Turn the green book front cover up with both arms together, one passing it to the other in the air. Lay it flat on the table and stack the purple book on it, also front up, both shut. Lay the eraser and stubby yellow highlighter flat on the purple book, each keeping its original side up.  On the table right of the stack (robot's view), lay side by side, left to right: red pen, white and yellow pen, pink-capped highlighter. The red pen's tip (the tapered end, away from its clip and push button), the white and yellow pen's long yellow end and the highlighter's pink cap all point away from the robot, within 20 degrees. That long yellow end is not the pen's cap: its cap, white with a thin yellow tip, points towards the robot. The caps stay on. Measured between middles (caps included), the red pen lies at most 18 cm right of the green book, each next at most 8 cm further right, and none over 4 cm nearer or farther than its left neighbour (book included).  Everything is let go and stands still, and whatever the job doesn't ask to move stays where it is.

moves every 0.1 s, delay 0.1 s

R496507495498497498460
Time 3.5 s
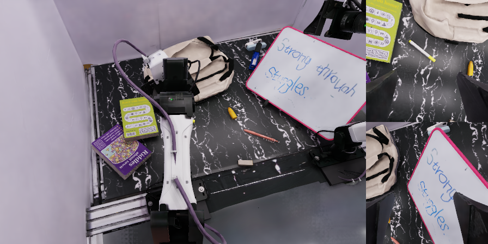C554 R615624435473545585595525517086 L491644379481557580586471541087

R492514489497494496460
R483530476493487491467
R474543464491481486493
R468552453489476482500
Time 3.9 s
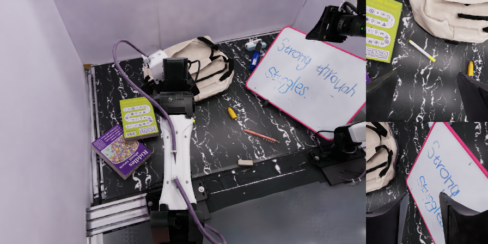C554 R611632431469552580595521524042 L491644379481557580586471541087

R467557448488473480500
R469559447488473478500
R471561448488473477500
R471562449488474477500
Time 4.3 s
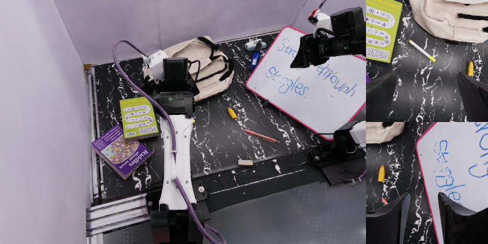C554 R598649413457568559586509551042 L491644379481557580586471541087

R472564451488474477500
R472565452487475477500
R473563453488474477500
R473558455489475479500
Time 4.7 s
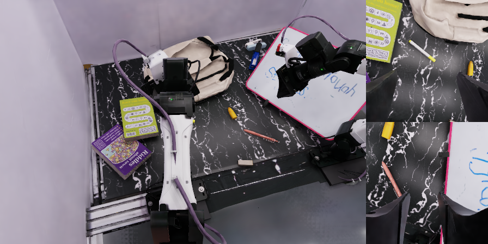C554 R587669397460585535568502573042 L491644379481557580586471541087

R474556457490476480500
R476548463491479484500
R476541467492481487500
R481528476494486492500
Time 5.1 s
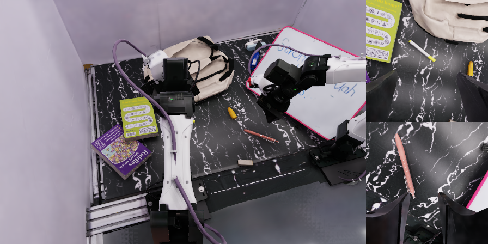C554 R580687384474595516549499587042 L491644379481557580586471541087

R484516483496489496500
R487503492499493500500
R489496498500496503500
R490494500501497503500
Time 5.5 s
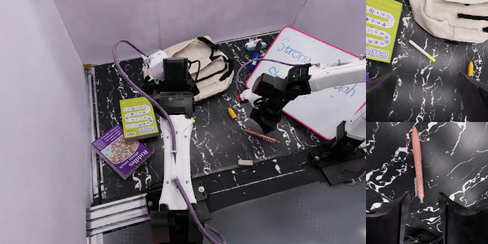C554 R578692380479597511543499590042 L491644379481557580586471541087

R491494500500498503500
R492494500
R493494500
R493495500
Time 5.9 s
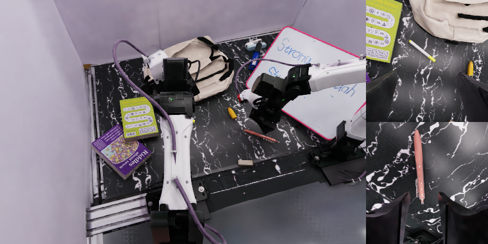C554 R577692380477597510542500591042 L491644379481557580586471541087

R496496500
R498499500
hold
hold
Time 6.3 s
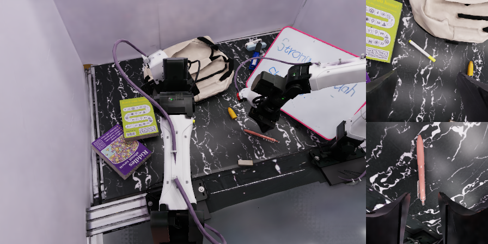C554 R576691380476596510541501591042 L491644379481557580586471541087

hold
R500511498
R500521496
R500532495500501499500
R504542496
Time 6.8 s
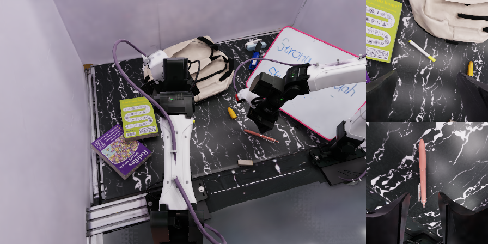C554 R574693379475596510540501592042 L491644379481557580586471541087

R506539497500502498500
R505531499
R502518500501503501500
R502510501501503501500
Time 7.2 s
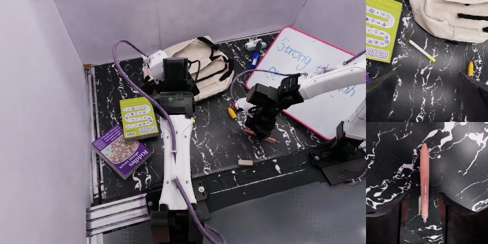C554 R575703378476597509539501592042 L491644379481557580586471541087

R504508500500503500500
R508508499500503499500
R509508499500503498500
R510508498500503498500
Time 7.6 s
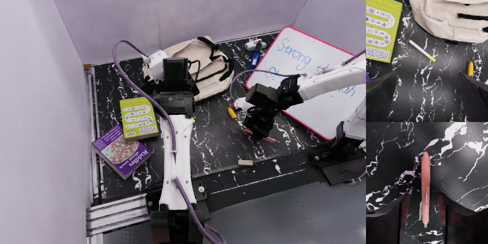C554 R573703379474596510539501592042 L491644379481557580586471541087

R509506499500503498500
R506504500
R502501501
R502500501
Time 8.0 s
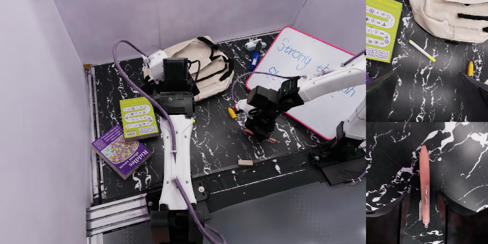C554 R575704378476597510542501591042 L491644379481557580586471541087

R502500501
R502500501
hold
hold
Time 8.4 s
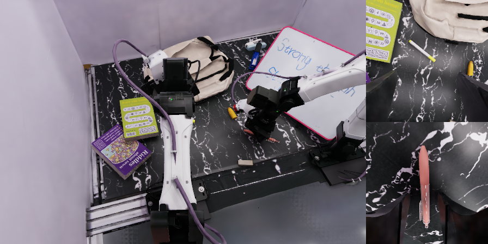C554 R575704378476596510542501591042 L491644379481557580586471541087

hold
hold
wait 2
R501500500500499499460
R501500500500500499460
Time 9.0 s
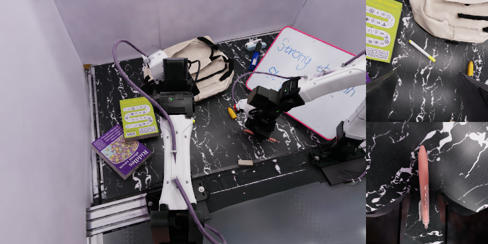C554 R575704379476596511542500591028 L491644379481557580586471541087

R500500499499499499472
R499500498498499500491
R499500497498499500491
R499500497498499500491
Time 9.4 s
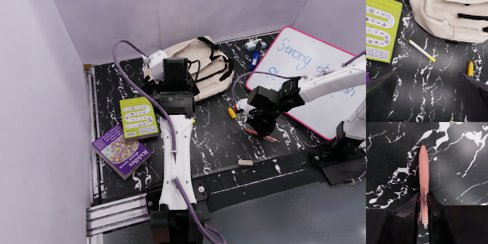C554 R576704379476596512542499591010 L491644379481557580586471541087

R499493498
R499485499498500500491
R488473503498511500491
R474461508499521501491
R455463515501536503491
R448475519501547502491
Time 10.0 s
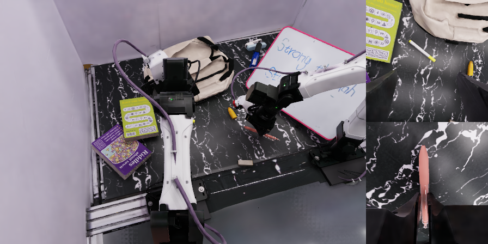C554 R569696380477596513552502585010 L491644379481557580586471541087

R451493520500554499491
R453502520500557498491
R460508517501550499491
R467513515502542501491
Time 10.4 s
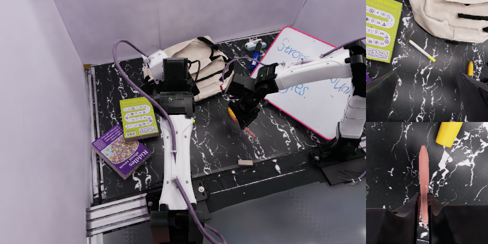C554 R554697386487597519586501551010 L491644379481557580586471541087

R482516509503528501491
R490516506503517501491
R492511506504510502491
R492509505504506503491
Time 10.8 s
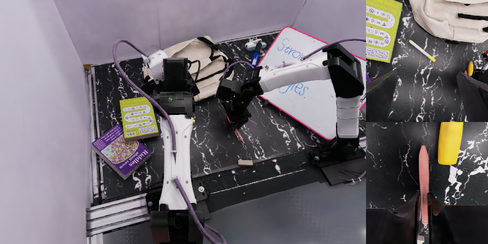C554 R551703387493598520595500533010 L491644379481557580586471541087

R493507505504504502491
R495506504504503501491
R496504504504502501491
R497502504504502501491
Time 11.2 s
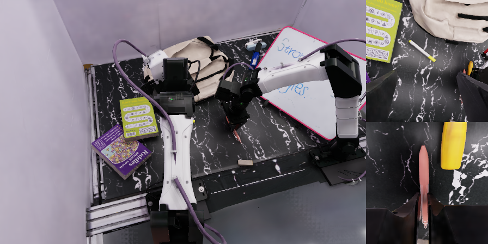C554 R550704387492597521595501531010 L491644379481557580586471541087

R497502504504502501491
R498502504504502501491
R498501503503502500491
R498501503
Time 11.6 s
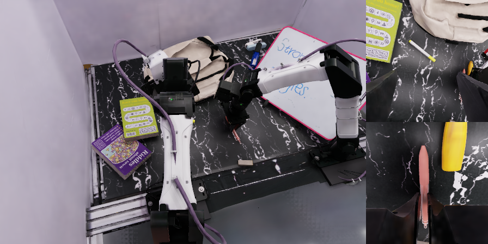C554 R549704387492597523595501530010 L491644379481557580586471541087

R499501502
hold
hold
hold
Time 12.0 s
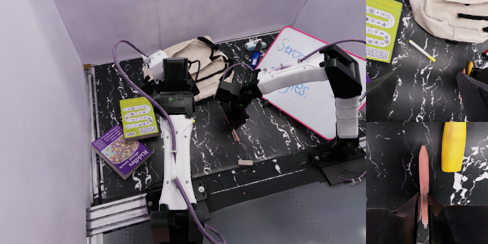C554 R549704388492597524596501529010 L491644379481557580586471541087

R499500501500500500520 L501504502497505503460
R499500501500500500520 L502508504494510506460
R499500501500500500518 L504519509488523513466
L505526512483534519493
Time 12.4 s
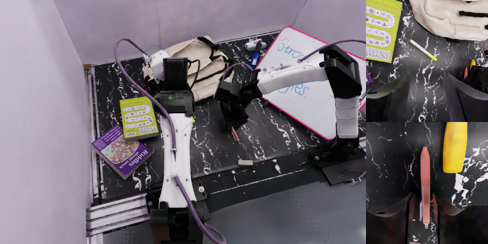C554 R549704388491597525596501529029 L491647380484560578590476537046

R502491500 L506531514481543523500
R502481500 L508532515481549525500
R507460504501499500500 L509530515483553525500
R510440508503499502500 L509526516485556524500
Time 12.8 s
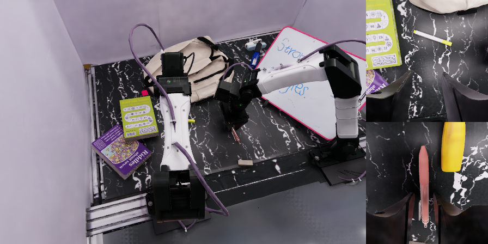C554 R550703388494597524596499529029 L493660384499577564600501501042

R526428522508499506500 L509524517486558521500
R540419534513498510500 L510523519488559519500
R553418546516498512500 L510523518489560517500
R562427550518498510500 L511525517489561515500
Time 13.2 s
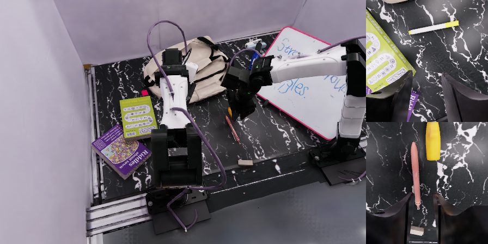C554 R557684395487594532596504528029 L493671389512588545586514451042

R562437548518496507500 L512525517490562512500
R561443546518495506500 L514526518490563509500
R559443546519494507500 L514525516490562506500
R557441546520493508500 L514524515490561504500
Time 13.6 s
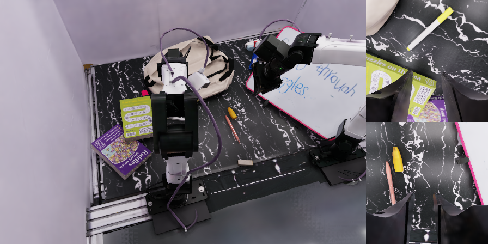C554 R576667410482586547596506527029 L495682394520595522545511412042

R553441545520492509500 L514522512491556502500
R548442542519491510500 L513520509491552500500
R539451534517490509500 L512513504493541499500
R530456528515489508500 L511506501494531498500
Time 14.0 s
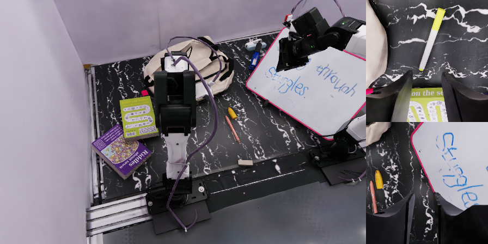C554 R596652425478576561596507526029 L496691400523597503499503400042

R515464518513489507500 L510499498496520497500
R506468513511489507500 L509495497497513497500
R497471508510490507500 L508495496497508497500
R494472505510492508500 L508496495497505497500
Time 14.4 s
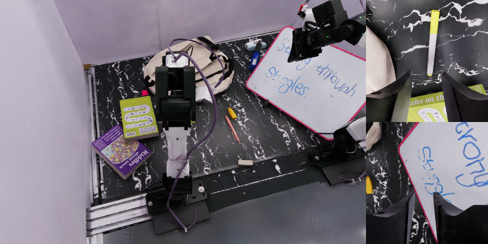C554 R602649429475574562595506531029 L497692400523597499485502401042

R492472504510494508500 L507496495497504497500
R493473503510495508500 L508496495497503497500
R494473503509495507500 L507497496497502497500
R494474503509496507500 L506498496497501497500
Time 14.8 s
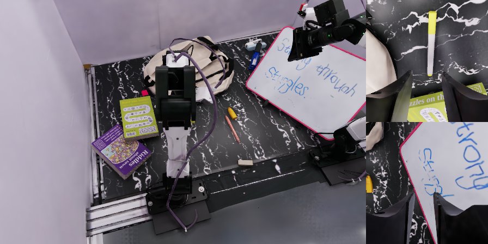C554 R602648430473573563594507533029 L498691400524597497482501402042

R495477503508497506500 L503499497
R496483503506498504500 L501500498
R497492502503499502500
R499499502
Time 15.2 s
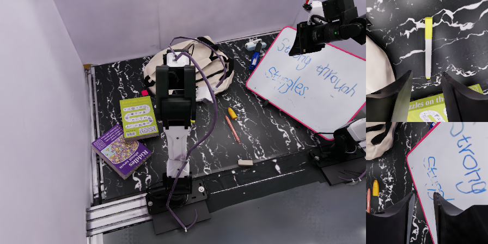C554 R600641430467566568593509536029 L499691399526597494481499402042

R500503501
R501503500
R501504500
R500503500
R500503500
R500503500
R500503500
R500503499
R500503499
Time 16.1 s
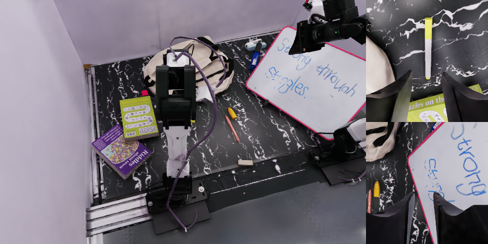C554 R600641431467566567593509536029 L499691399526596494481499402042

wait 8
L498510499
L496520498
L496532497
L497541493
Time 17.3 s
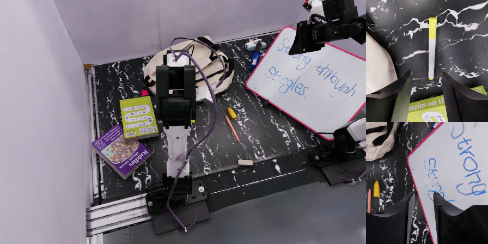C554 R600642430467566567593509536029 L499694400526597496481501402042

L497537495
L497529498
L497516500
L497509499
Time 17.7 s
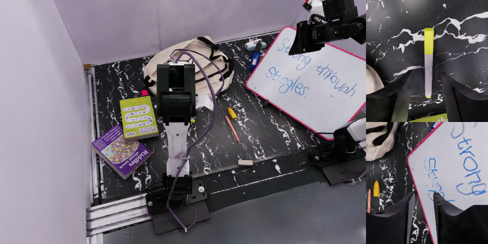C554 R600642430467566567593509536029 L499703400526597495481500402042

L497506496
L497506493
L497506492
L497506491
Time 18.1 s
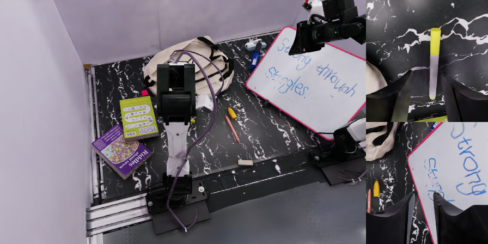C554 R600642430467566567593509536029 L499703400526597497481501402042

L497504492
L498502495
L499500498
hold
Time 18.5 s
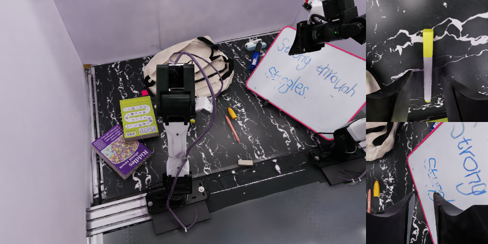C554 R600642430467566567593509536029 L499704398526596495481500402042

hold
hold
L499499500500500501460
L499499500500500501460
L499499500500500501473
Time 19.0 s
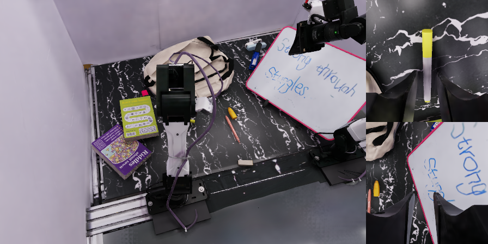C554 R600642430467566567593509536029 L499704398526596495481500402010

L499499500500500501491
L499499500500500501491
L499499500500500501491
L500491500
L501483500500499500491
L515473499500487500491
L529463500501475500491
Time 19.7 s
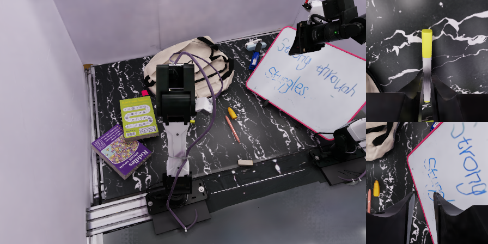C554 R600642430467566567593509536029 L498704397525596493482497402010

L545465501503460500491
L558471501503451499491
L561481501502443499491
L560490501502437498491
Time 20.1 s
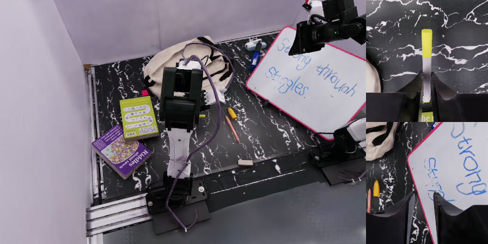C554 R600642430467566567593509536029 L513695396524597502516498401010

L560494501502434498491
L561494502503433498491
L562493505504432498491
L562493507505432497491
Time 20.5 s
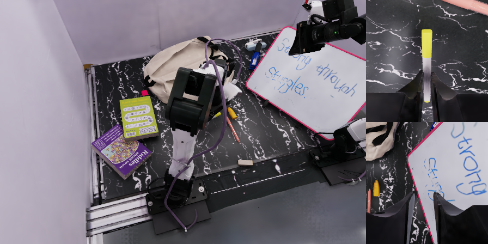C554 R600642430467566567593509536029 L530695391517598512565498424010

L563495511506432497491
L564498511506432497491
L564499509505432498491
L564499507504433498491
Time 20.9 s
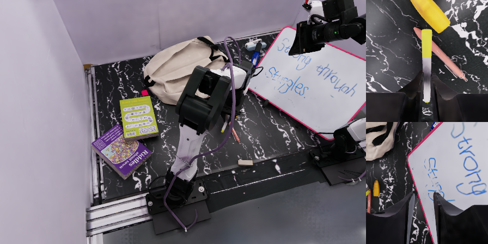C554 R600642430467566567593509536029 L549695391506598520596500472010

L553506505504441499491
L542513503504448499491
L522520502503463500491
L511521505503476500491
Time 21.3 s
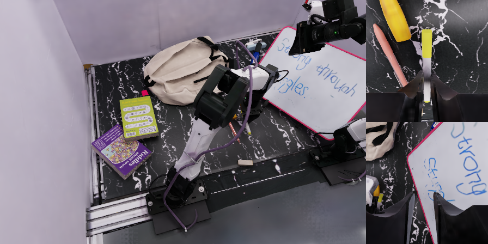C554 R600642430467566567593509536029 L563699390496598521598500519010

L506517508504486500491
L505514509505492500491
L504512508505495500491
L503509506504497500491
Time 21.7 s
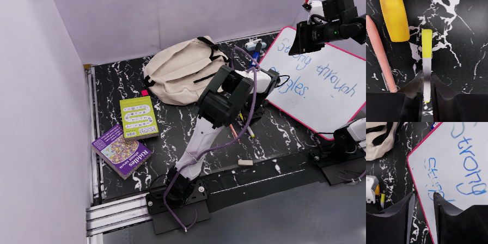C554 R600642430467566567593509536029 L564702391494598521596500528010

L503506506504497500491
L504505506504498501491
L504504506503498501491
L503504506503498501491
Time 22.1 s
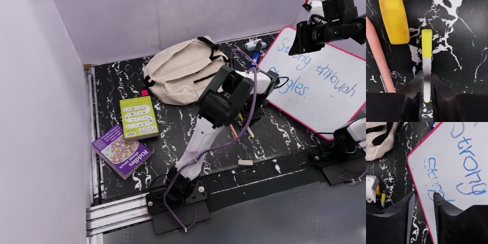C554 R600642430467566567593509536029 L564703391493597521596500529010

L504504505503499500491
L504501505
L504501503
L502501501
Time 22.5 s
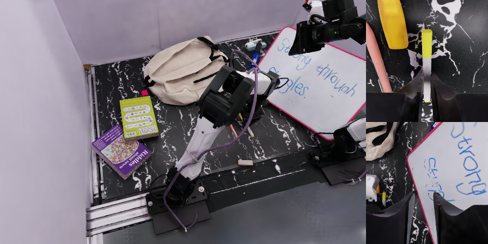C554 R600642430467566567593509536029 L564704392493597524595500530010

hold
hold
L501500499499500500520
L500500499499500500520
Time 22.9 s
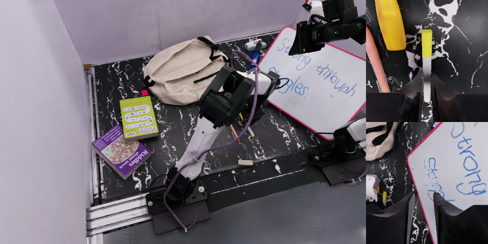C554 R600642430467566567593509536029 L564704392493597525595499530011

L500500499499500500518
hold
hold
hold
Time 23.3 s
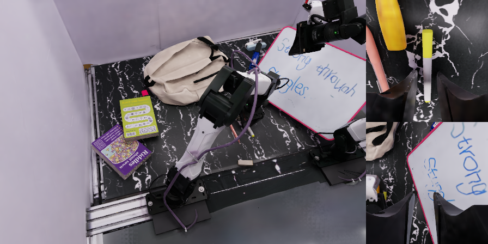C554 R600642430467566567593509536029 L564704392492597524595500530029

hold
L501490499
L501481499
L491462499500500499540
L482447499500500497540
L454448500501501494540
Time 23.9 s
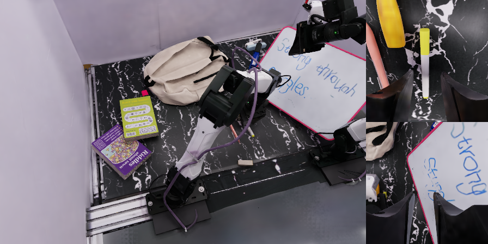C554 R600642430467566567593509536029 L564701392492597523595501530067

L433449503502502490520
L413458506503502488515
L410469507503504488505
L417478506504507488500
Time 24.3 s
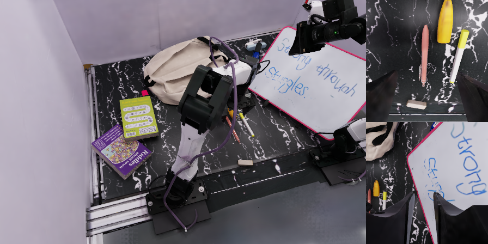C554 R600642430467566567593509536029 L540688393499597523593493536086

L422481505504510487500
L422483505505511486500
L421484505506511486500
L422487504507512486500
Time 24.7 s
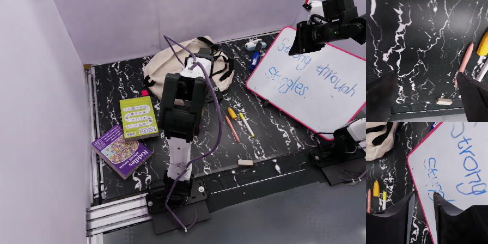C554 R600642430467566567593509536029 L513685396509597523591483537086

L423490502507513487500
L425492501507514487500
L425494502506514486500
L425497505506514486500
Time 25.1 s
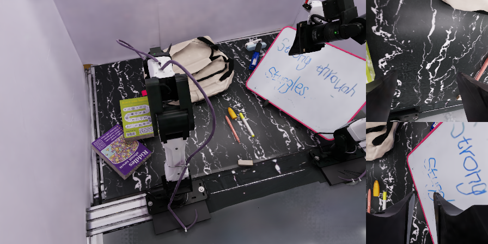C554 R600642430467566567593509536029 L485684398520594526589472536086

L426500503506513486500
L430500501506512486500
L433498500506512486500
L444496500506511487500
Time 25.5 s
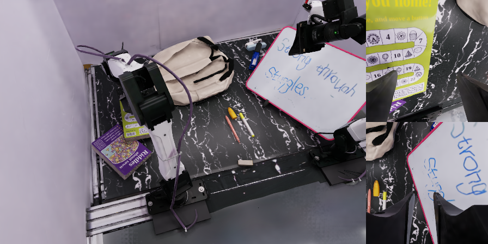C554 R600642430467566567593509536029 L458687401530591527587462532086

L455495498506510488500
L475493494505508489500
L488491494504507490500
L499490494504505492500
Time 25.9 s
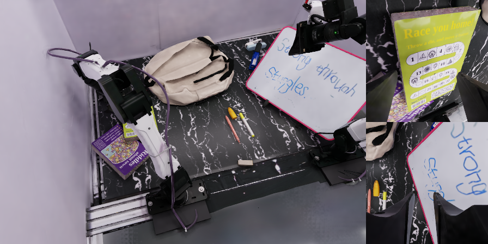C554 R600642430467566567593509536029 L443689402537589527586456527086

L504489496504504493500
L506490497504503494500
L504490498504502495500
L503491499504501496500
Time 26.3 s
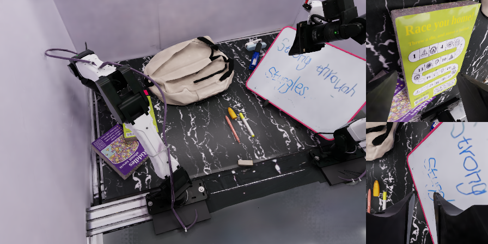C554 R600642430467566567593509536029 L443688401540588526585454525086

L503492499504501496500
L502493499504501497500
L501494499503500498500
L500496500
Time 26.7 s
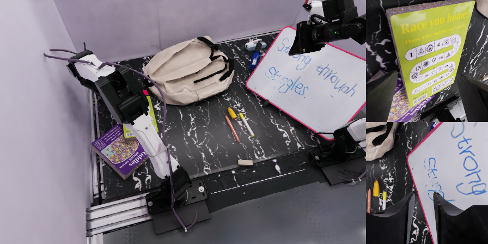C554 R600642430467566567593509536029 L444687401543586528584450523086

L501496501
L501497501
L500497500
L500498500
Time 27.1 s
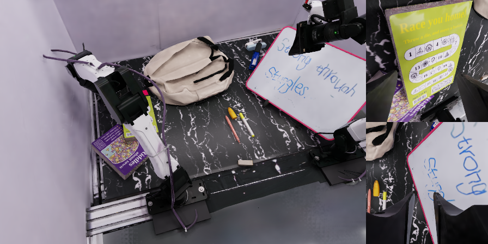C554 R600642430467566567593509536029 L444687401544585529583449522086

L500498500
L500498500
L500498500
L500498500
L500498500
L500498500
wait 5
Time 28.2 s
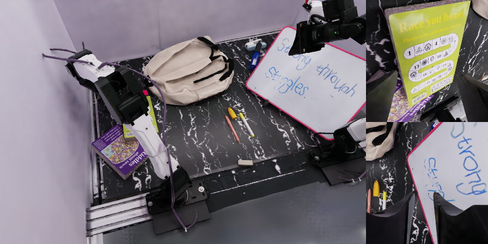C554 R600642430467566567593509536029 L444686401543585530584450522086

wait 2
L500511500
L500520500
L503529502
L505533504
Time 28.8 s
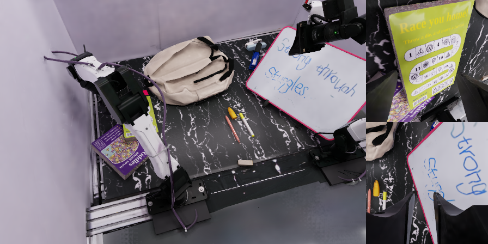C554 R600642430467566567593509536029 L445690400544585528583449523086

L505529506
L505523508
L503512510502500502500
L501505509502501502500
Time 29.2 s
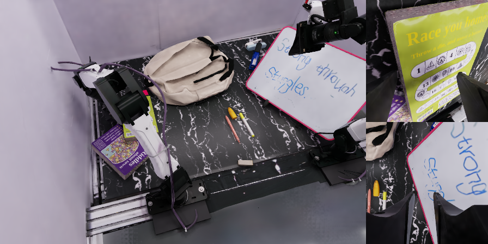C554 R600642430467566567593509536029 L447698400545585528583449524086

L500501507
L500501505
L503493505501500500500
L506486505501500498500
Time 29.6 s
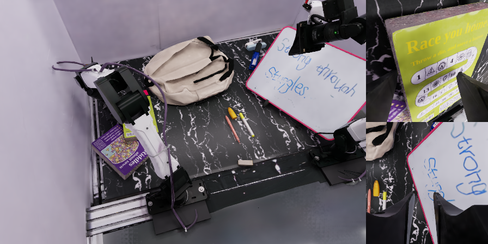C554 R600642430467566567593509536029 L447698401544585529583449523086

L510477506502500497500
L513468506502500495500
L515461507503500494500
L518458507503500493500
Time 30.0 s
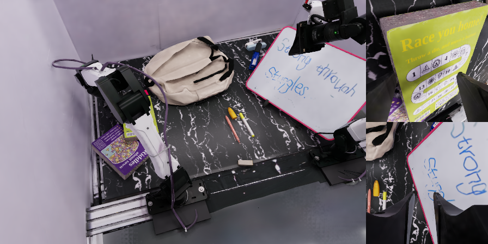C554 R600642430467566567593509536029 L448694401544585529583449523086

L521457506503500491474
L523458506502500490474
L522462505502500490481
L520467503501500491500
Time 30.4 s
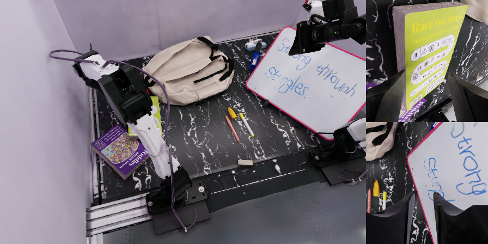C554 R600642430467566567593509536029 L451684403548582531581445521060

L515478501501500493460
L511484501501499494460
L508489502501500496460
L506491502501500497478
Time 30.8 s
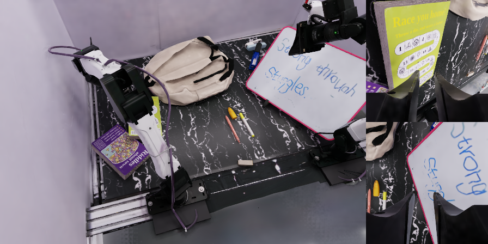C554 R600642430467566567593509536029 L454681403551580531579442521017

L505491503501500497483
L505491503502500497500
L504493503
L504496502
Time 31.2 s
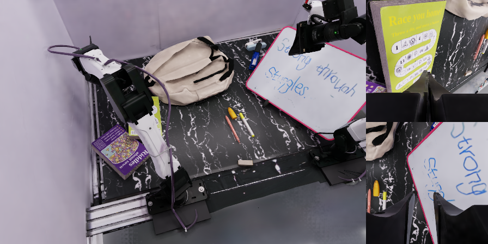C554 R600642430467566567593509536029 L454679403552579532578440521000

L503498501
hold
hold
hold
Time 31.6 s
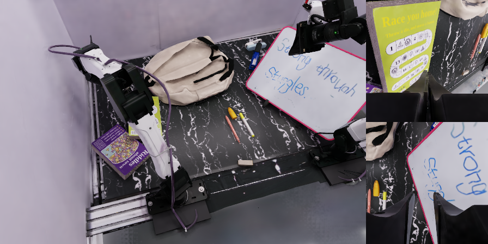C554 R600642430467566567593509536029 L455678404554578532577439520000

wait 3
L496503498501501501540
L493506496502502502540
L488510493503504503540
L484515491505505503540
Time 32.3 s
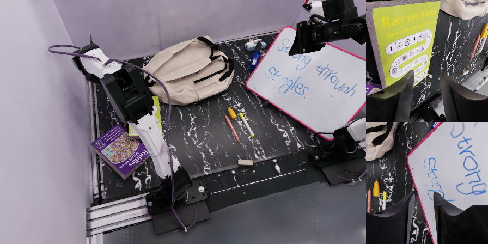C554 R600642430467566567593509536029 L455678404554578532577439519042

L484517490505506503540
L483519489505506503531
L487517491503505502509
L491515493502504501500
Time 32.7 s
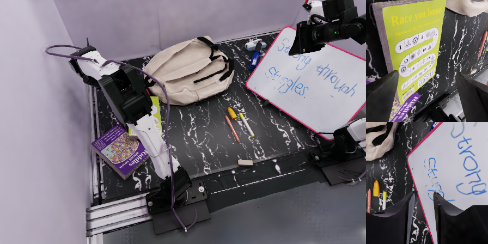C554 R600642430467566567593509536029 L452680402553578533580441513086

L494513495
L495513495
L495513495
L495513495
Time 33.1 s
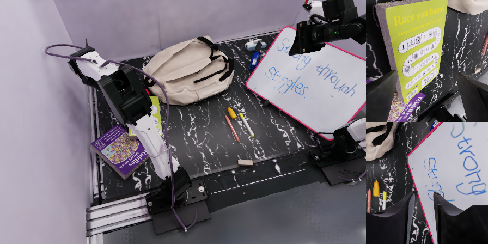C554 R600642430467566567593509536029 L451680402553578533580441510086

L496512496
L498510497
L499508499
L501507500
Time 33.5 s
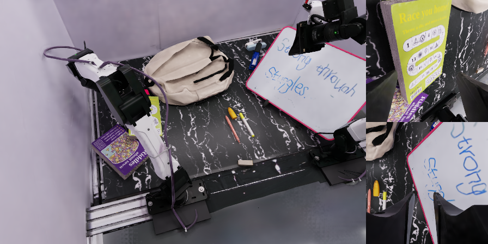C554 R600642430467566567593509536029 L450682401553578534580441510086

L501506500
L501504500
hold
hold
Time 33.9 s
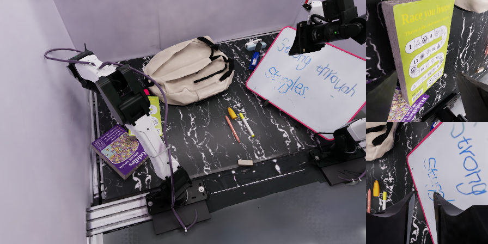C554 R600642430467566567593509536029 L450683401553578533580441510086

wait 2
L500507499
L499514499
L503522499
L505527501
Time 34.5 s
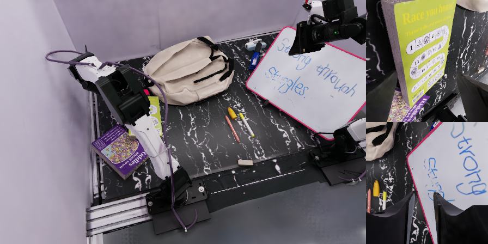C554 R600642430467566567593509536029 L451686400554578532579440511086

L508528503
L511525507502499503500
L509517508503499503500
L509510510503499503500
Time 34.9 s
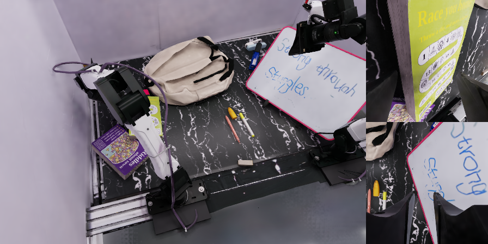C554 R600642430467566567593509536029 L454697398556577530578439513086

L503499512504499504500
L501495510504499504500
L501495509503500503500
L501495508504500503500
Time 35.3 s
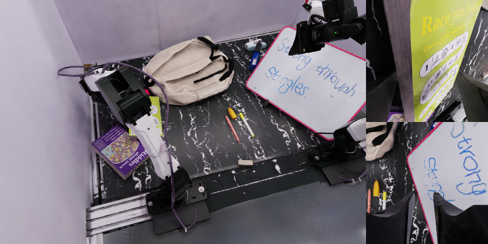C554 R600642430467566567593509536029 L455698398555578531578439514086

L503487508504500499500
L504480509505500496500
L507470508505501490474
L508461508505501486474
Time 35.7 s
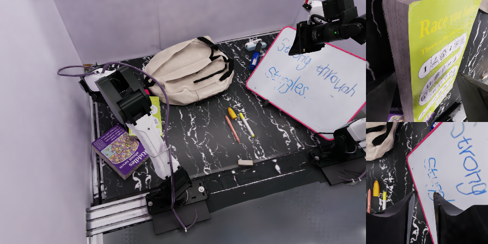C554 R600642430467566567593509536029 L455696400556576533577437513079

L509462505504501485481
L512468500502500483500
L513476497500500485460
L511480498500499488460
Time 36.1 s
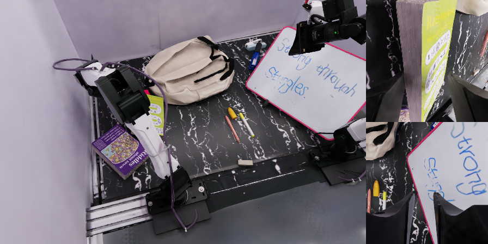C554 R600642430467566567593509536029 L456690402562571534573432509050

L510483499501499490460
L508486500501499492471
L505489500501499494472
L504490500501499495472
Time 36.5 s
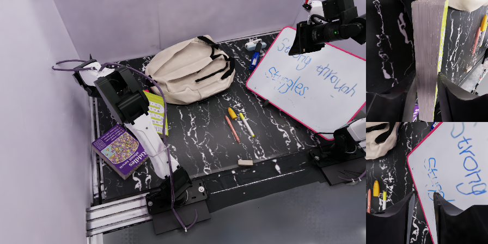C554 R600642430467566567593509536029 L457688401566567534569428509029

L503491501501499496490
L502494500
L500496500
hold
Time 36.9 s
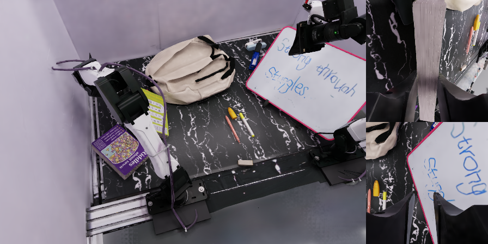C554 R600642430467566567593509536029 L459686402568565535566426509026

hold
L498500500
L498500500
L498500500
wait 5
R495500498502494502540 L498497493499500504490
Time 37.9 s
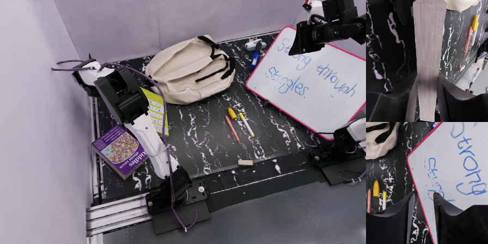C554 R600642430467566567593509536029 L459685402568564535566425509026

R490501496503489504540 L498493486499500507490
R477502491508477508530 L497482478498500511490
R468498488512466511500 L497471470498501514490
R458493485517457515500 L499452472498501513490
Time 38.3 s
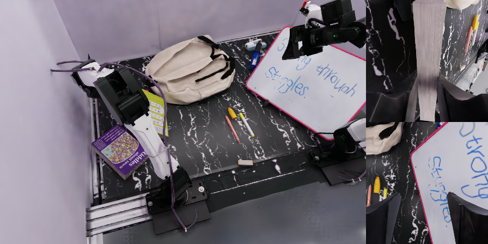C554 R597646428456565562587512548070 L458683398565567536569428510025

R452488485520451518500 L502438476498501509490
R447487484522448520500 L516429480503501505490
R446487481522445521500 L526425483508501503490
R445485479523444522500 L548431485517507500490
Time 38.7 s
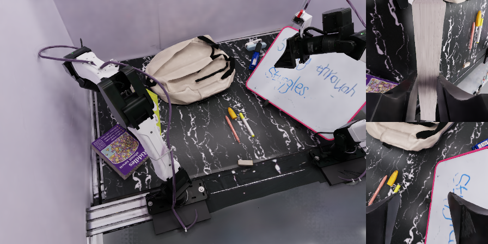C554 R585648424425548544557514581070 L456668395557572539577436507025

R446487478523443521500 L564437490526513496490
R449490477522445521500 L577448498534517493490
R454491475522446520500 L583456504540519492490
R460491473520451519500 L582462510545519493490
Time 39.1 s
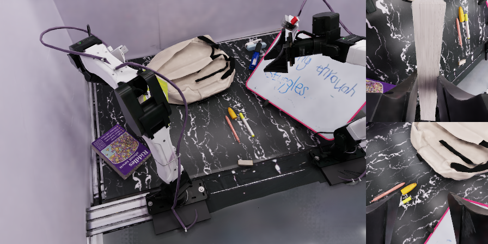C554 R571648421405529509511505599070 L472654391562563548576438483025

R465489473518455518500 L577462514549518494490
R472483477516464516500 L573463517552517495490
R480479482514472514500 L572464518553517495490
R489481486510481511500 L571466518553517494490
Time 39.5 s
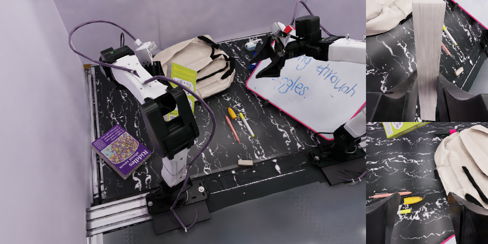C554 R562650416404519480478493597070 L494649391571541557570450449025

R494485489506487508500 L569464518554518494490
R496489491503491505500 L570464519556520494490
R496491493502493504500 L577466517560522495490
R497492494501494503500 L584467511562523497490
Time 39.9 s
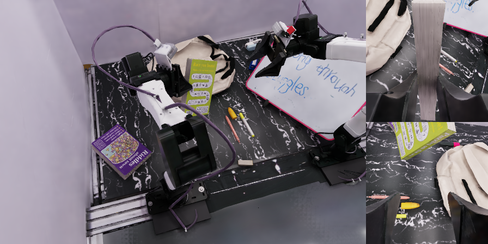C554 R562648415405516475473487595070 L506648396576522561564464432025

R497492494501494503500 L590465506565524497490
R497493495500495502500 L586462500563522498490
R498495496500497501500 L580461495560520498490
R499498497 L569462491554517498490
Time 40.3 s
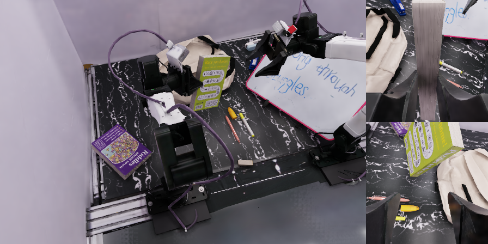C554 R561645414405514471469485594070 L517647400583509556556480420025

R501502498 L557465490546514497490
R501502499 L544468489539510497490
R501502500 L531469491532506497490
R501502500 L518470495526501497490
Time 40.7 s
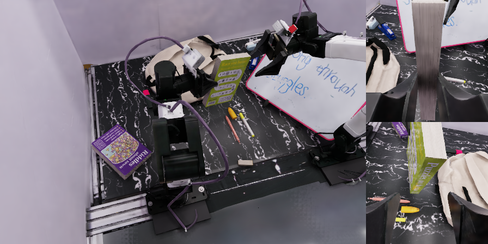C554 R561645414406514470468485594070 L530646398590496544544498410025

L507471500520497498490
L502477503516495498490
L502483503512495498490
L502484503510495498490
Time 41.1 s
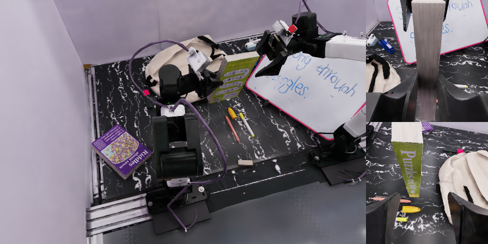C554 R561646413406514470468486594070 L531642397591492541541507409025

L502486504509495497490
L501486504508495497490
L499486505508495498490
L497488507507494498490
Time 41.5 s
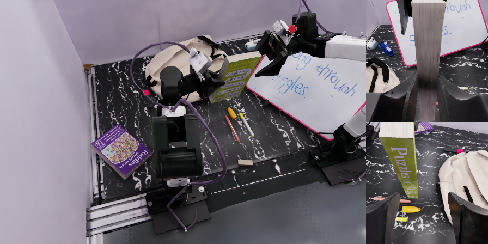C554 R561646413406514470468486594070 L532641396591490540541509409025

L497490506506495499490
L498493505504496499490
L499497502
hold
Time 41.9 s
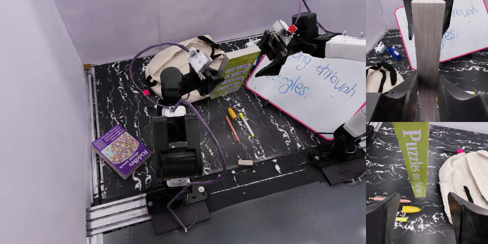C554 R561646413406514470468486594070 L532639398589486544545513412025

hold
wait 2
R495501497500498500500
R490502495500496501500
R482504491500493501500
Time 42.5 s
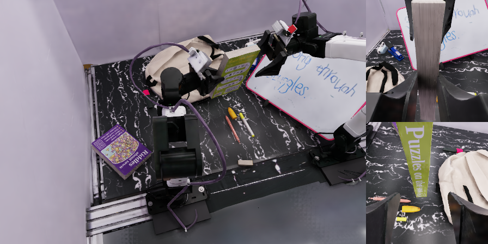C554 R560646413406514469468486594070 L532639398589486544546513412025

R475506489499491501500
R471506488499490502500
R470502489500490503500
R476497492501492504500
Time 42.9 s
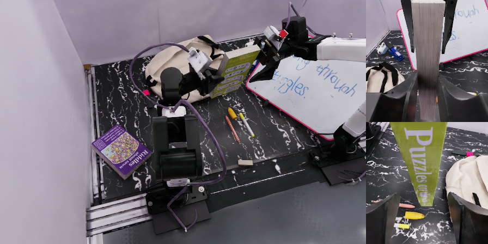C554 R553650409409514461459489591070 L532639398589486544546513412025

R481494495502493504500
R489492498502496503500
R493492499501497503500
R495493499501497502500
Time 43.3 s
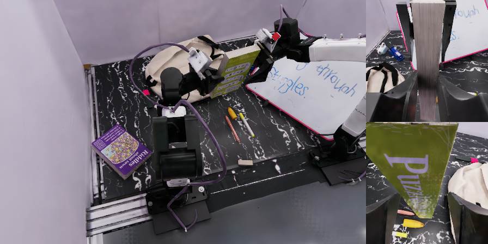C554 R549650408410513458456487589070 L532639398589486544546513412025

R496494499501497502500
R496495499500497502460
R497496499500497502460
R498498498500497501460
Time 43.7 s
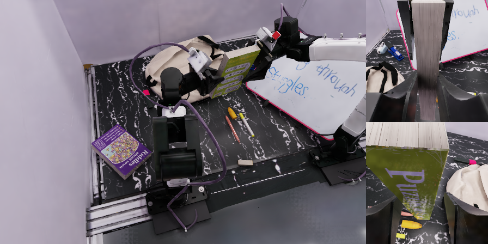C554 R549649408410513457456487589032 L531639398589486544546513412025

R498497499500498501468
R498496501501500501473
R498497501501500501476
R499497501501500501476
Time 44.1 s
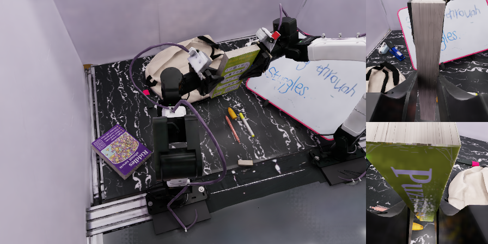C554 R548649407411512455454487588025 L531639398588486545547513413025

R499497501501500501476
R499497501
R499497501
R499497501
R499497501
R499497501
R499497501
R499498501
R499498501
R499498501
R499498501
R499498500
R499498501
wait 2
L501502500499501500536
L501502500499501500536
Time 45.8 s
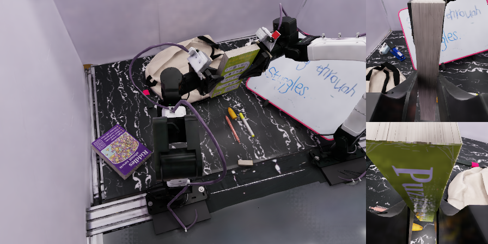C554 R548649407411512455454487588025 L531638398588486545547514413026

L493504496499499500533
R503501499 L483505496498494500500
R504501498 L465509491496487500500
R504501498 L451513486495481500500
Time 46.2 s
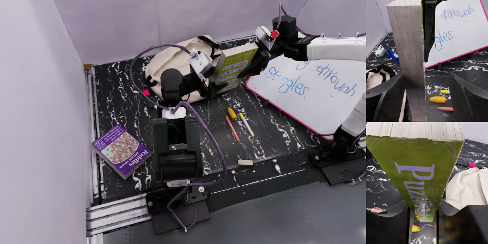C554 R547648408411512456455486588025 L530638394589486543545516412060

R504501498 L438524488488475504527
R504501497 L433535492480472507527
R498504493506498501490 L428548498470469511519
R493507490513497502490 L425560500463466513500
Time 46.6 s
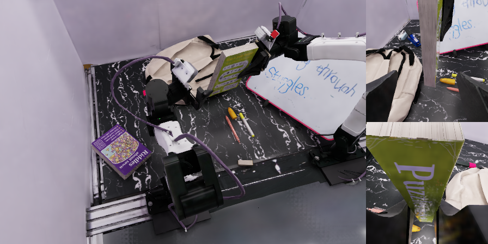C554 R547648408411512456455485588025 L513640390576493564564517425086

R483512484525496504490 L417569501456465516500
R475516480535496505490 L406577496452462519500
R469518478543496507490 L398583490446465524500
R468519481548496508490 L394589483441470527500
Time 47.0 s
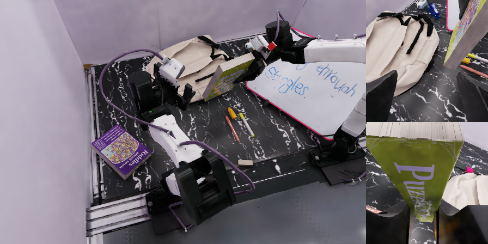C554 R540653402413520454450463579025 L495648394558516580580508441086

R469521485550497509490 L396591475436482529500
R471525487551498509490 L403589468433493528500
R471530488551498508490 L416581462433506525500
R469530489552498510490 L430570456436515521500
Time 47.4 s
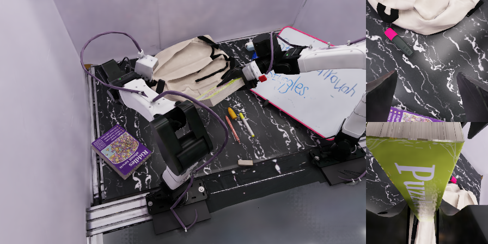C554 R531661394415534460448431551025 L464669397534568565588500453086

R466529492553498511490 L437556454439521517500
R464531494553498512490 L439547455441523514500
R465535497551499512490 L448538456447521511500
R466535498549499513490 L458531455451520508500
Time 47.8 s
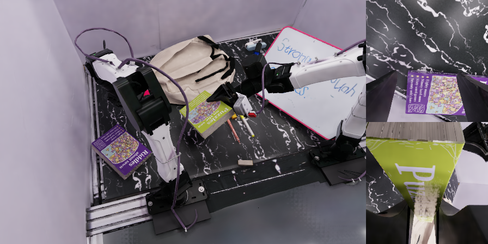C554 R522673386416545470450414512025 L443685395526594520581490442086

R474533504539501513490 L473518456461515505500
R481531509529502512490 L482508462469513502500
R487520513519503512490 L493502468478509500500
R490511513513503512490 L499498473483507498500
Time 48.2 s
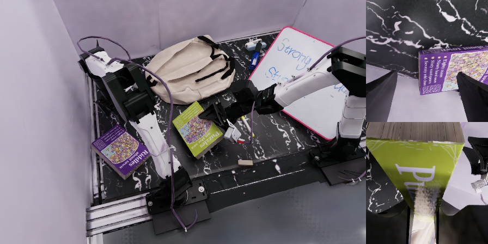C554 R517689385416550480452413486025 L434691390520598493576480439086

R493505511508504510490 L503499476487505497500
R496506508506503508490 L503499480489505496500
R498503507504503506490 L503501482490504496500
R500502506503503504490 L503501482490504496500
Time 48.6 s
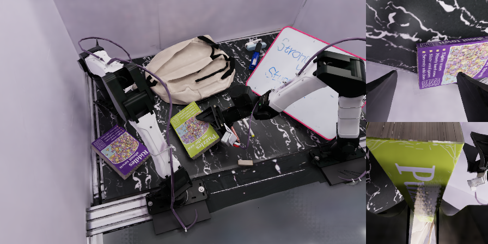C554 R515691386413546482457411481025 L434690388519597489575478438086

R501500505503504503490 L504501484491503496500
R502500505502504503490 L504500486493502497500
R502500505502504503490 L503498491496501498500
R502500505502503503490 L501498495
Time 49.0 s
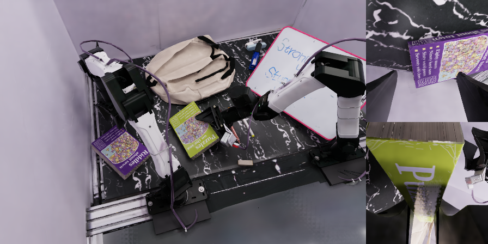C554 R515691386412545483458411481025 L435691384522596481573471438086

R501500504502503502490 L500499498
R500499504501502502490
R499498503
R499498502
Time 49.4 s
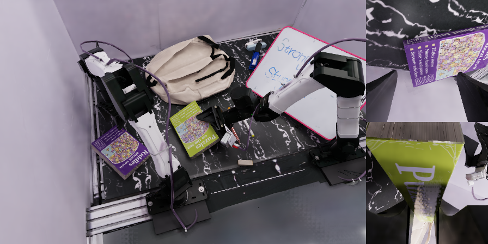C554 R515692387412544485459411481025 L435690384522595480572470438086

R499498501
R499498501
hold
hold
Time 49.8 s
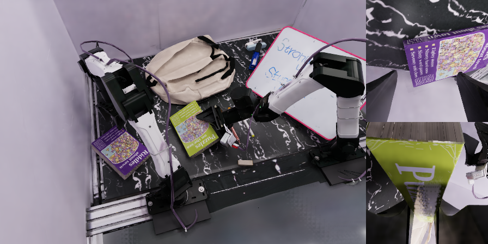C554 R515691387411544486459411481025 L435690384522595480572470437086

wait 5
L501505501
L502511501
L503519500
L506526497500501499500
R500500499500500500532 L506525496
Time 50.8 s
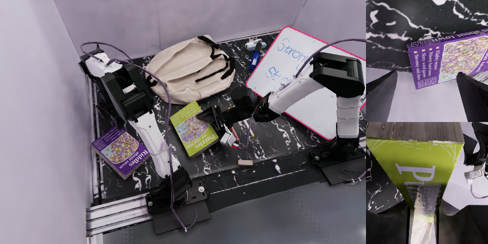C554 R515691387411544486459411481025 L435694384522596481572471437086

R500501499500500500532 L505520498
R500501499500500500530 L503512500
R503506499 L502507501
R504514501494503493500 L508504495
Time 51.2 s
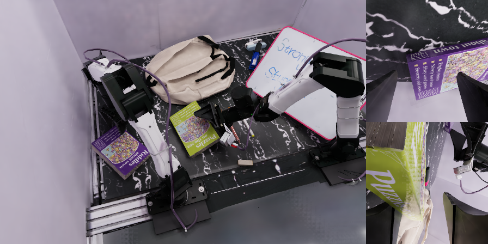C554 R514689388410541487462410480056 L435698384521596481572472437086

R505520503489506489500 L515503489
R506526506483510485500 L523502486499504499500
R508531509479513481500 L527495488501508500500
R514529511482512483500 L528489493503511502500
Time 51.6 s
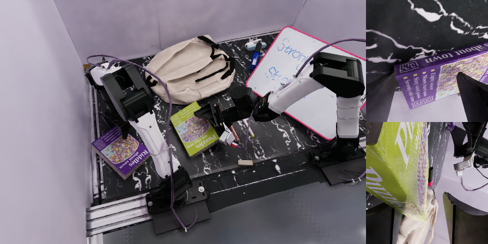C554 R514691388411544486458410490056 L440702380522595479571469437086

R522527512487509486500 L530490492502514501500
R530525514491507488500 L530492489501515500500
R535521515494505489500 L529493487500515500500
R535506512495503491500 L528494484500515500500
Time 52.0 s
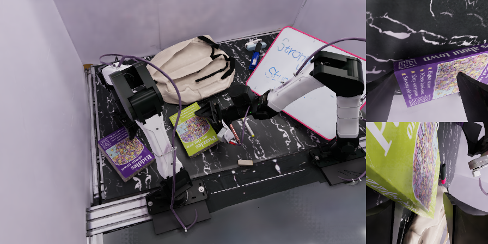C554 R518696392413549489451413500056 L448700379519596478562471427086

R530486508496501493500 L528495482499516500500
R517464500488507495490 L528496480499516500500
R512462495479513492490 L527496480499516501500
R503480489465523487493 L523496481499514501500
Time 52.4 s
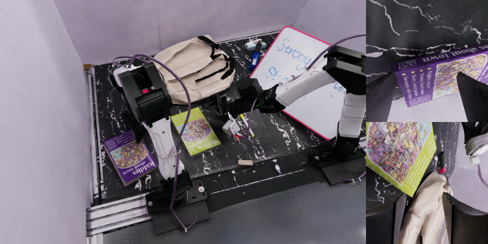C554 R522684395411545491455411506047 L456700375516596476552471419086

R495494487456530484500 L520496483499512500500
R490504483450535482500 L512497487499508500500
R492510482446538481500 L507498489498505500500
R493516486445541480500 L503489492498503500500
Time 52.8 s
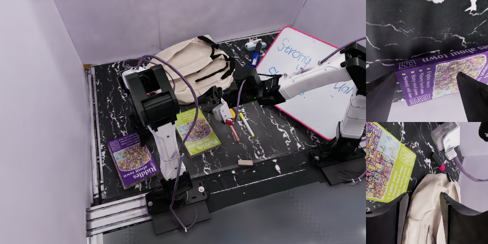C554 R513672390410543494460422548047 L460699373514596476545472415086

R494524488444542478500 L501481494498503500500
R495533487443542477500 L497465496498501500500
R496536486443542476500 L494452498499499500500
R497536485444542477500 L490458491504483499500
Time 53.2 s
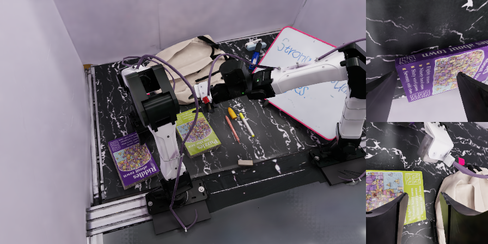C554 R505669387412547500479460589047 L459694375513596476545473415086

R497536484445542478500 L490470481508467497500
R497538482445542478500 L490483470511452495500
R497540482446541478500 L492491471513445494500
R496542481446541479500 L496496477515443493500
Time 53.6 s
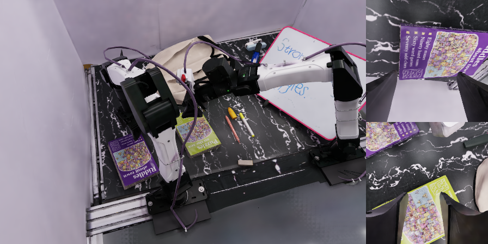C554 R496671383416554503510510599047 L452686368519598491572480434086

R496544481446541479500 L496499484518443494500
R495544480447541479500 L494501488520442494500
R494542480448540480500 L492502490521441495500
R496539480452537481500 L489502492521441496500
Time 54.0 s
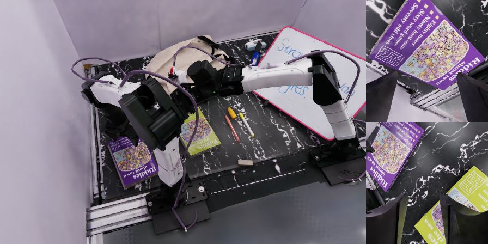C554 R489677379422562502542552574047 L449686360520596517597483480086

R499535481457533482500 L487503494522441496500
R503530484466525483500 L485504495522441497500
R506525486474519485500 L483504496523441497500
R510522489483512486500 L482503499521447498500
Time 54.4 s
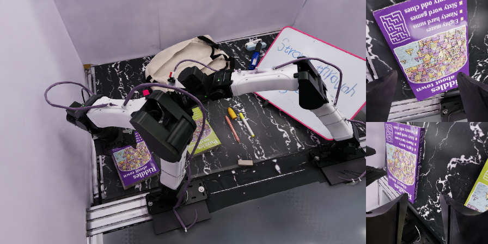C554 R484682376425566499560569540047 L446689353506592539591479535086

R513521491489507487500 L482501501520453499500
R514521492494504488500 L484499504517465500500
R515522493496502488500 L487498505514474501500
R515522493497501488500 L490497507511484502500
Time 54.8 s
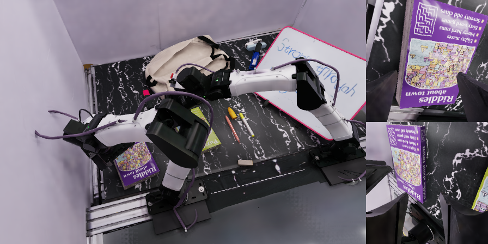C554 R484681376426567498563571532047 L443690351489586549571472565086

R515522494497501488500 L493497507508491502500
R514521494498501489500 L496498507506495502500
R513518496498501491500 L497498505505497501500
R511512498499501493500 L498498505505498501500
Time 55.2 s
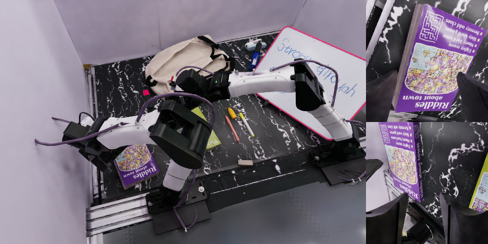C554 R485685374430571496567568530047 L441690352485585551566470569086

R508508501500501495500 L499499504505499501500
R506505501500500497500 L499499504504499502500
R503503501 L499499502503499501500
R501501502 L499498502
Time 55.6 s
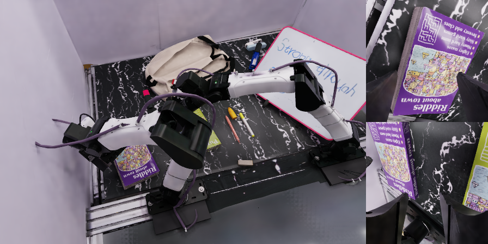C554 R487687373433574496570565529047 L441690353484583553566468569086

R500501502 L499499501
R500501502
hold
hold
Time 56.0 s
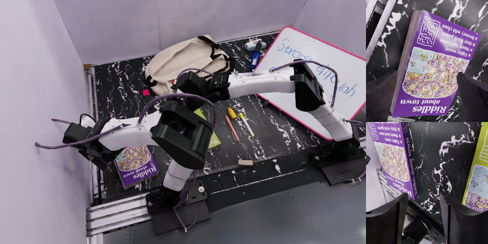C554 R487687373433574496570565529047 L441689353484582554566468568086

hold
L501506500
L501512501499499500500
L502520501
L502524502
L501522503
L499519503
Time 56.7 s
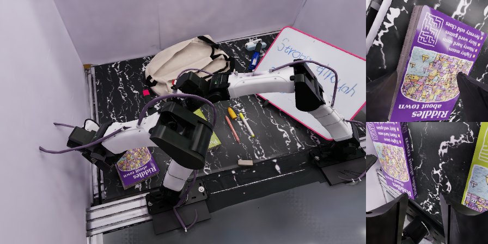C554 R488687373433574496570565529047 L443695353483582555564467569086

L497513502
L497509502
L504507504
L511507507
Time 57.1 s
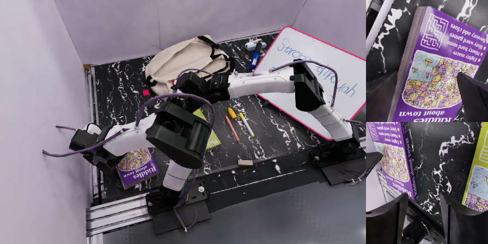C554 R487687373432574496569566530047 L442697353481581555564468569086

L521506510496506496500
L524501511494510495500
L529500511492514491494
L533500509491516489494
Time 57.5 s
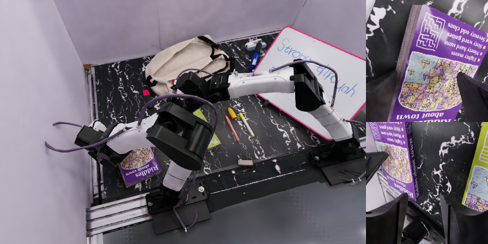C554 R487687373432574496569566530047 L447698357488583555568467565085

L528500507491515489495
L524503503491514490500
L518504500492510493500
L513503498494507495500
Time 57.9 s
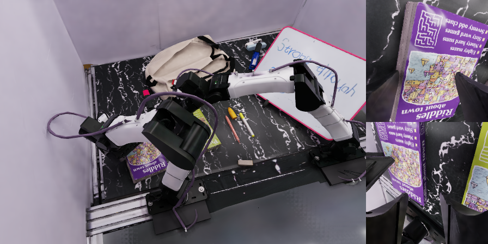C554 R487687373432574496569566530047 L453697360500586552573465559081

L511503497495505496500
L508502497495504497500
L507502497495504497500
L507502497496504497500
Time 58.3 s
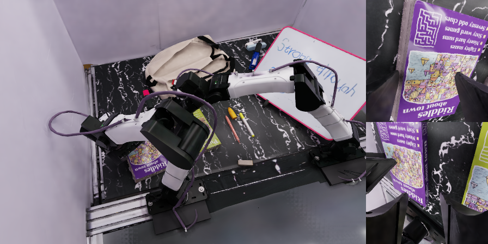C554 R487687373432574496569566530047 L454697360501586551574465558081

L506502497496503497500
L504502497497502498500
L502501498
hold
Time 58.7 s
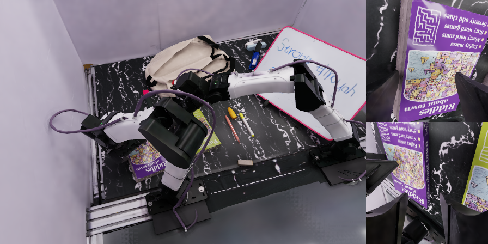C554 R487687373432574496569566530047 L455698359505587548575465556081

hold
hold
hold
hold
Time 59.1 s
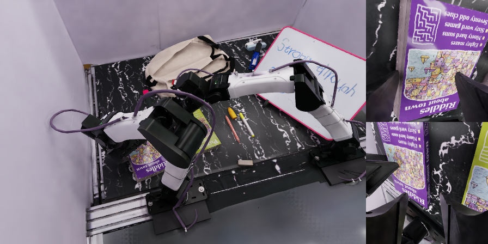C554 R487687373432574496569566530047 L455698359505588548575465556081

R500506499500501500500 L500501498
R499512498 L501502496
R497519497500502500500 L502503494500501500500
R493521498 L503503492
R489523497500503501500 L503503492
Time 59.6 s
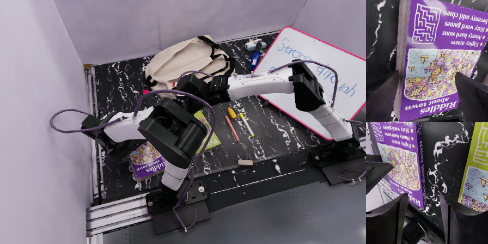C554 R488690373433574496570565530047 L455698359506588548576465555081

R488527495 L503503494
R490526494 L510503498499503498500
R490520494 L517502502497507496500
R491509497 L526502507493515492491
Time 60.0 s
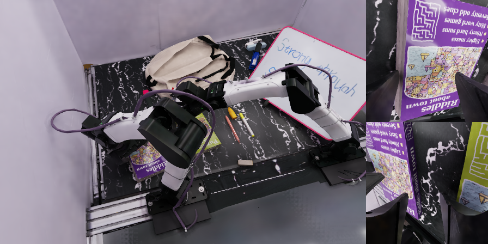C554 R487698372434575496571564529047 L456698358507588547577466554081

R491501499 L533501510490521489491
R493501499 L529501509490520489493
R493501499 L523500505492517491500
R493501499 L514499500495509494500
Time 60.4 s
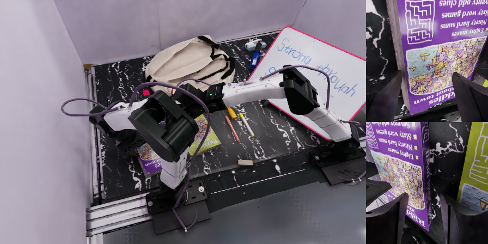C554 R486698372433574496571565529047 L464699362524591535583463541072

R494500499 L508499498498505496500
R494500499 L505499498
R496500499 L503499498
R497499500 L501498498501500496488
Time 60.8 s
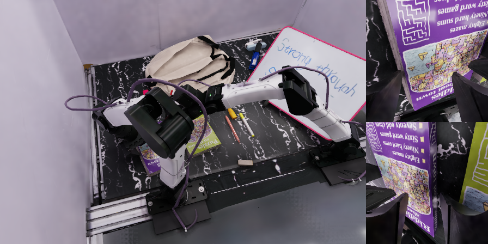C554 R485699372433574497570565528047 L466699362527591531584462539072

R499498501 L499496498503500493488
R500498501 L496494497505500489492
R500498501 L495492498508500486500
R500498500 L495495498509500485500
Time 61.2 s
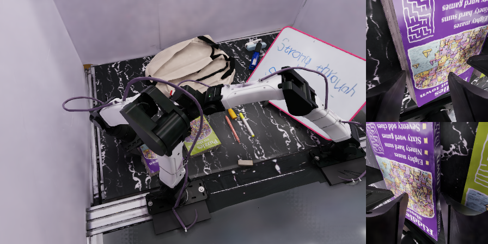C554 R484699372433574497571565528047 L465698360534589531581455538061

R500498500 L497497500510500485500
R500498501 L500500501510500486500
R500498500 L500500502510500488500
R500498500 L500498503508500493500
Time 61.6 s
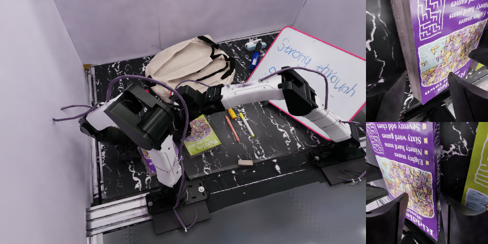C554 R484699372433574497571565528047 L463699359546582535574443536061

R500498500 L500496504507500496500
R500498500 L501495504506499498500
L500495504505499498500
L500496504505498498500
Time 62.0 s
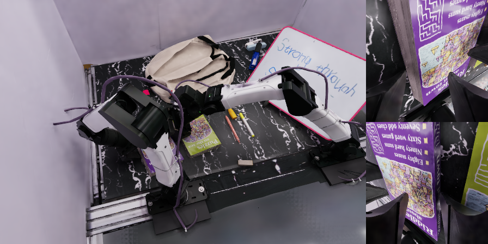C554 R484699372433574497571565528047 L464699359548580536573440533061

L500496503504498499500
L499497503504498499500
L499498502
hold
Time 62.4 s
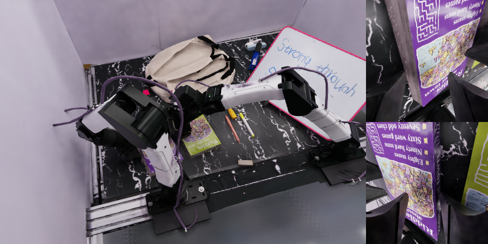C554 R484699372433574497571565528047 L464698360549578540572438533061

hold
hold
hold
hold
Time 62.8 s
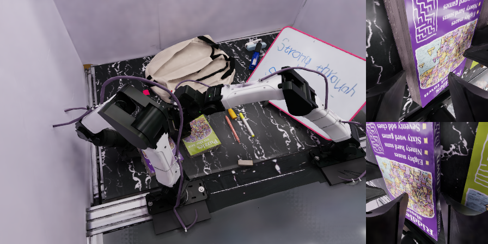C554 R484699372433574497571565528047 L464698360549577541571438532061

R497498502501501502500 L501500500499497500500
R495498504502501503500 L502500501499495500500
R494498504502501504500 L504500502499495500500
R493497503502501505500 L506500503500495501500
R493498503502500505500 L507500504500496501500
R494498502501500504500 L508500505
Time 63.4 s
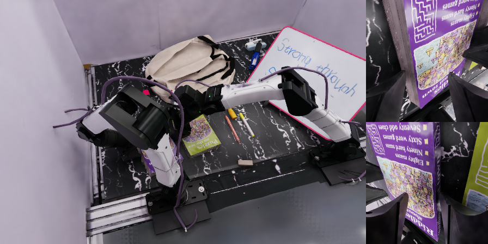C554 R484699372432573498570566528047 L464698360547577542571438534061

R495499501501500504500 L507500504
R495499501501500504500 L506501503
R496499501501500504500 L507500503
R496499501501500504500 L507500502
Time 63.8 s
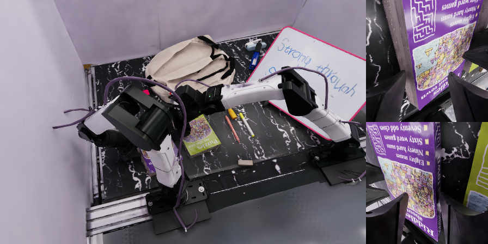C554 R484699372432573499570566528047 L464698361546578543571439535061

R496500501500500503500 L507500502
R497499500 L508500502
R497498499 L508500502
R498498499 L508500501
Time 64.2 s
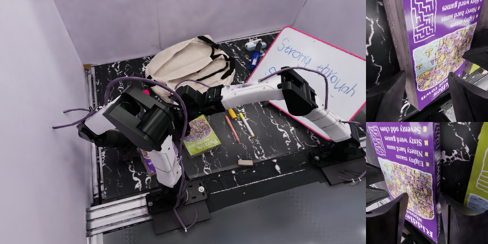C554 R483699373431572499569566529047 L464698361544579543572440536061

R498498500 L507500501499500497500
R498498500 L507500501499500496500
R498498500 L507500501500500496500
R498498500 L507499500500500496500
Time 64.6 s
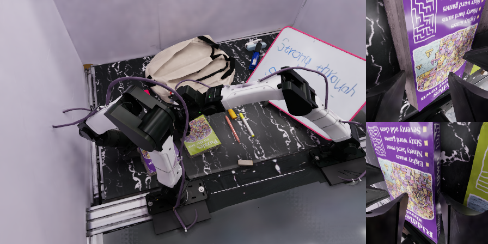C554 R483699373431572499569566529047 L464698361543579543572441536061

R498498500 L507499500500501496500
R498498500 L507500500500501496500
R498498500 L507499500500500496500
R498498500 L507499500500500496500
R498498500 L507499500500500496500
R498498500 L507499500500501496500
R498496500 L506499500500501496500
R498493500 L506499500500501495500
R498491500 L506498501501501495500
R498488500 L506498501501501494500
R497485500500500500500 L507498501501501493500
R497482500 L507497502502501493500
R497480501 L507497502502501492500
R497477501 L507496502503501492500
R497475500500500500500 L506495503503501492500
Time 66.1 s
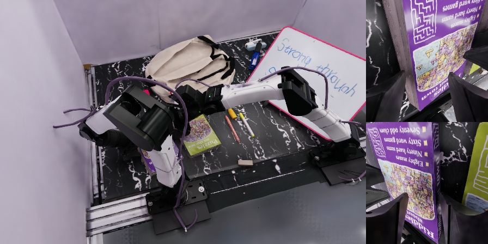C554 R484699374432573501570565528047 L465699361545578543570439536061

R496472499 L505495503503501492500
R495470498 L504494504503502493500
R495470497500499501500 L503494505504502493500
R495470496 L503493505504502494500
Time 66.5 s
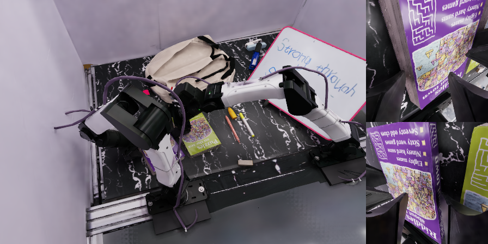C554 R484697375433575502572563528047 L466699362549576543568436536061

R495470496 L503493506504501493500
R496472496500499502500 L503492507504501494500
R496474496 L503492507505501494500
R497474496500500501500 L503492508505501494500
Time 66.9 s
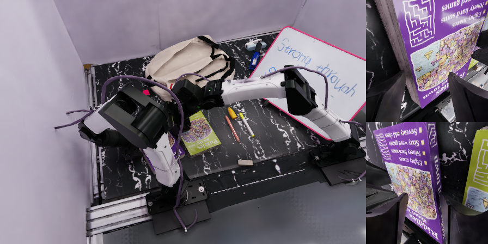C554 R484695376434575504573562528047 L466699362551575542567435535061

R497474496 L503492509505502494500
R497474496500500501500 L503492509505502494500
R498476496 L503492509505502495500
R498477495500500501500 L503493509505501495500
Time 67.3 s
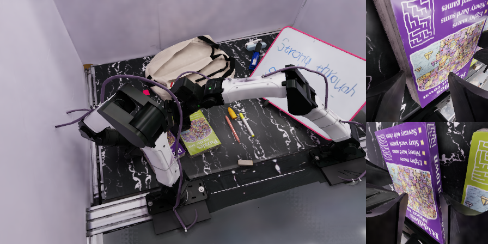C554 R484693377435576506574561528047 L467699363553574542567434533061

R498477495 L502493508505501495500
R497477496500500501500 L501493509505501494500
R497477495 L500493508505501494500
R497477494 L500493508504500495500
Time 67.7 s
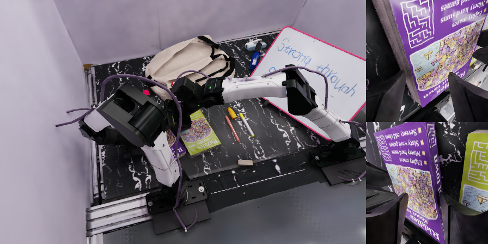C554 R485693378436577508575560528047 L467699364554573542566432533061

R497480493 L500493506504500496500
R497481493 L500493506504500497500
R497480493 L499493506505500497500
R497482493 L499494506504500497500
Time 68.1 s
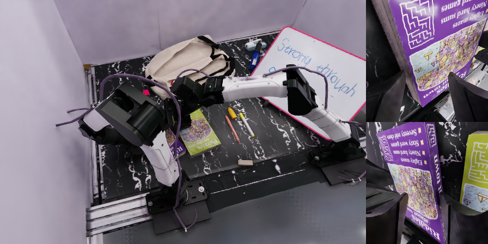C554 R484691378436577508575560528047 L467698364555572542565432532061

R498487493 L499494505504500497500
R499492493 L501494503503500497500
R500495493 L502495501502499497500
R500495493 L502496501
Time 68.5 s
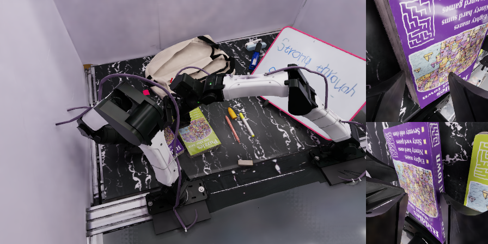C554 R484689378436576508575560528047 L466698366556571543566430529061

R499495494 L502496500
R498495494 L502497500
R498494494 L502498499
R498495495 L502498500
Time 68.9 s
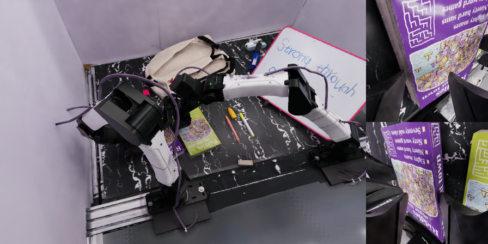C554 R484689378436577508575560527047 L466697366556570544565430529061

R498495495 L502498500
R498496495 L502499500
R498497496
R498498496
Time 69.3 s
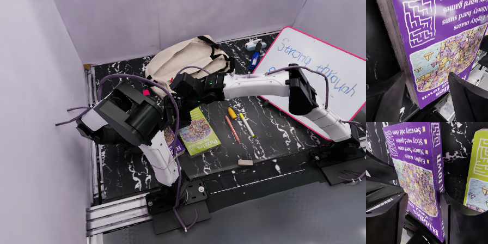C554 R484688377436576507575560527047 L467697365557570544564429529062

R498500497
R498502497
R498503498
R498503498
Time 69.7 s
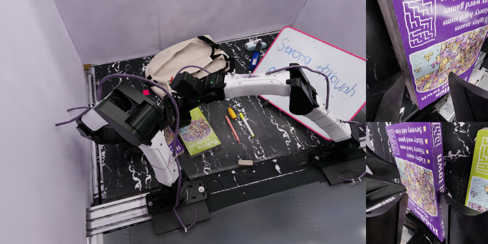C554 R484687377436576507575561527047 L466697365556569545564429529062

R498503498
R498503498
R498503498
R498503498
R498503498
R498503498
R500502499500500499500 L504500501
R502502500500501497500 L506499502
R504502501501501496500 L509499504
R507502502501502495500 L512499505
R509504504502502493500 L514498507
R511506506503503492500 L516496508502502500500
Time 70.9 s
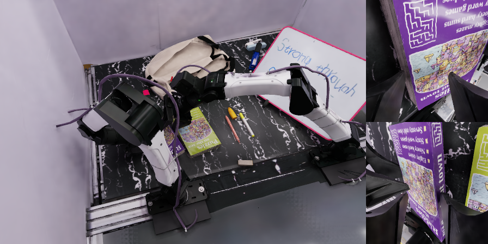C554 R485687377437577507576559527047 L468698366557569544563429531062

R513505507504504492500 L517495509
R514508508504504491500 L517495509
R515510509504504490500 L518495509
R516510509505504489500 L518495510
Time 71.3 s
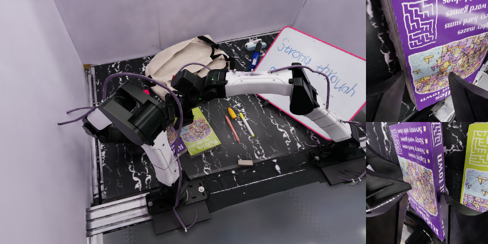C554 R488685377441580509579556526047 L471698367557570543564429531062

R517511510505505489500 L518495510
R517513510505505489500 L517494511
R518516511505505489500 L516494511503501500500
R518516511505504489500 L517494511503501500500
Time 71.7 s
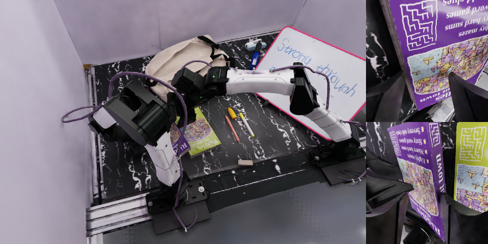C554 R490685378445583512582551526047 L475698368557570542564430531062

R518517511506504489500 L516494511503501500500
R518517511506504489500 L515495510503500501500
R516517510505504490500 L513495510503500501500
R515516510505503490500 L512495510503500501500
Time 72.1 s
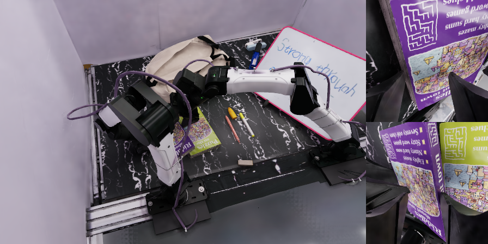C554 R494687380451586515586544525047 L478698369557571541564430531062

R512514508504503492500 L508496509503500501500
R509513507504502494500 L505496508504500501500
R506512507503502495500 L503495508504500502500
R505512506503502495500 L502495508505501502500
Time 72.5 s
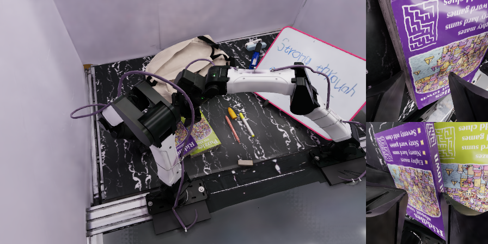C554 R496687380454587517588542524047 L480698369557571541564430532062

R505512506503501496500 L502495508505501502500
R505512506503501496500 L502496508505501502500
R505512506503501496500 L501496508505501502500
R505512506502501496500 L501496507505501502500
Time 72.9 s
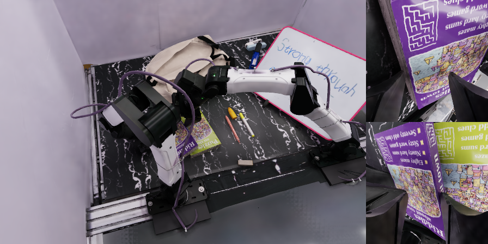C554 R496687381454587518588541524047 L480698369557571541564430532062

R505512505502501496500 L501496507504501502500
R505512505502501496500 L501496507504501502500
R505512505502501496500 L501496506504500501500
R504512504501501496500 L501497505503500501500
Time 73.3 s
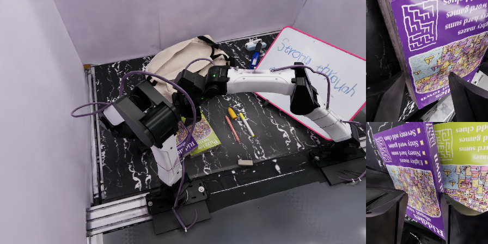C554 R496687381455587519588540524047 L480698370557572541565431531062

R504512503501500497500 L501497505503500500500
R504511503501500497500 L501497505503500500500
R503511503501500497500 L500497505503500500500
R503511503501500497500 L501497505503500500500
R503511503501501497500 L500497505503500500500
R503511503501500497500 L500497505503500500500
R503511504501500497500 L500497505503500500500
R503511503501500497500 L501497505503500500500
R503511503501500497500 L501497505503500500500
R505513499499499496500 L502498496503495501500
R507515495497498495500 L503499487503489501500
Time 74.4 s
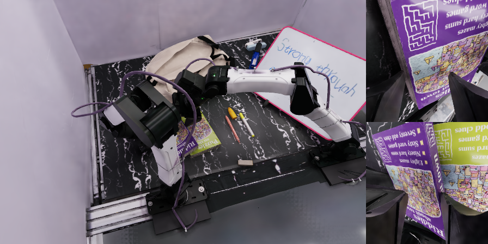C554 R496687381455587519588540524047 L480698370556572541565431531062

R508517496497499495500 L501499487502490502500
R507519498498499495500 L494499492502493502500
R511513502499497497500 L491501500502497502500
R516508505499494498500 L491503501
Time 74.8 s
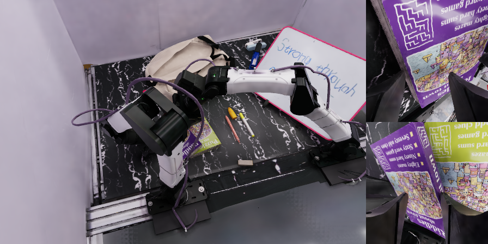C554 R497688380456588518588540525047 L482697366552572546563431536062

R528502510500489501460 L491503501
R535490517501485506460 L491503501
R550492526502480510465 L491504501501499503500
R555493534504476516492 L491505500500500504500
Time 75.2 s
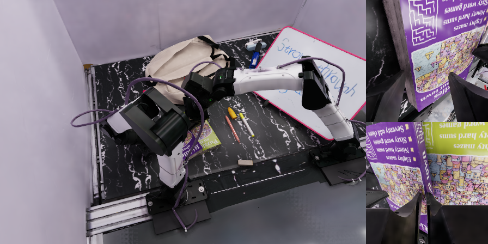C554 R506689378452587509584543534002 L483696367555568549559427535062

R565501543507475516500 L487509498498500507500
R573510553510476514500 L484513496497501510500
R565523552511480509500 L484514495496501510500
R557534542510483505500 L485513496496502510500
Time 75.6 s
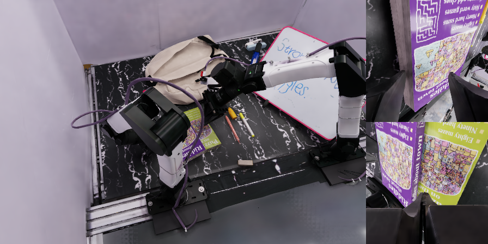C554 R523685385432574496562559552000 L484695367556566550557425534062

R538546528508488499500 L486513495496502509500
R527555520506493495500 L487512495496502508500
R515549514505498493500 L488510498495506510500
R508549512504501490500 L489507503494510512500
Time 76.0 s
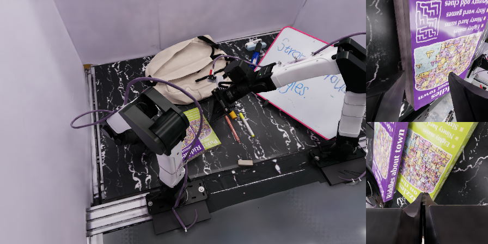C554 R525688387425566492548562562000 L482696367554568549559427534061

R511549510502503486500 L495504509494514513500
R512545509502504485500 L503504512494516513500
R516538515502506485500 L512504510494512509500
R517532522503507487500 L515504507495507506500
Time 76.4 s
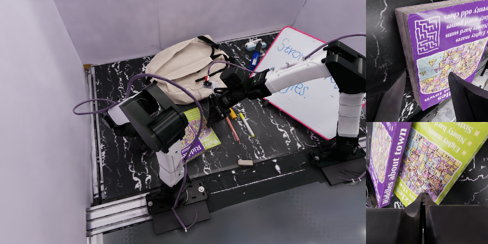C554 R522693383425566488545562564000 L482697372553574541571435526061

R519531525503508487500 L517501507495502504500
R521533525503508486500 L518498508496499503500
R522534525503508485500 L523493508497499502500
R522534525503508485500 L526489507
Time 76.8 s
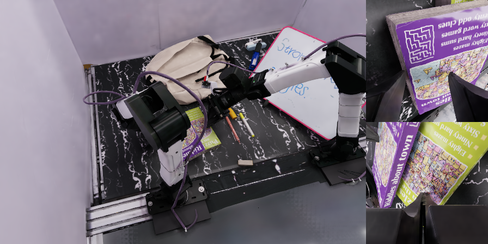C554 R521693384425565489545562564000 L486697375551577537575438525061

R522533521502507485500 L525486505498498499500
R521527517501505487500 L523485504498497498500
R518517512501503490500 L518489500497497498500
R516515506501502491500 L513493498497497498500
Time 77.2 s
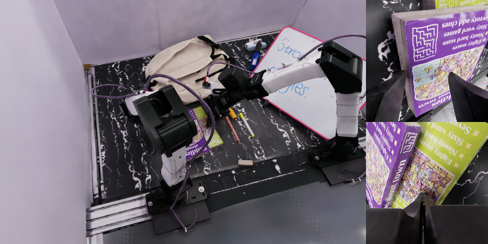C554 R523697388428569493551559563000 L491694377550578538575439525061

R514515501500501492500 L510496497497498498500
R514515499499501493500 L509498496497499498500
R513515499499501493500 L509498496
R513515499499501493500 L508498496
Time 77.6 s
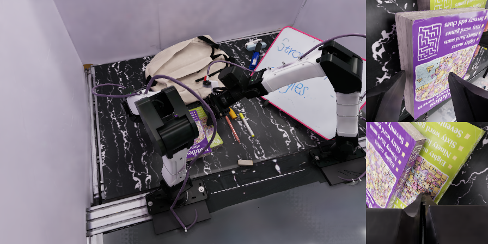C554 R523697389429570494551558563000 L491693378550578538574439527061

R512514499499501494500 L507498496
R512513499499501494500 L505498496
R512513499499501494500 L503499496
R512513499499501494500 L502500497
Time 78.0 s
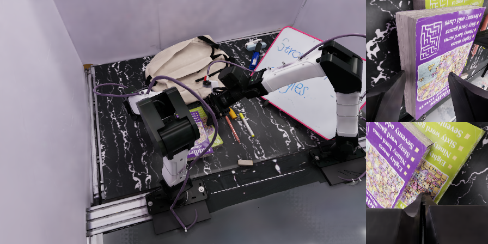C554 R523697389429570494551558563000 L493692377551578537574439527061

R512513499499501494500 L501501497
R512513499499501494500 L501501498
R512513499499501494500
R512513499499501494500
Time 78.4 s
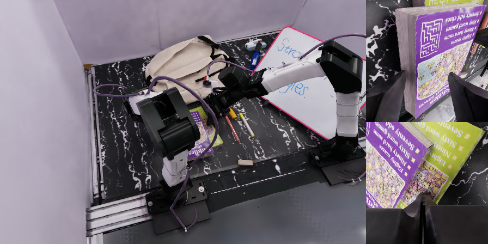C554 R523697389429570494551558563000 L493693376551578537574438528061

R512513499499501494500
R512513499499501494500
R512506499499501494500 L496504499501501500500
R512499499499501494500 L493507497501502500500
R519497502499502494500 L495509489
R525494505499503495500 L498510482501503500500
R525500505499503496500 L502508474
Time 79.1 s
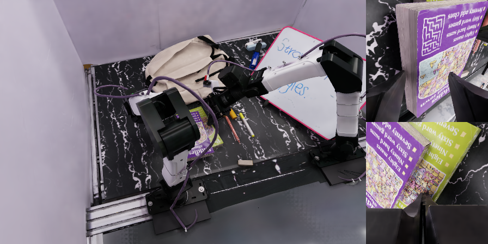C554 R526697390431572495554556563000 L494695373552578534574438528061

R522505503499503498500 L505503472502502501500
R507502498499501503500 L508497479504502502500
R486490496500498510500 L510495486504502502500
R484489494500498511500 L513495497503501501500
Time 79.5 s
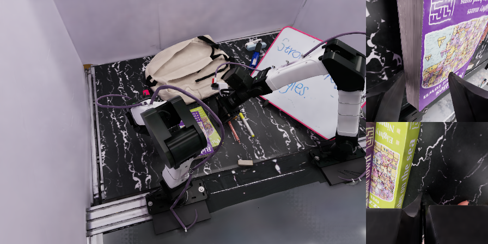C554 R535704392440580497563550559000 L497695365552578534574439527061

R484488494500498510500 L516495504
R485488494500498510500 L519494509
R485488494500498509500 L519493513
R485488494500498509500 L517493515502497500500
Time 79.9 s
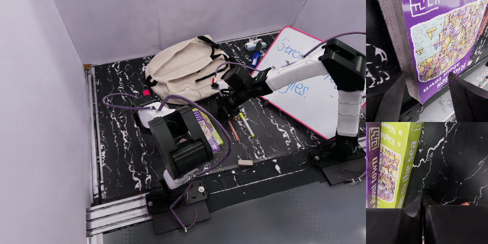C554 R535703392439579497563551560000 L503693364554578532575438525061

R486488494500498509500 L517494517502497500500
R486489494499498509500 L513497517502496501500
R488489496499498508500 L510498517502496501500
R489489496499499507500 L503500515502496501500
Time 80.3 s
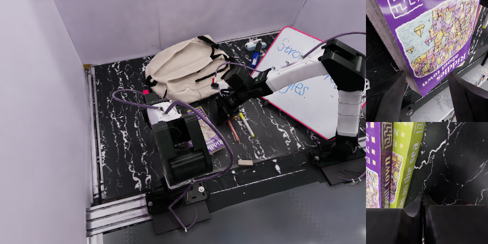C554 R534703392437577498561552560000 L510692366555578531574438525061

R489489496499498506500 L498500514503496502500
R490489496499499505500 L495501513504497502500
R491490497500499505500 L495501512504498503500
R491490497500499505500 L495501511504499503500
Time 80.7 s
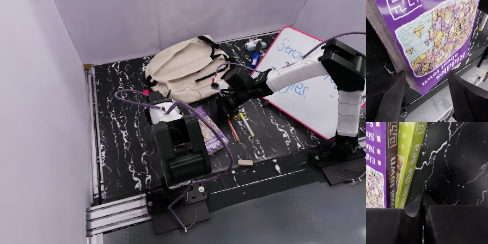C554 R534703392436577498561552560000 L511692367555578532573437528061

R492490498500499505500 L495501511504499503500
R493490498500499504500 L495501510504499503500
R495492500 L495501508503499503500
R496493500 L496501505
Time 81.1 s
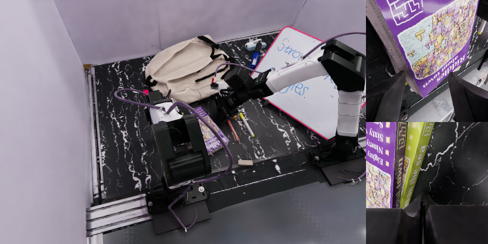C554 R533703392434575497559554560000 L510692369553577535574438526061

R497494501 L498501502
R498494501
R498494501
R498495501 L500500498
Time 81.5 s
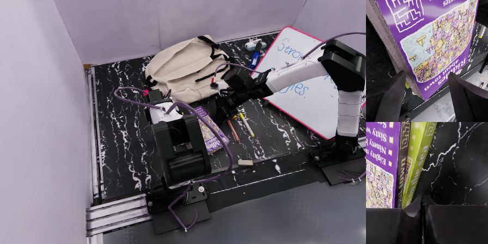C554 R532702391434575496559555560000 L509692370552578536575438525061

R498495501
R498495501 L500500498
R498496501
R499497501
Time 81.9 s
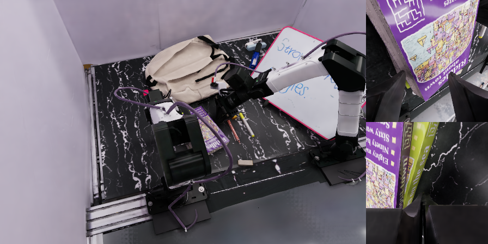C554 R532702391433574497558555560000 L509692370552578536575439526061

R499498501
hold
hold
hold
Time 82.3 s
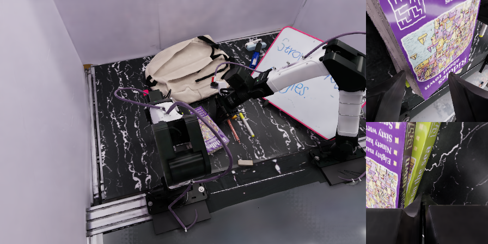C554 R532701391433574497558555560000 L509692369552578535574439526061

hold
hold
R506497504 L493496498
R513494507 L487493496
R520480509 L483475495
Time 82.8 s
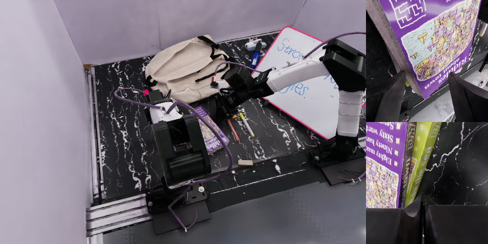C554 R532700391432574497557555560000 L509692369552578534574439527061

R527469509 L482459495
R532459510499500497540 L473461511500503506488
R533453509498499495540 L465471525498503511488
R542457512502502493533 L455489539495502517491
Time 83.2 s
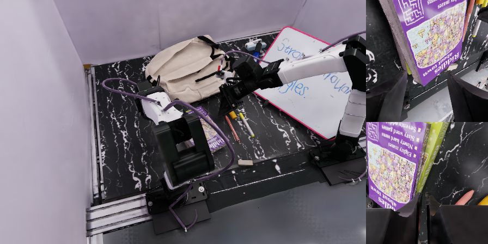C554 R537685395430571499556556561038 L500679374548580537577442526050

R551460517507506492500 L448503545493501521500
R567469523511510490500 L444509549493500524500
R575475529515514488500 L442510552495500525500
R581484532516516485500 L440513553495500526500
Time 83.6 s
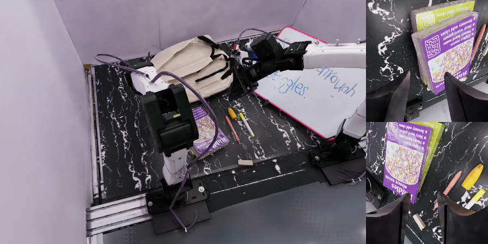C554 R549664401428569513559551563040 L484680391531590532586459531050

R583491532516517483500 L441517553495500526500
R583493532516518483500 L444519551496500526500
R582493532516518483500 L447520549496501525500
R582491533516518483500 L454516542497501522500
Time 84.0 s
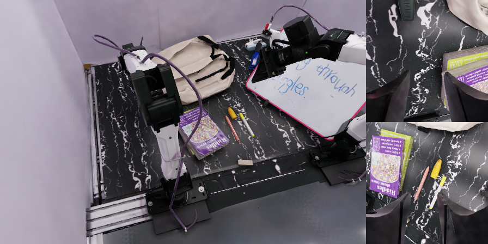C554 R570652410436567538572535559040 L468686407511596526592481533050

R580490533515518483500 L459512538498501520500
R579488534515517483500 L470507526499501516500
R577484534515517484500 L478504518500501512500
R572479534516516485500 L487501510500502508500
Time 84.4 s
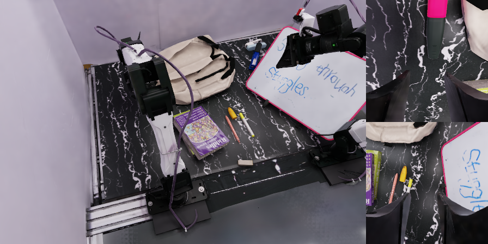C554 R593643419451563560585519549040 L459690417497597523594494534050

R568475533516515487500 L491499507501502506500
R557478529514512488500 L494499505501502505500
R549484525511510489500 L496499504501501504500
R534492520507507491500 L497499504501501503500
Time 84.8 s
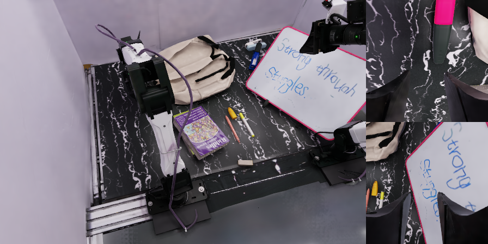C554 R610633427465554577592505538040 L457690417495597523594497534050

R525497517504505492500 L497499504501502503500
R515501513502503494500 L498499505501502503500
R509502511501502496500 L498499504
R506504509500502496500 L498499503
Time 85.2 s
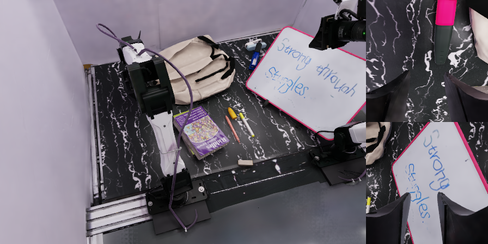C554 R615631429469552580593500536040 L457690418493597523595499532050

R506504509500502497500 L499500502
R506504509500502497500
R505504509500502497500
R504504508500502498500
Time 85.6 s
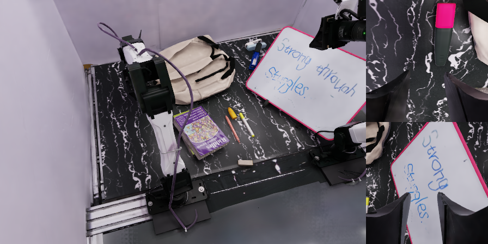C554 R616631429470552580593499536040 L456690418492597524595500532050

R503504508
R502503506
R501502504
hold
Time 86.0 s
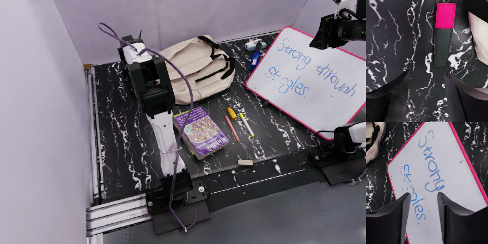C554 R617632431472553580594498534040 L456690418492597524595500532050

hold
hold
R499502499
R499502499
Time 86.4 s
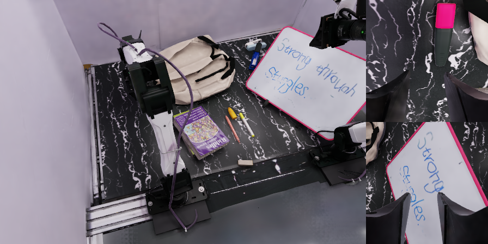C554 R617632431472552581594498534040 L456690418492597524595500532050

R499502499
R499502499
R499502499
R500502499
R500502499
R500502499 L500508498500504499508
R500502499 L500516496500509499508
R500502499 L503522498500510500506
R500502499 L507527497499509499500
R500502499 L511526501500506499500
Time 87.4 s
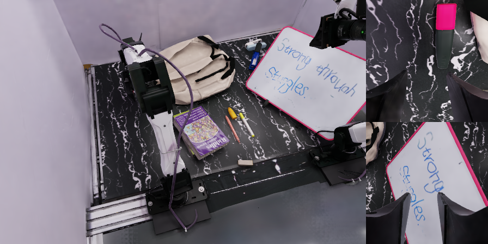C554 R617632431472552581594498534040 L456694418492597524597501526057

R500502499 L514524505501504498500
L514524505501503498500
R500502499 L512523504500503498500
L508521501
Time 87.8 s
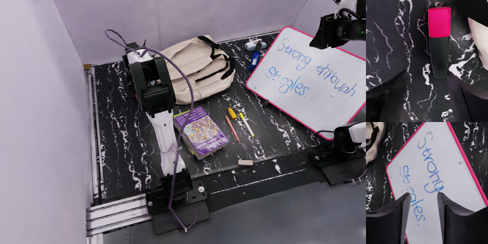C554 R617632431472552580594498534040 L459699420493597525597501523057

L506519499
L506514497
L506510497
L506508497
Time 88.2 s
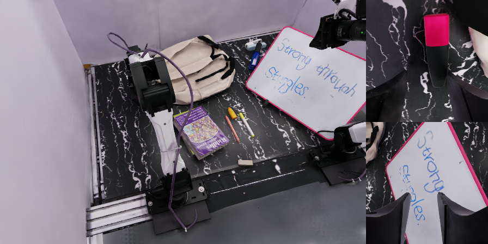C554 R617632431472553580594498534040 L459702421493597525597501523057

L507507496
L507507495
L507507495
L506506496
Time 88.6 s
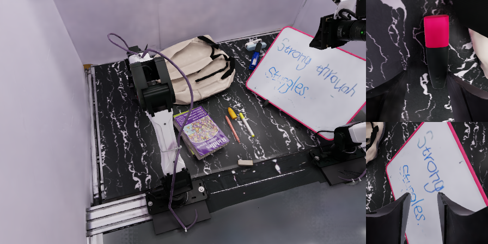C554 R617632431472553580594498534040 L459703420493597525597501522057

L504503498
L502501500
hold
hold
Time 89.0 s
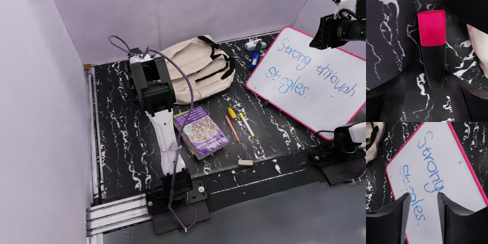C554 R617632431472553580594498534040 L460704420495597524598500522057

hold
hold
L500500500500499500460
L500500500500499500460
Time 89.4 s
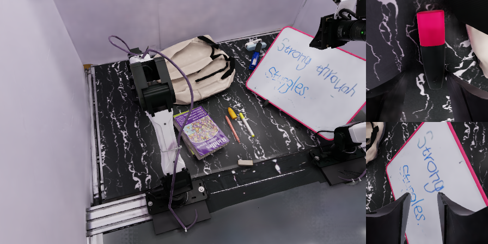C554 R617632431472552580594498534040 L460704420495597524598500522046

L500500500500500500469
L500500500500500500493
L500500500500500500493
L499500500500500500493
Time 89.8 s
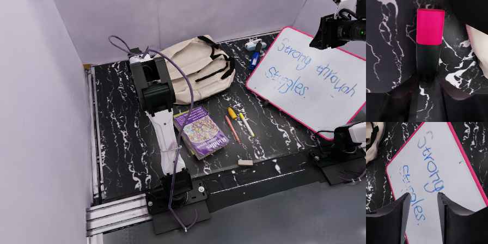C554 R617632431472552580594498534040 L460704420495597525598499522022

L494496496
L488493493
L485479491
L484465489
L486446490
L489429494
L509424494503500502490
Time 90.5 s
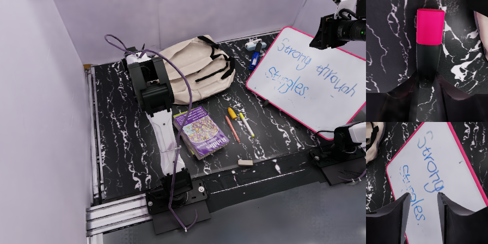C554 R617632431472552580594498534040 L458698418496598522598499522022

L528428488503499502490
L554448479
L572465477501497500490
L581480474499496500490
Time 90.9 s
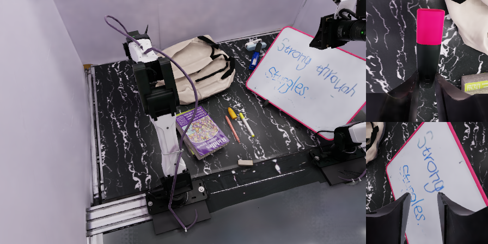C554 R617632431472552580594498534040 L470683416497597525598498519022

L579487475499493501490
L573487478501491502490
L571486479502489503490
L570485481503489503490
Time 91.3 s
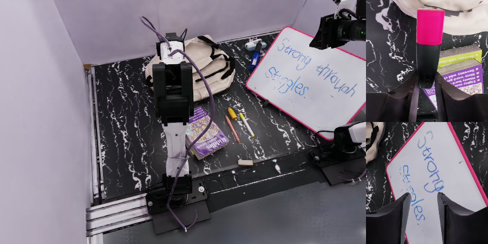C554 R617632431472552580594498534040 L498683408499598521598497518022

L570486482504488502490
L570488481503488502490
L569490479502488502490
L568490480502488503490
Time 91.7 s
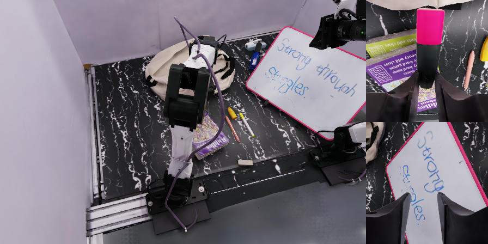C554 R617632431472552580594498534040 L524682403498598522598497520022

L568490483503488503490
L569491487503488503490
L569496487502488503490
L568498487501488504490
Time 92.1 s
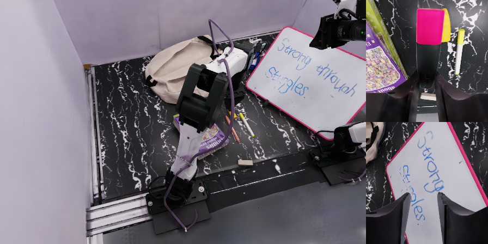C554 R617632431472552580594498534040 L550680396498597523597496522022

L567497486501488504490
L562500487502488504490
L557503487502489504490
L534518492502490505490
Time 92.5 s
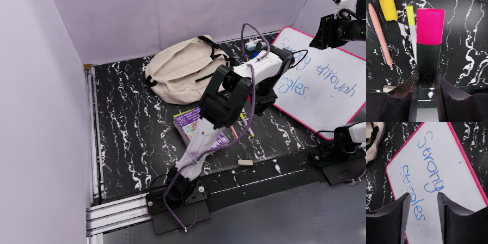C554 R617632431472552580594498534040 L576682391499597523596495526022

L516532498502491505490
L498543502502492505490
L493548508503493504490
L494542511504495503490
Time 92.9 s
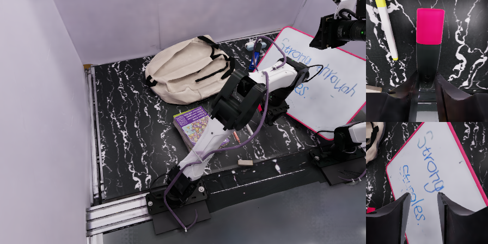C554 R617632431472552580594498534040 L581693386494598519595500530022

L497534513505496502490
L498522514506497501490
L497515514506497501490
L495508512505497502504
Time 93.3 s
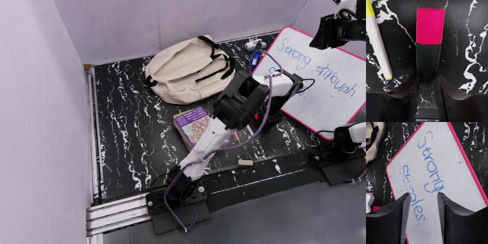C554 R617632431472552580594498534040 L582703387495598520595499531022

L494505511505497503500
L492503509504497504490
L491503508503497504490
L490503507503497505490
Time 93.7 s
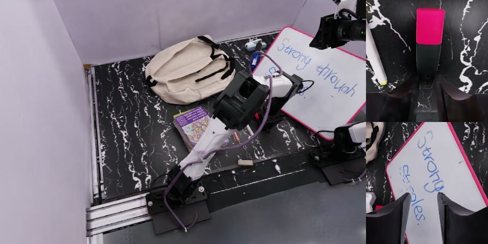C554 R617632431472552580594498534040 L583703388496598521595497531022

L490503507503497505490
L491503506502497504490
L492502504501498503490
L494501502
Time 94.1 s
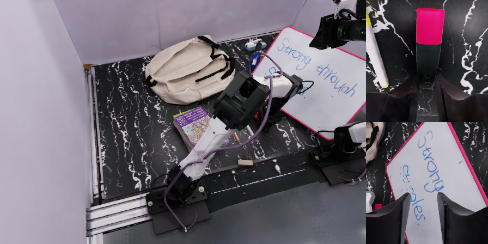C554 R617632431472553580594498534040 L582704389494597524595498532022

L495501502
L495501502
L497501502
L497501501
L497501501
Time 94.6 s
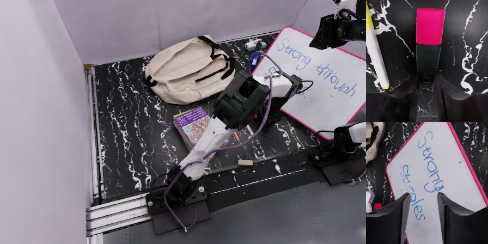C554 R617632431472553580594498534040 L581704390493597524594498533022

L498501501
hold
hold
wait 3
L500500499500501500524
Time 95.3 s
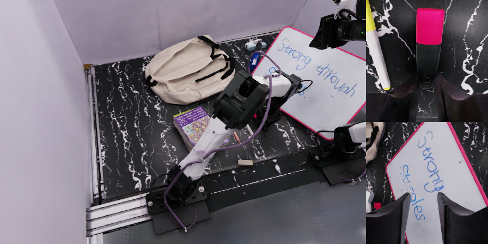C554 R617632431472553580594498534040 L581704390493597524594499533022

L500500499500501500524
L500500499500501500521
L504499499
L505499499
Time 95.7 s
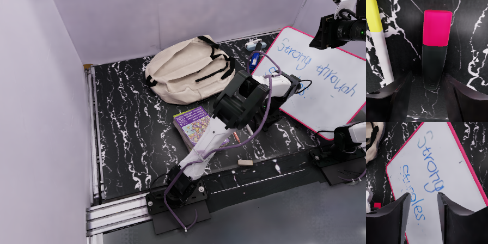C554 R617632431472553580594498534040 L579704390490597523594501534045

L505499499
L505499499
L505490499
L505480499
L502461494501508498505
L502441489501516497505
L496439476501532496500
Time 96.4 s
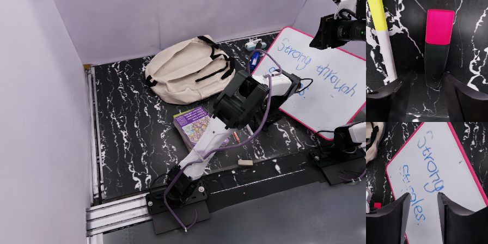C554 R617632431472553580594498534040 L577702389488597522595505531049

L493438466502547494500
L490443457502558492500
L494453452501564491500
L500467451500568491500
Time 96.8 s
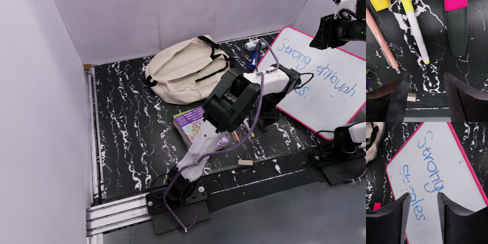C554 R617632431472553580594498534040 L568689380494597524599508490049

L502477452499570491500
L501485452498570490500
L501490453498570489500
L502495453498570488500
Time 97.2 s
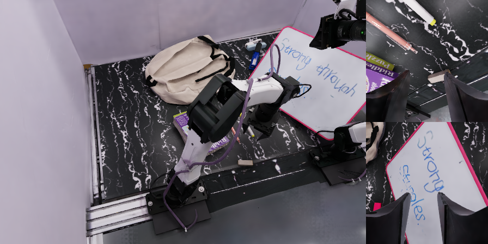C554 R617632431472553580594498534040 L561688367505598517576507436049

L503499453499570487500
L506501457499565487500
L508502461498559487500
L513498470498546486500
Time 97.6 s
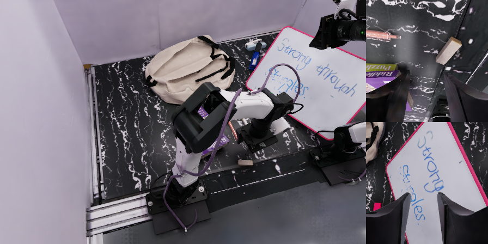C554 R617632431472553580594498534040 L555692355512599507529503404049

L516496477498536486500
L518492483498524486500
L520489487498516486500
L520489488498511487500
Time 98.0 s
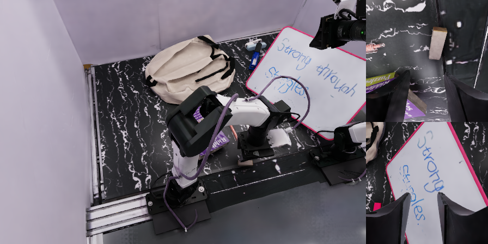C554 R617632431472553580594498534040 L554693352514599502505501400049

L519489488498508488500
L518489488498507488500
L518489488498507488500
L516490489498506489500
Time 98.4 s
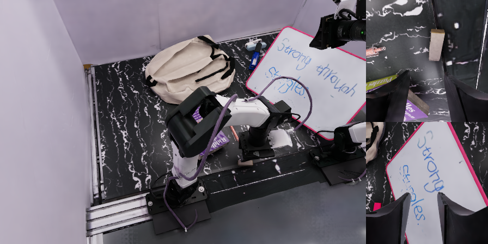C554 R617632431472553580594498534040 L555692351518598502501502400049

L512493492497504492500
L507498495497502496500
L503502497
L500502498
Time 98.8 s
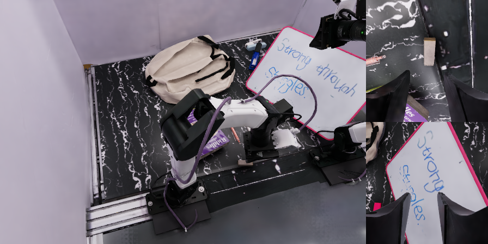C554 R617632431472553580594498534040 L559690349526597499498500400049

L499502500
L498502500
L498502500
L498502501
L498502501
L498502500
L499502500
L499502501
L498502501
L499501500
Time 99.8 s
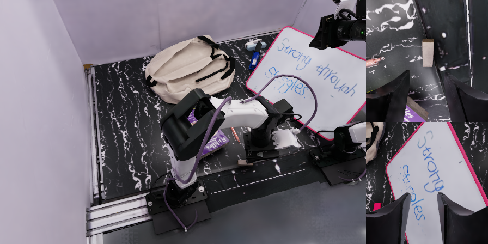C554 R617632431472553580594498534040 L559691349526597498497499400049

hold
hold
L499510500
L499520500
L500531499501501500500
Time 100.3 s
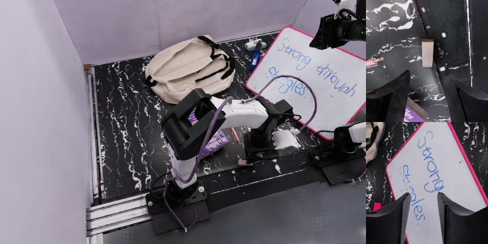C554 R617632431472553580594498534040 L558693348525597498497498400049

L503536501
L507529503502501497500
L510521505503501496500
L512510506503501495500
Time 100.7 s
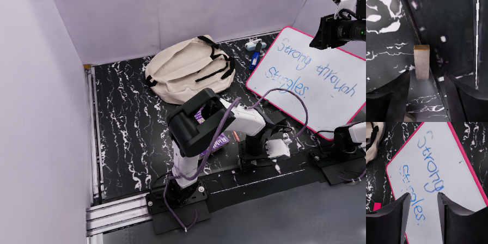C554 R617632431472553580594498534040 L556703347521598496497497400049

L511503505503501496500
L508500504503501497500
L507500503502501497500
L506500503502501498500
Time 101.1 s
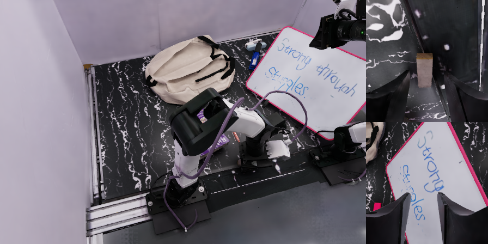C554 R617632431472553580594498534040 L557704348524597497497498400049

L504500502
L503500501
hold
hold
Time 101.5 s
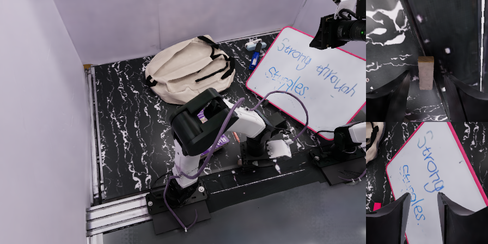C554 R617632431472553580594498534040 L559704348525597498497499400049

hold
hold
hold
L500500500500500500460
L500500500500500500460
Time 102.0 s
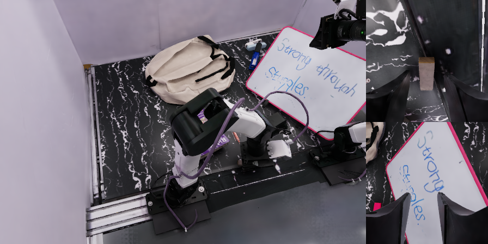C554 R617632431472553580594498534040 L559704348525597499497499400039

L500499500500500500470
L500500500500500500490
L500500499499500500491
L500500499499500500491
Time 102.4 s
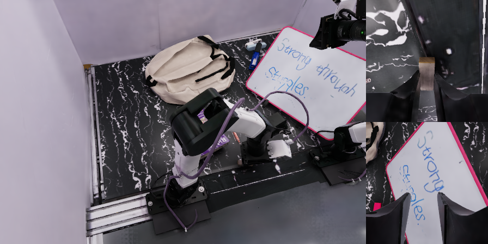C554 R617632431472553580594498534040 L559704349525597499496500400019

L499491499
L500482499
L499462499
L501444500
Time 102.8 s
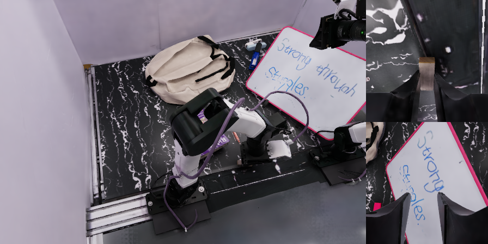C554 R617632431472553580594498534040 L558703348523597498496498400019

L492434507501491497490
L479434511501481498490
L456454518499465500490
L441471527497451502490
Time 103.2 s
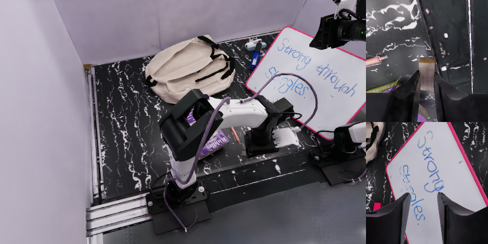C554 R617632431472553580594498534040 L557685351528596502506501400019

L434485532497443502490
L433493531498440502490
L434499528498439502490
L436500529499439501490
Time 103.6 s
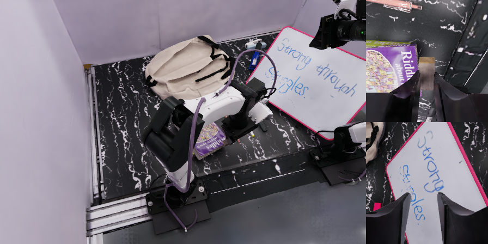C554 R617632431472553580594498534040 L538683362521597514558499419019

L444507527500445500490
L452513523500452500490
L471519514501468500490
L487520510503481499490
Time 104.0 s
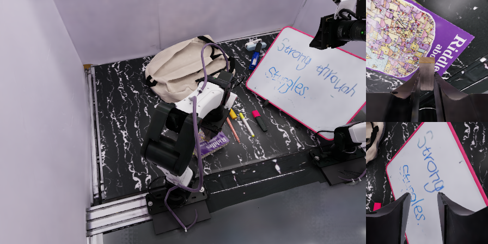C554 R617632431472553580594498534040 L522686368511598519589499455019

L497518507503490499490
L499516507503493499490
L500509508503495499490
L499504507503496499490
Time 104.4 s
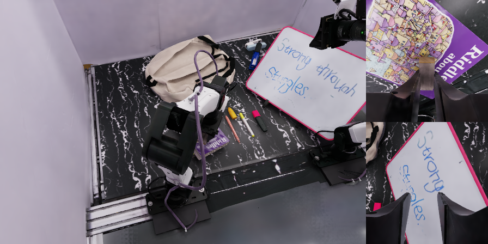C554 R617632431472553580594498534040 L521692369510597520592499460019

L499501506503496499490
L498500504502496500490
L498500503502496500490
L497500503501496500490
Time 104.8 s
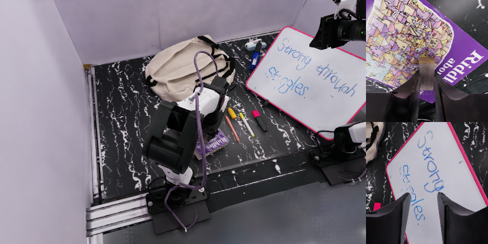C554 R617632431472553580594498534040 L522692370511597522592499460019

L498500502501496500490
L498500502
L498500501
L498499501
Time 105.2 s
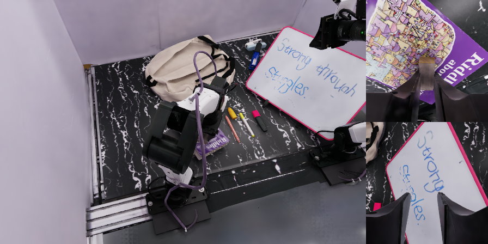C554 R617632431472553580594498534040 L522692370510597522593499463019

hold
hold
hold
hold
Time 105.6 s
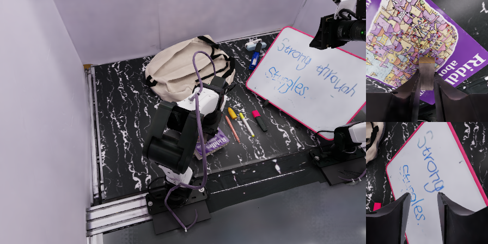C554 R617632431472553580594498534040 L521692370510597523593499464018

hold
L500499500500501500520
L500499500500501500520
L500499500500501500518
hold
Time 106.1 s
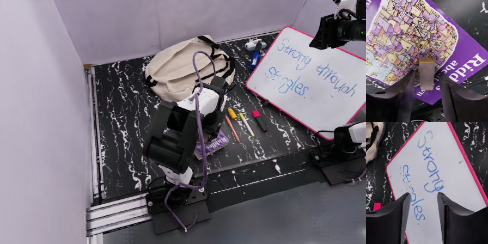C554 R617632431472553580594498534040 L521692370510597523593499464037

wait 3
L500491500
L500483500
L505465506501497500500
L511450514502493499500
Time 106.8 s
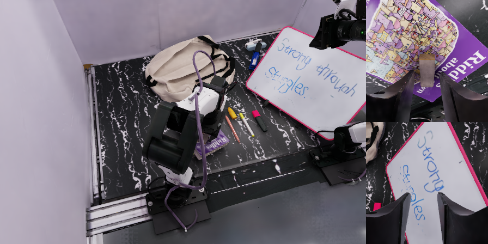C554 R617632431472553580594498534040 L521689370509597522593499464037

L525461533501482499500
L536481544498472500500
L545509551494464501500
L549522553494460501500
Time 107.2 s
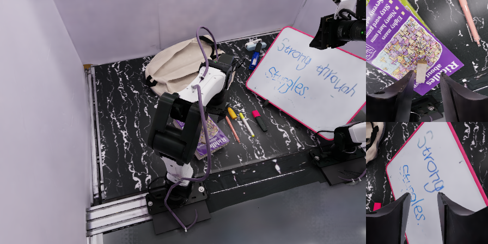C554 R617632431472553580594498534040 L530679384507596526598498482037

L547523554498460501500
L545521554501460500500
L538520545501465500500
L532520536501469501500
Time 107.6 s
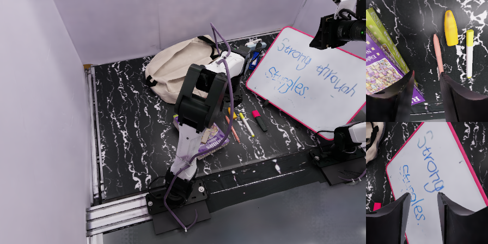C554 R617632431472553580594498534040 L544686402498597525599498517037

L522515522500477501500
L516511514500483502500
L509507505499489502500
L506505501499494502500
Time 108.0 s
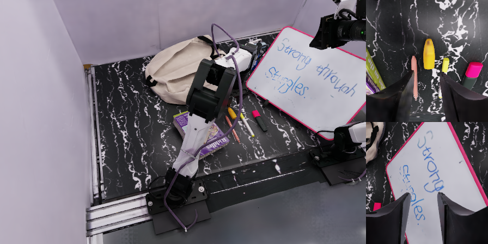C554 R617632431472553580594498534040 L549689409494597524594497535037

L504505498499497503500
L503505497499498503500
L503505498499499503500
L504505498
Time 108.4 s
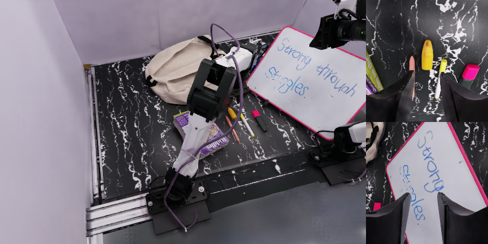C554 R617632431472553580594498534040 L549689409493597524593498537037

L504505499
L502504498
hold
hold
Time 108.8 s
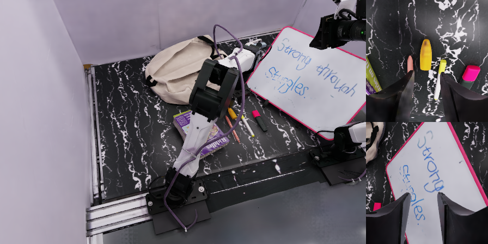C554 R617632431472553580594498534040 L551690408491597523593500537037

hold
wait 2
L500509500
L500520500
L501532499500501499500
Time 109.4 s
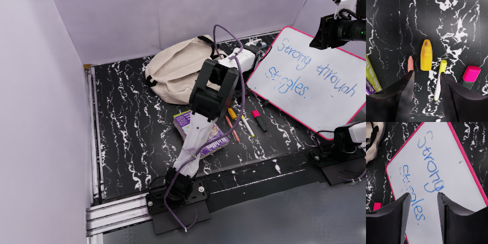C554 R617632431472553580594498534040 L551691409491597523593500537037

L501541498500502500500
L502538500
L503531502
L503520503502502499500
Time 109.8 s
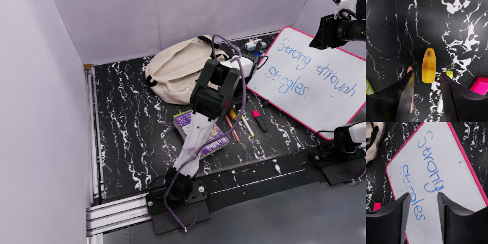C554 R617632431472553580594498534040 L550701407490597522593501537037

L503511503502502499500
L502508501
L501507499
L500507498
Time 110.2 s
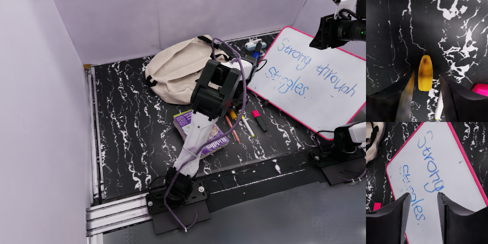C554 R617632431472553580594498534040 L551702409491597524593499537037

L500507497
L499506497
L500504498
L500503499
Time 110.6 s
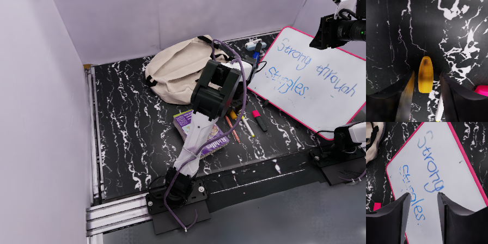C554 R617632431472553580594498534040 L551704408491597524593500537037

hold
hold
hold
hold
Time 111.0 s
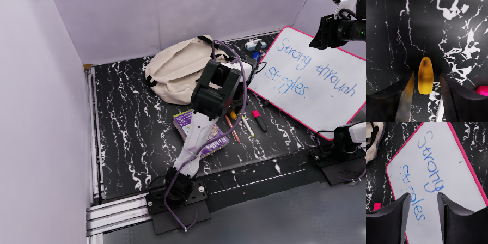C554 R617632431472553580594498534040 L551704408491597524593500536037

hold
L500500500500500500472
L500500500500500500472
L500500500499500500480
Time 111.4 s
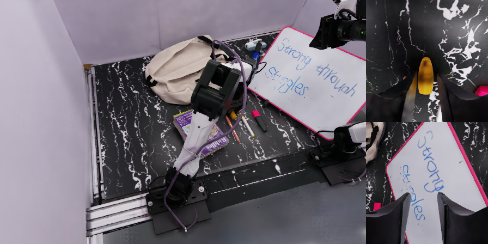C554 R617632431472553580594498534040 L551704408491597524593500536020

L500500500499500500490
L500500500500500500490
L500500500500500500490
L500492500
L500483499
L500465499
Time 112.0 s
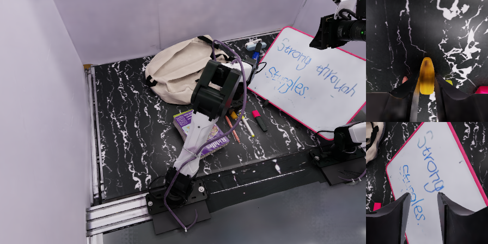C554 R617632431472553580594498534040 L551704408491597524593500536020

L501446501
L493435498501496499490
L483431491502492498490
L457444476501483499490
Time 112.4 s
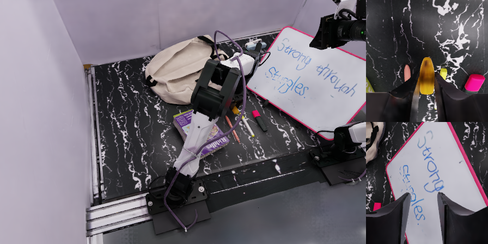C554 R617632431472553580594498534040 L551694408490597522593501536020

L438454468501474499490
L423467463502467499490
L417479465502463499490
L421488466503463499490
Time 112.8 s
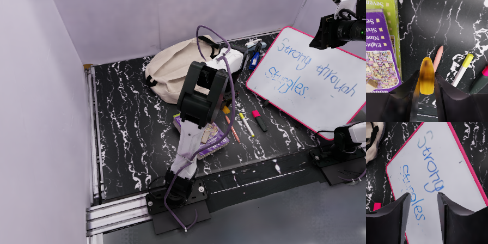C554 R617632431472553580594498534040 L531684397485597518582502557020

L427492468504464499490
L442500476505470499490
L454507483506476499490
L475513494506484499490
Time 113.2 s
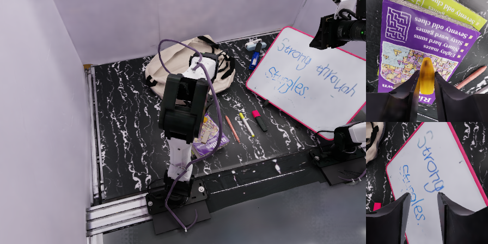C554 R617632431472553580594498534040 L511686386479597510562505579020

L488516502506490499490
L496511508507494499490
L498509510507495499490
L497504508506495499490
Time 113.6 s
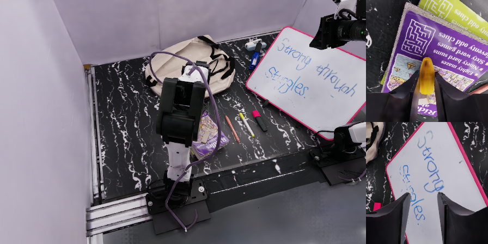C554 R617632431472553580594498534040 L509692385479597511558504581020

L497500507505495500490
L497499506504496500490
L497499506504496500490
L497499506504496500490
L497499506504496500490
L497499506504496500490
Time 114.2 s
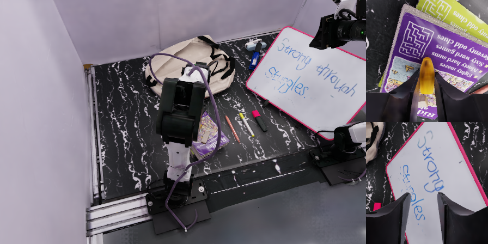C554 R617632431472553580594498534040 L509692385479597511558503582020

L497499506504496500490
L497499505504497500490
L497499505503498500490
L498499503
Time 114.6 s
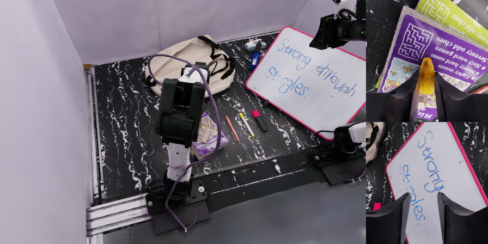C554 R617632431472553580594498534040 L508692386479597514555500584020

hold
hold
hold
L500499499499501500520
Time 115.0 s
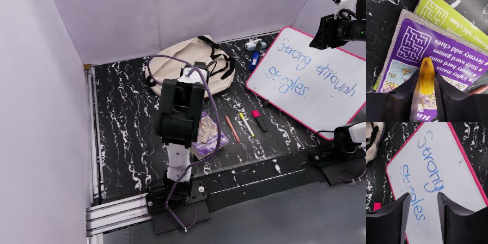C554 R617632431472553580594498534040 L508692386479597514554499584020

L500500499499501500520
L500499499499501500517
L501500496
L501500495
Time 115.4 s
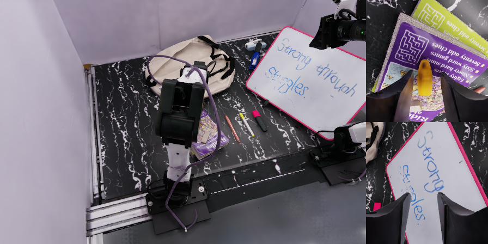C554 R617632431472553580594498534040 L508692388479596516554498584039

L501500495
L501500495
L501493496
L501486497
L500469497
L498453499
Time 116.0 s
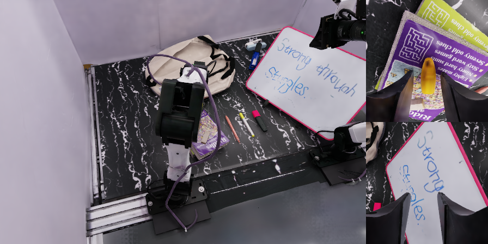C554 R617632431472553580594498534040 L507690386478597513554501584039

L488445495
L477444488
L471454481
L472463479
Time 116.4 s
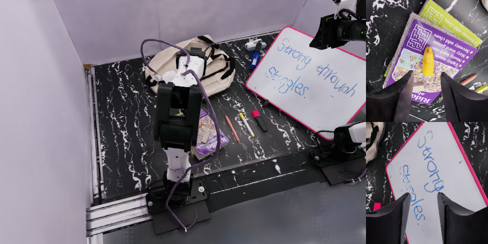C554 R617632431472553580594498534040 L501675387478596515552498585039

L482475483498503499500
L490481488499504499500
L497487493500504498500
L501490497501503498500
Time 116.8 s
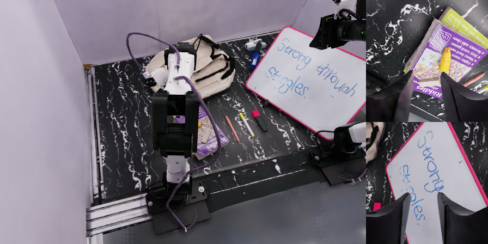C554 R617632431472553580594498534040 L496671382477597512553502585039

L502491500502502497500
L503491502503501497500
L504491503503501497500
L504491503504501497500
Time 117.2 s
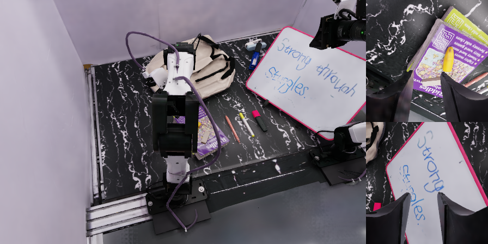C554 R617632431472553580594498534040 L495670382477597511554503584039

L504492502503501498500
L503495501
L502497501
hold
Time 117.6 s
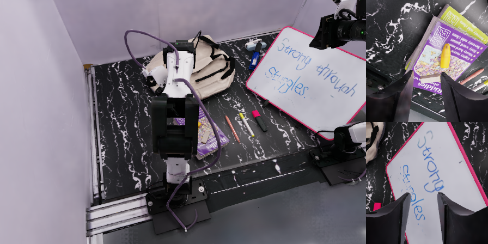C554 R617632431472553580594498534040 L496668382479597514554500584039

hold
hold
hold
hold
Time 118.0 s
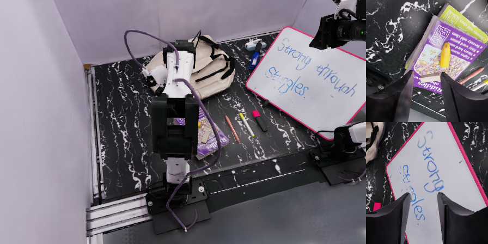C554 R617632431472553580594498534040 L496668382479597514554500584039

hold
hold
hold
hold
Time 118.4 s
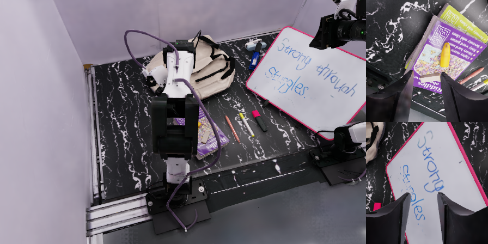C554 R617632431472553580594498534040 L496668382479597514554500584039

hold
hold
hold
hold
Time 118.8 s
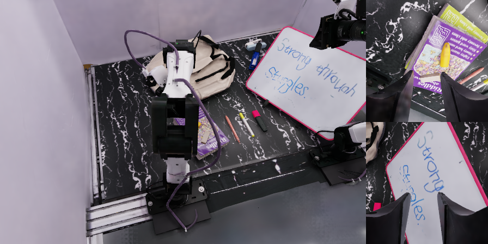C554 R617632431472553580594498534040 L496668382479597514554500584039

done
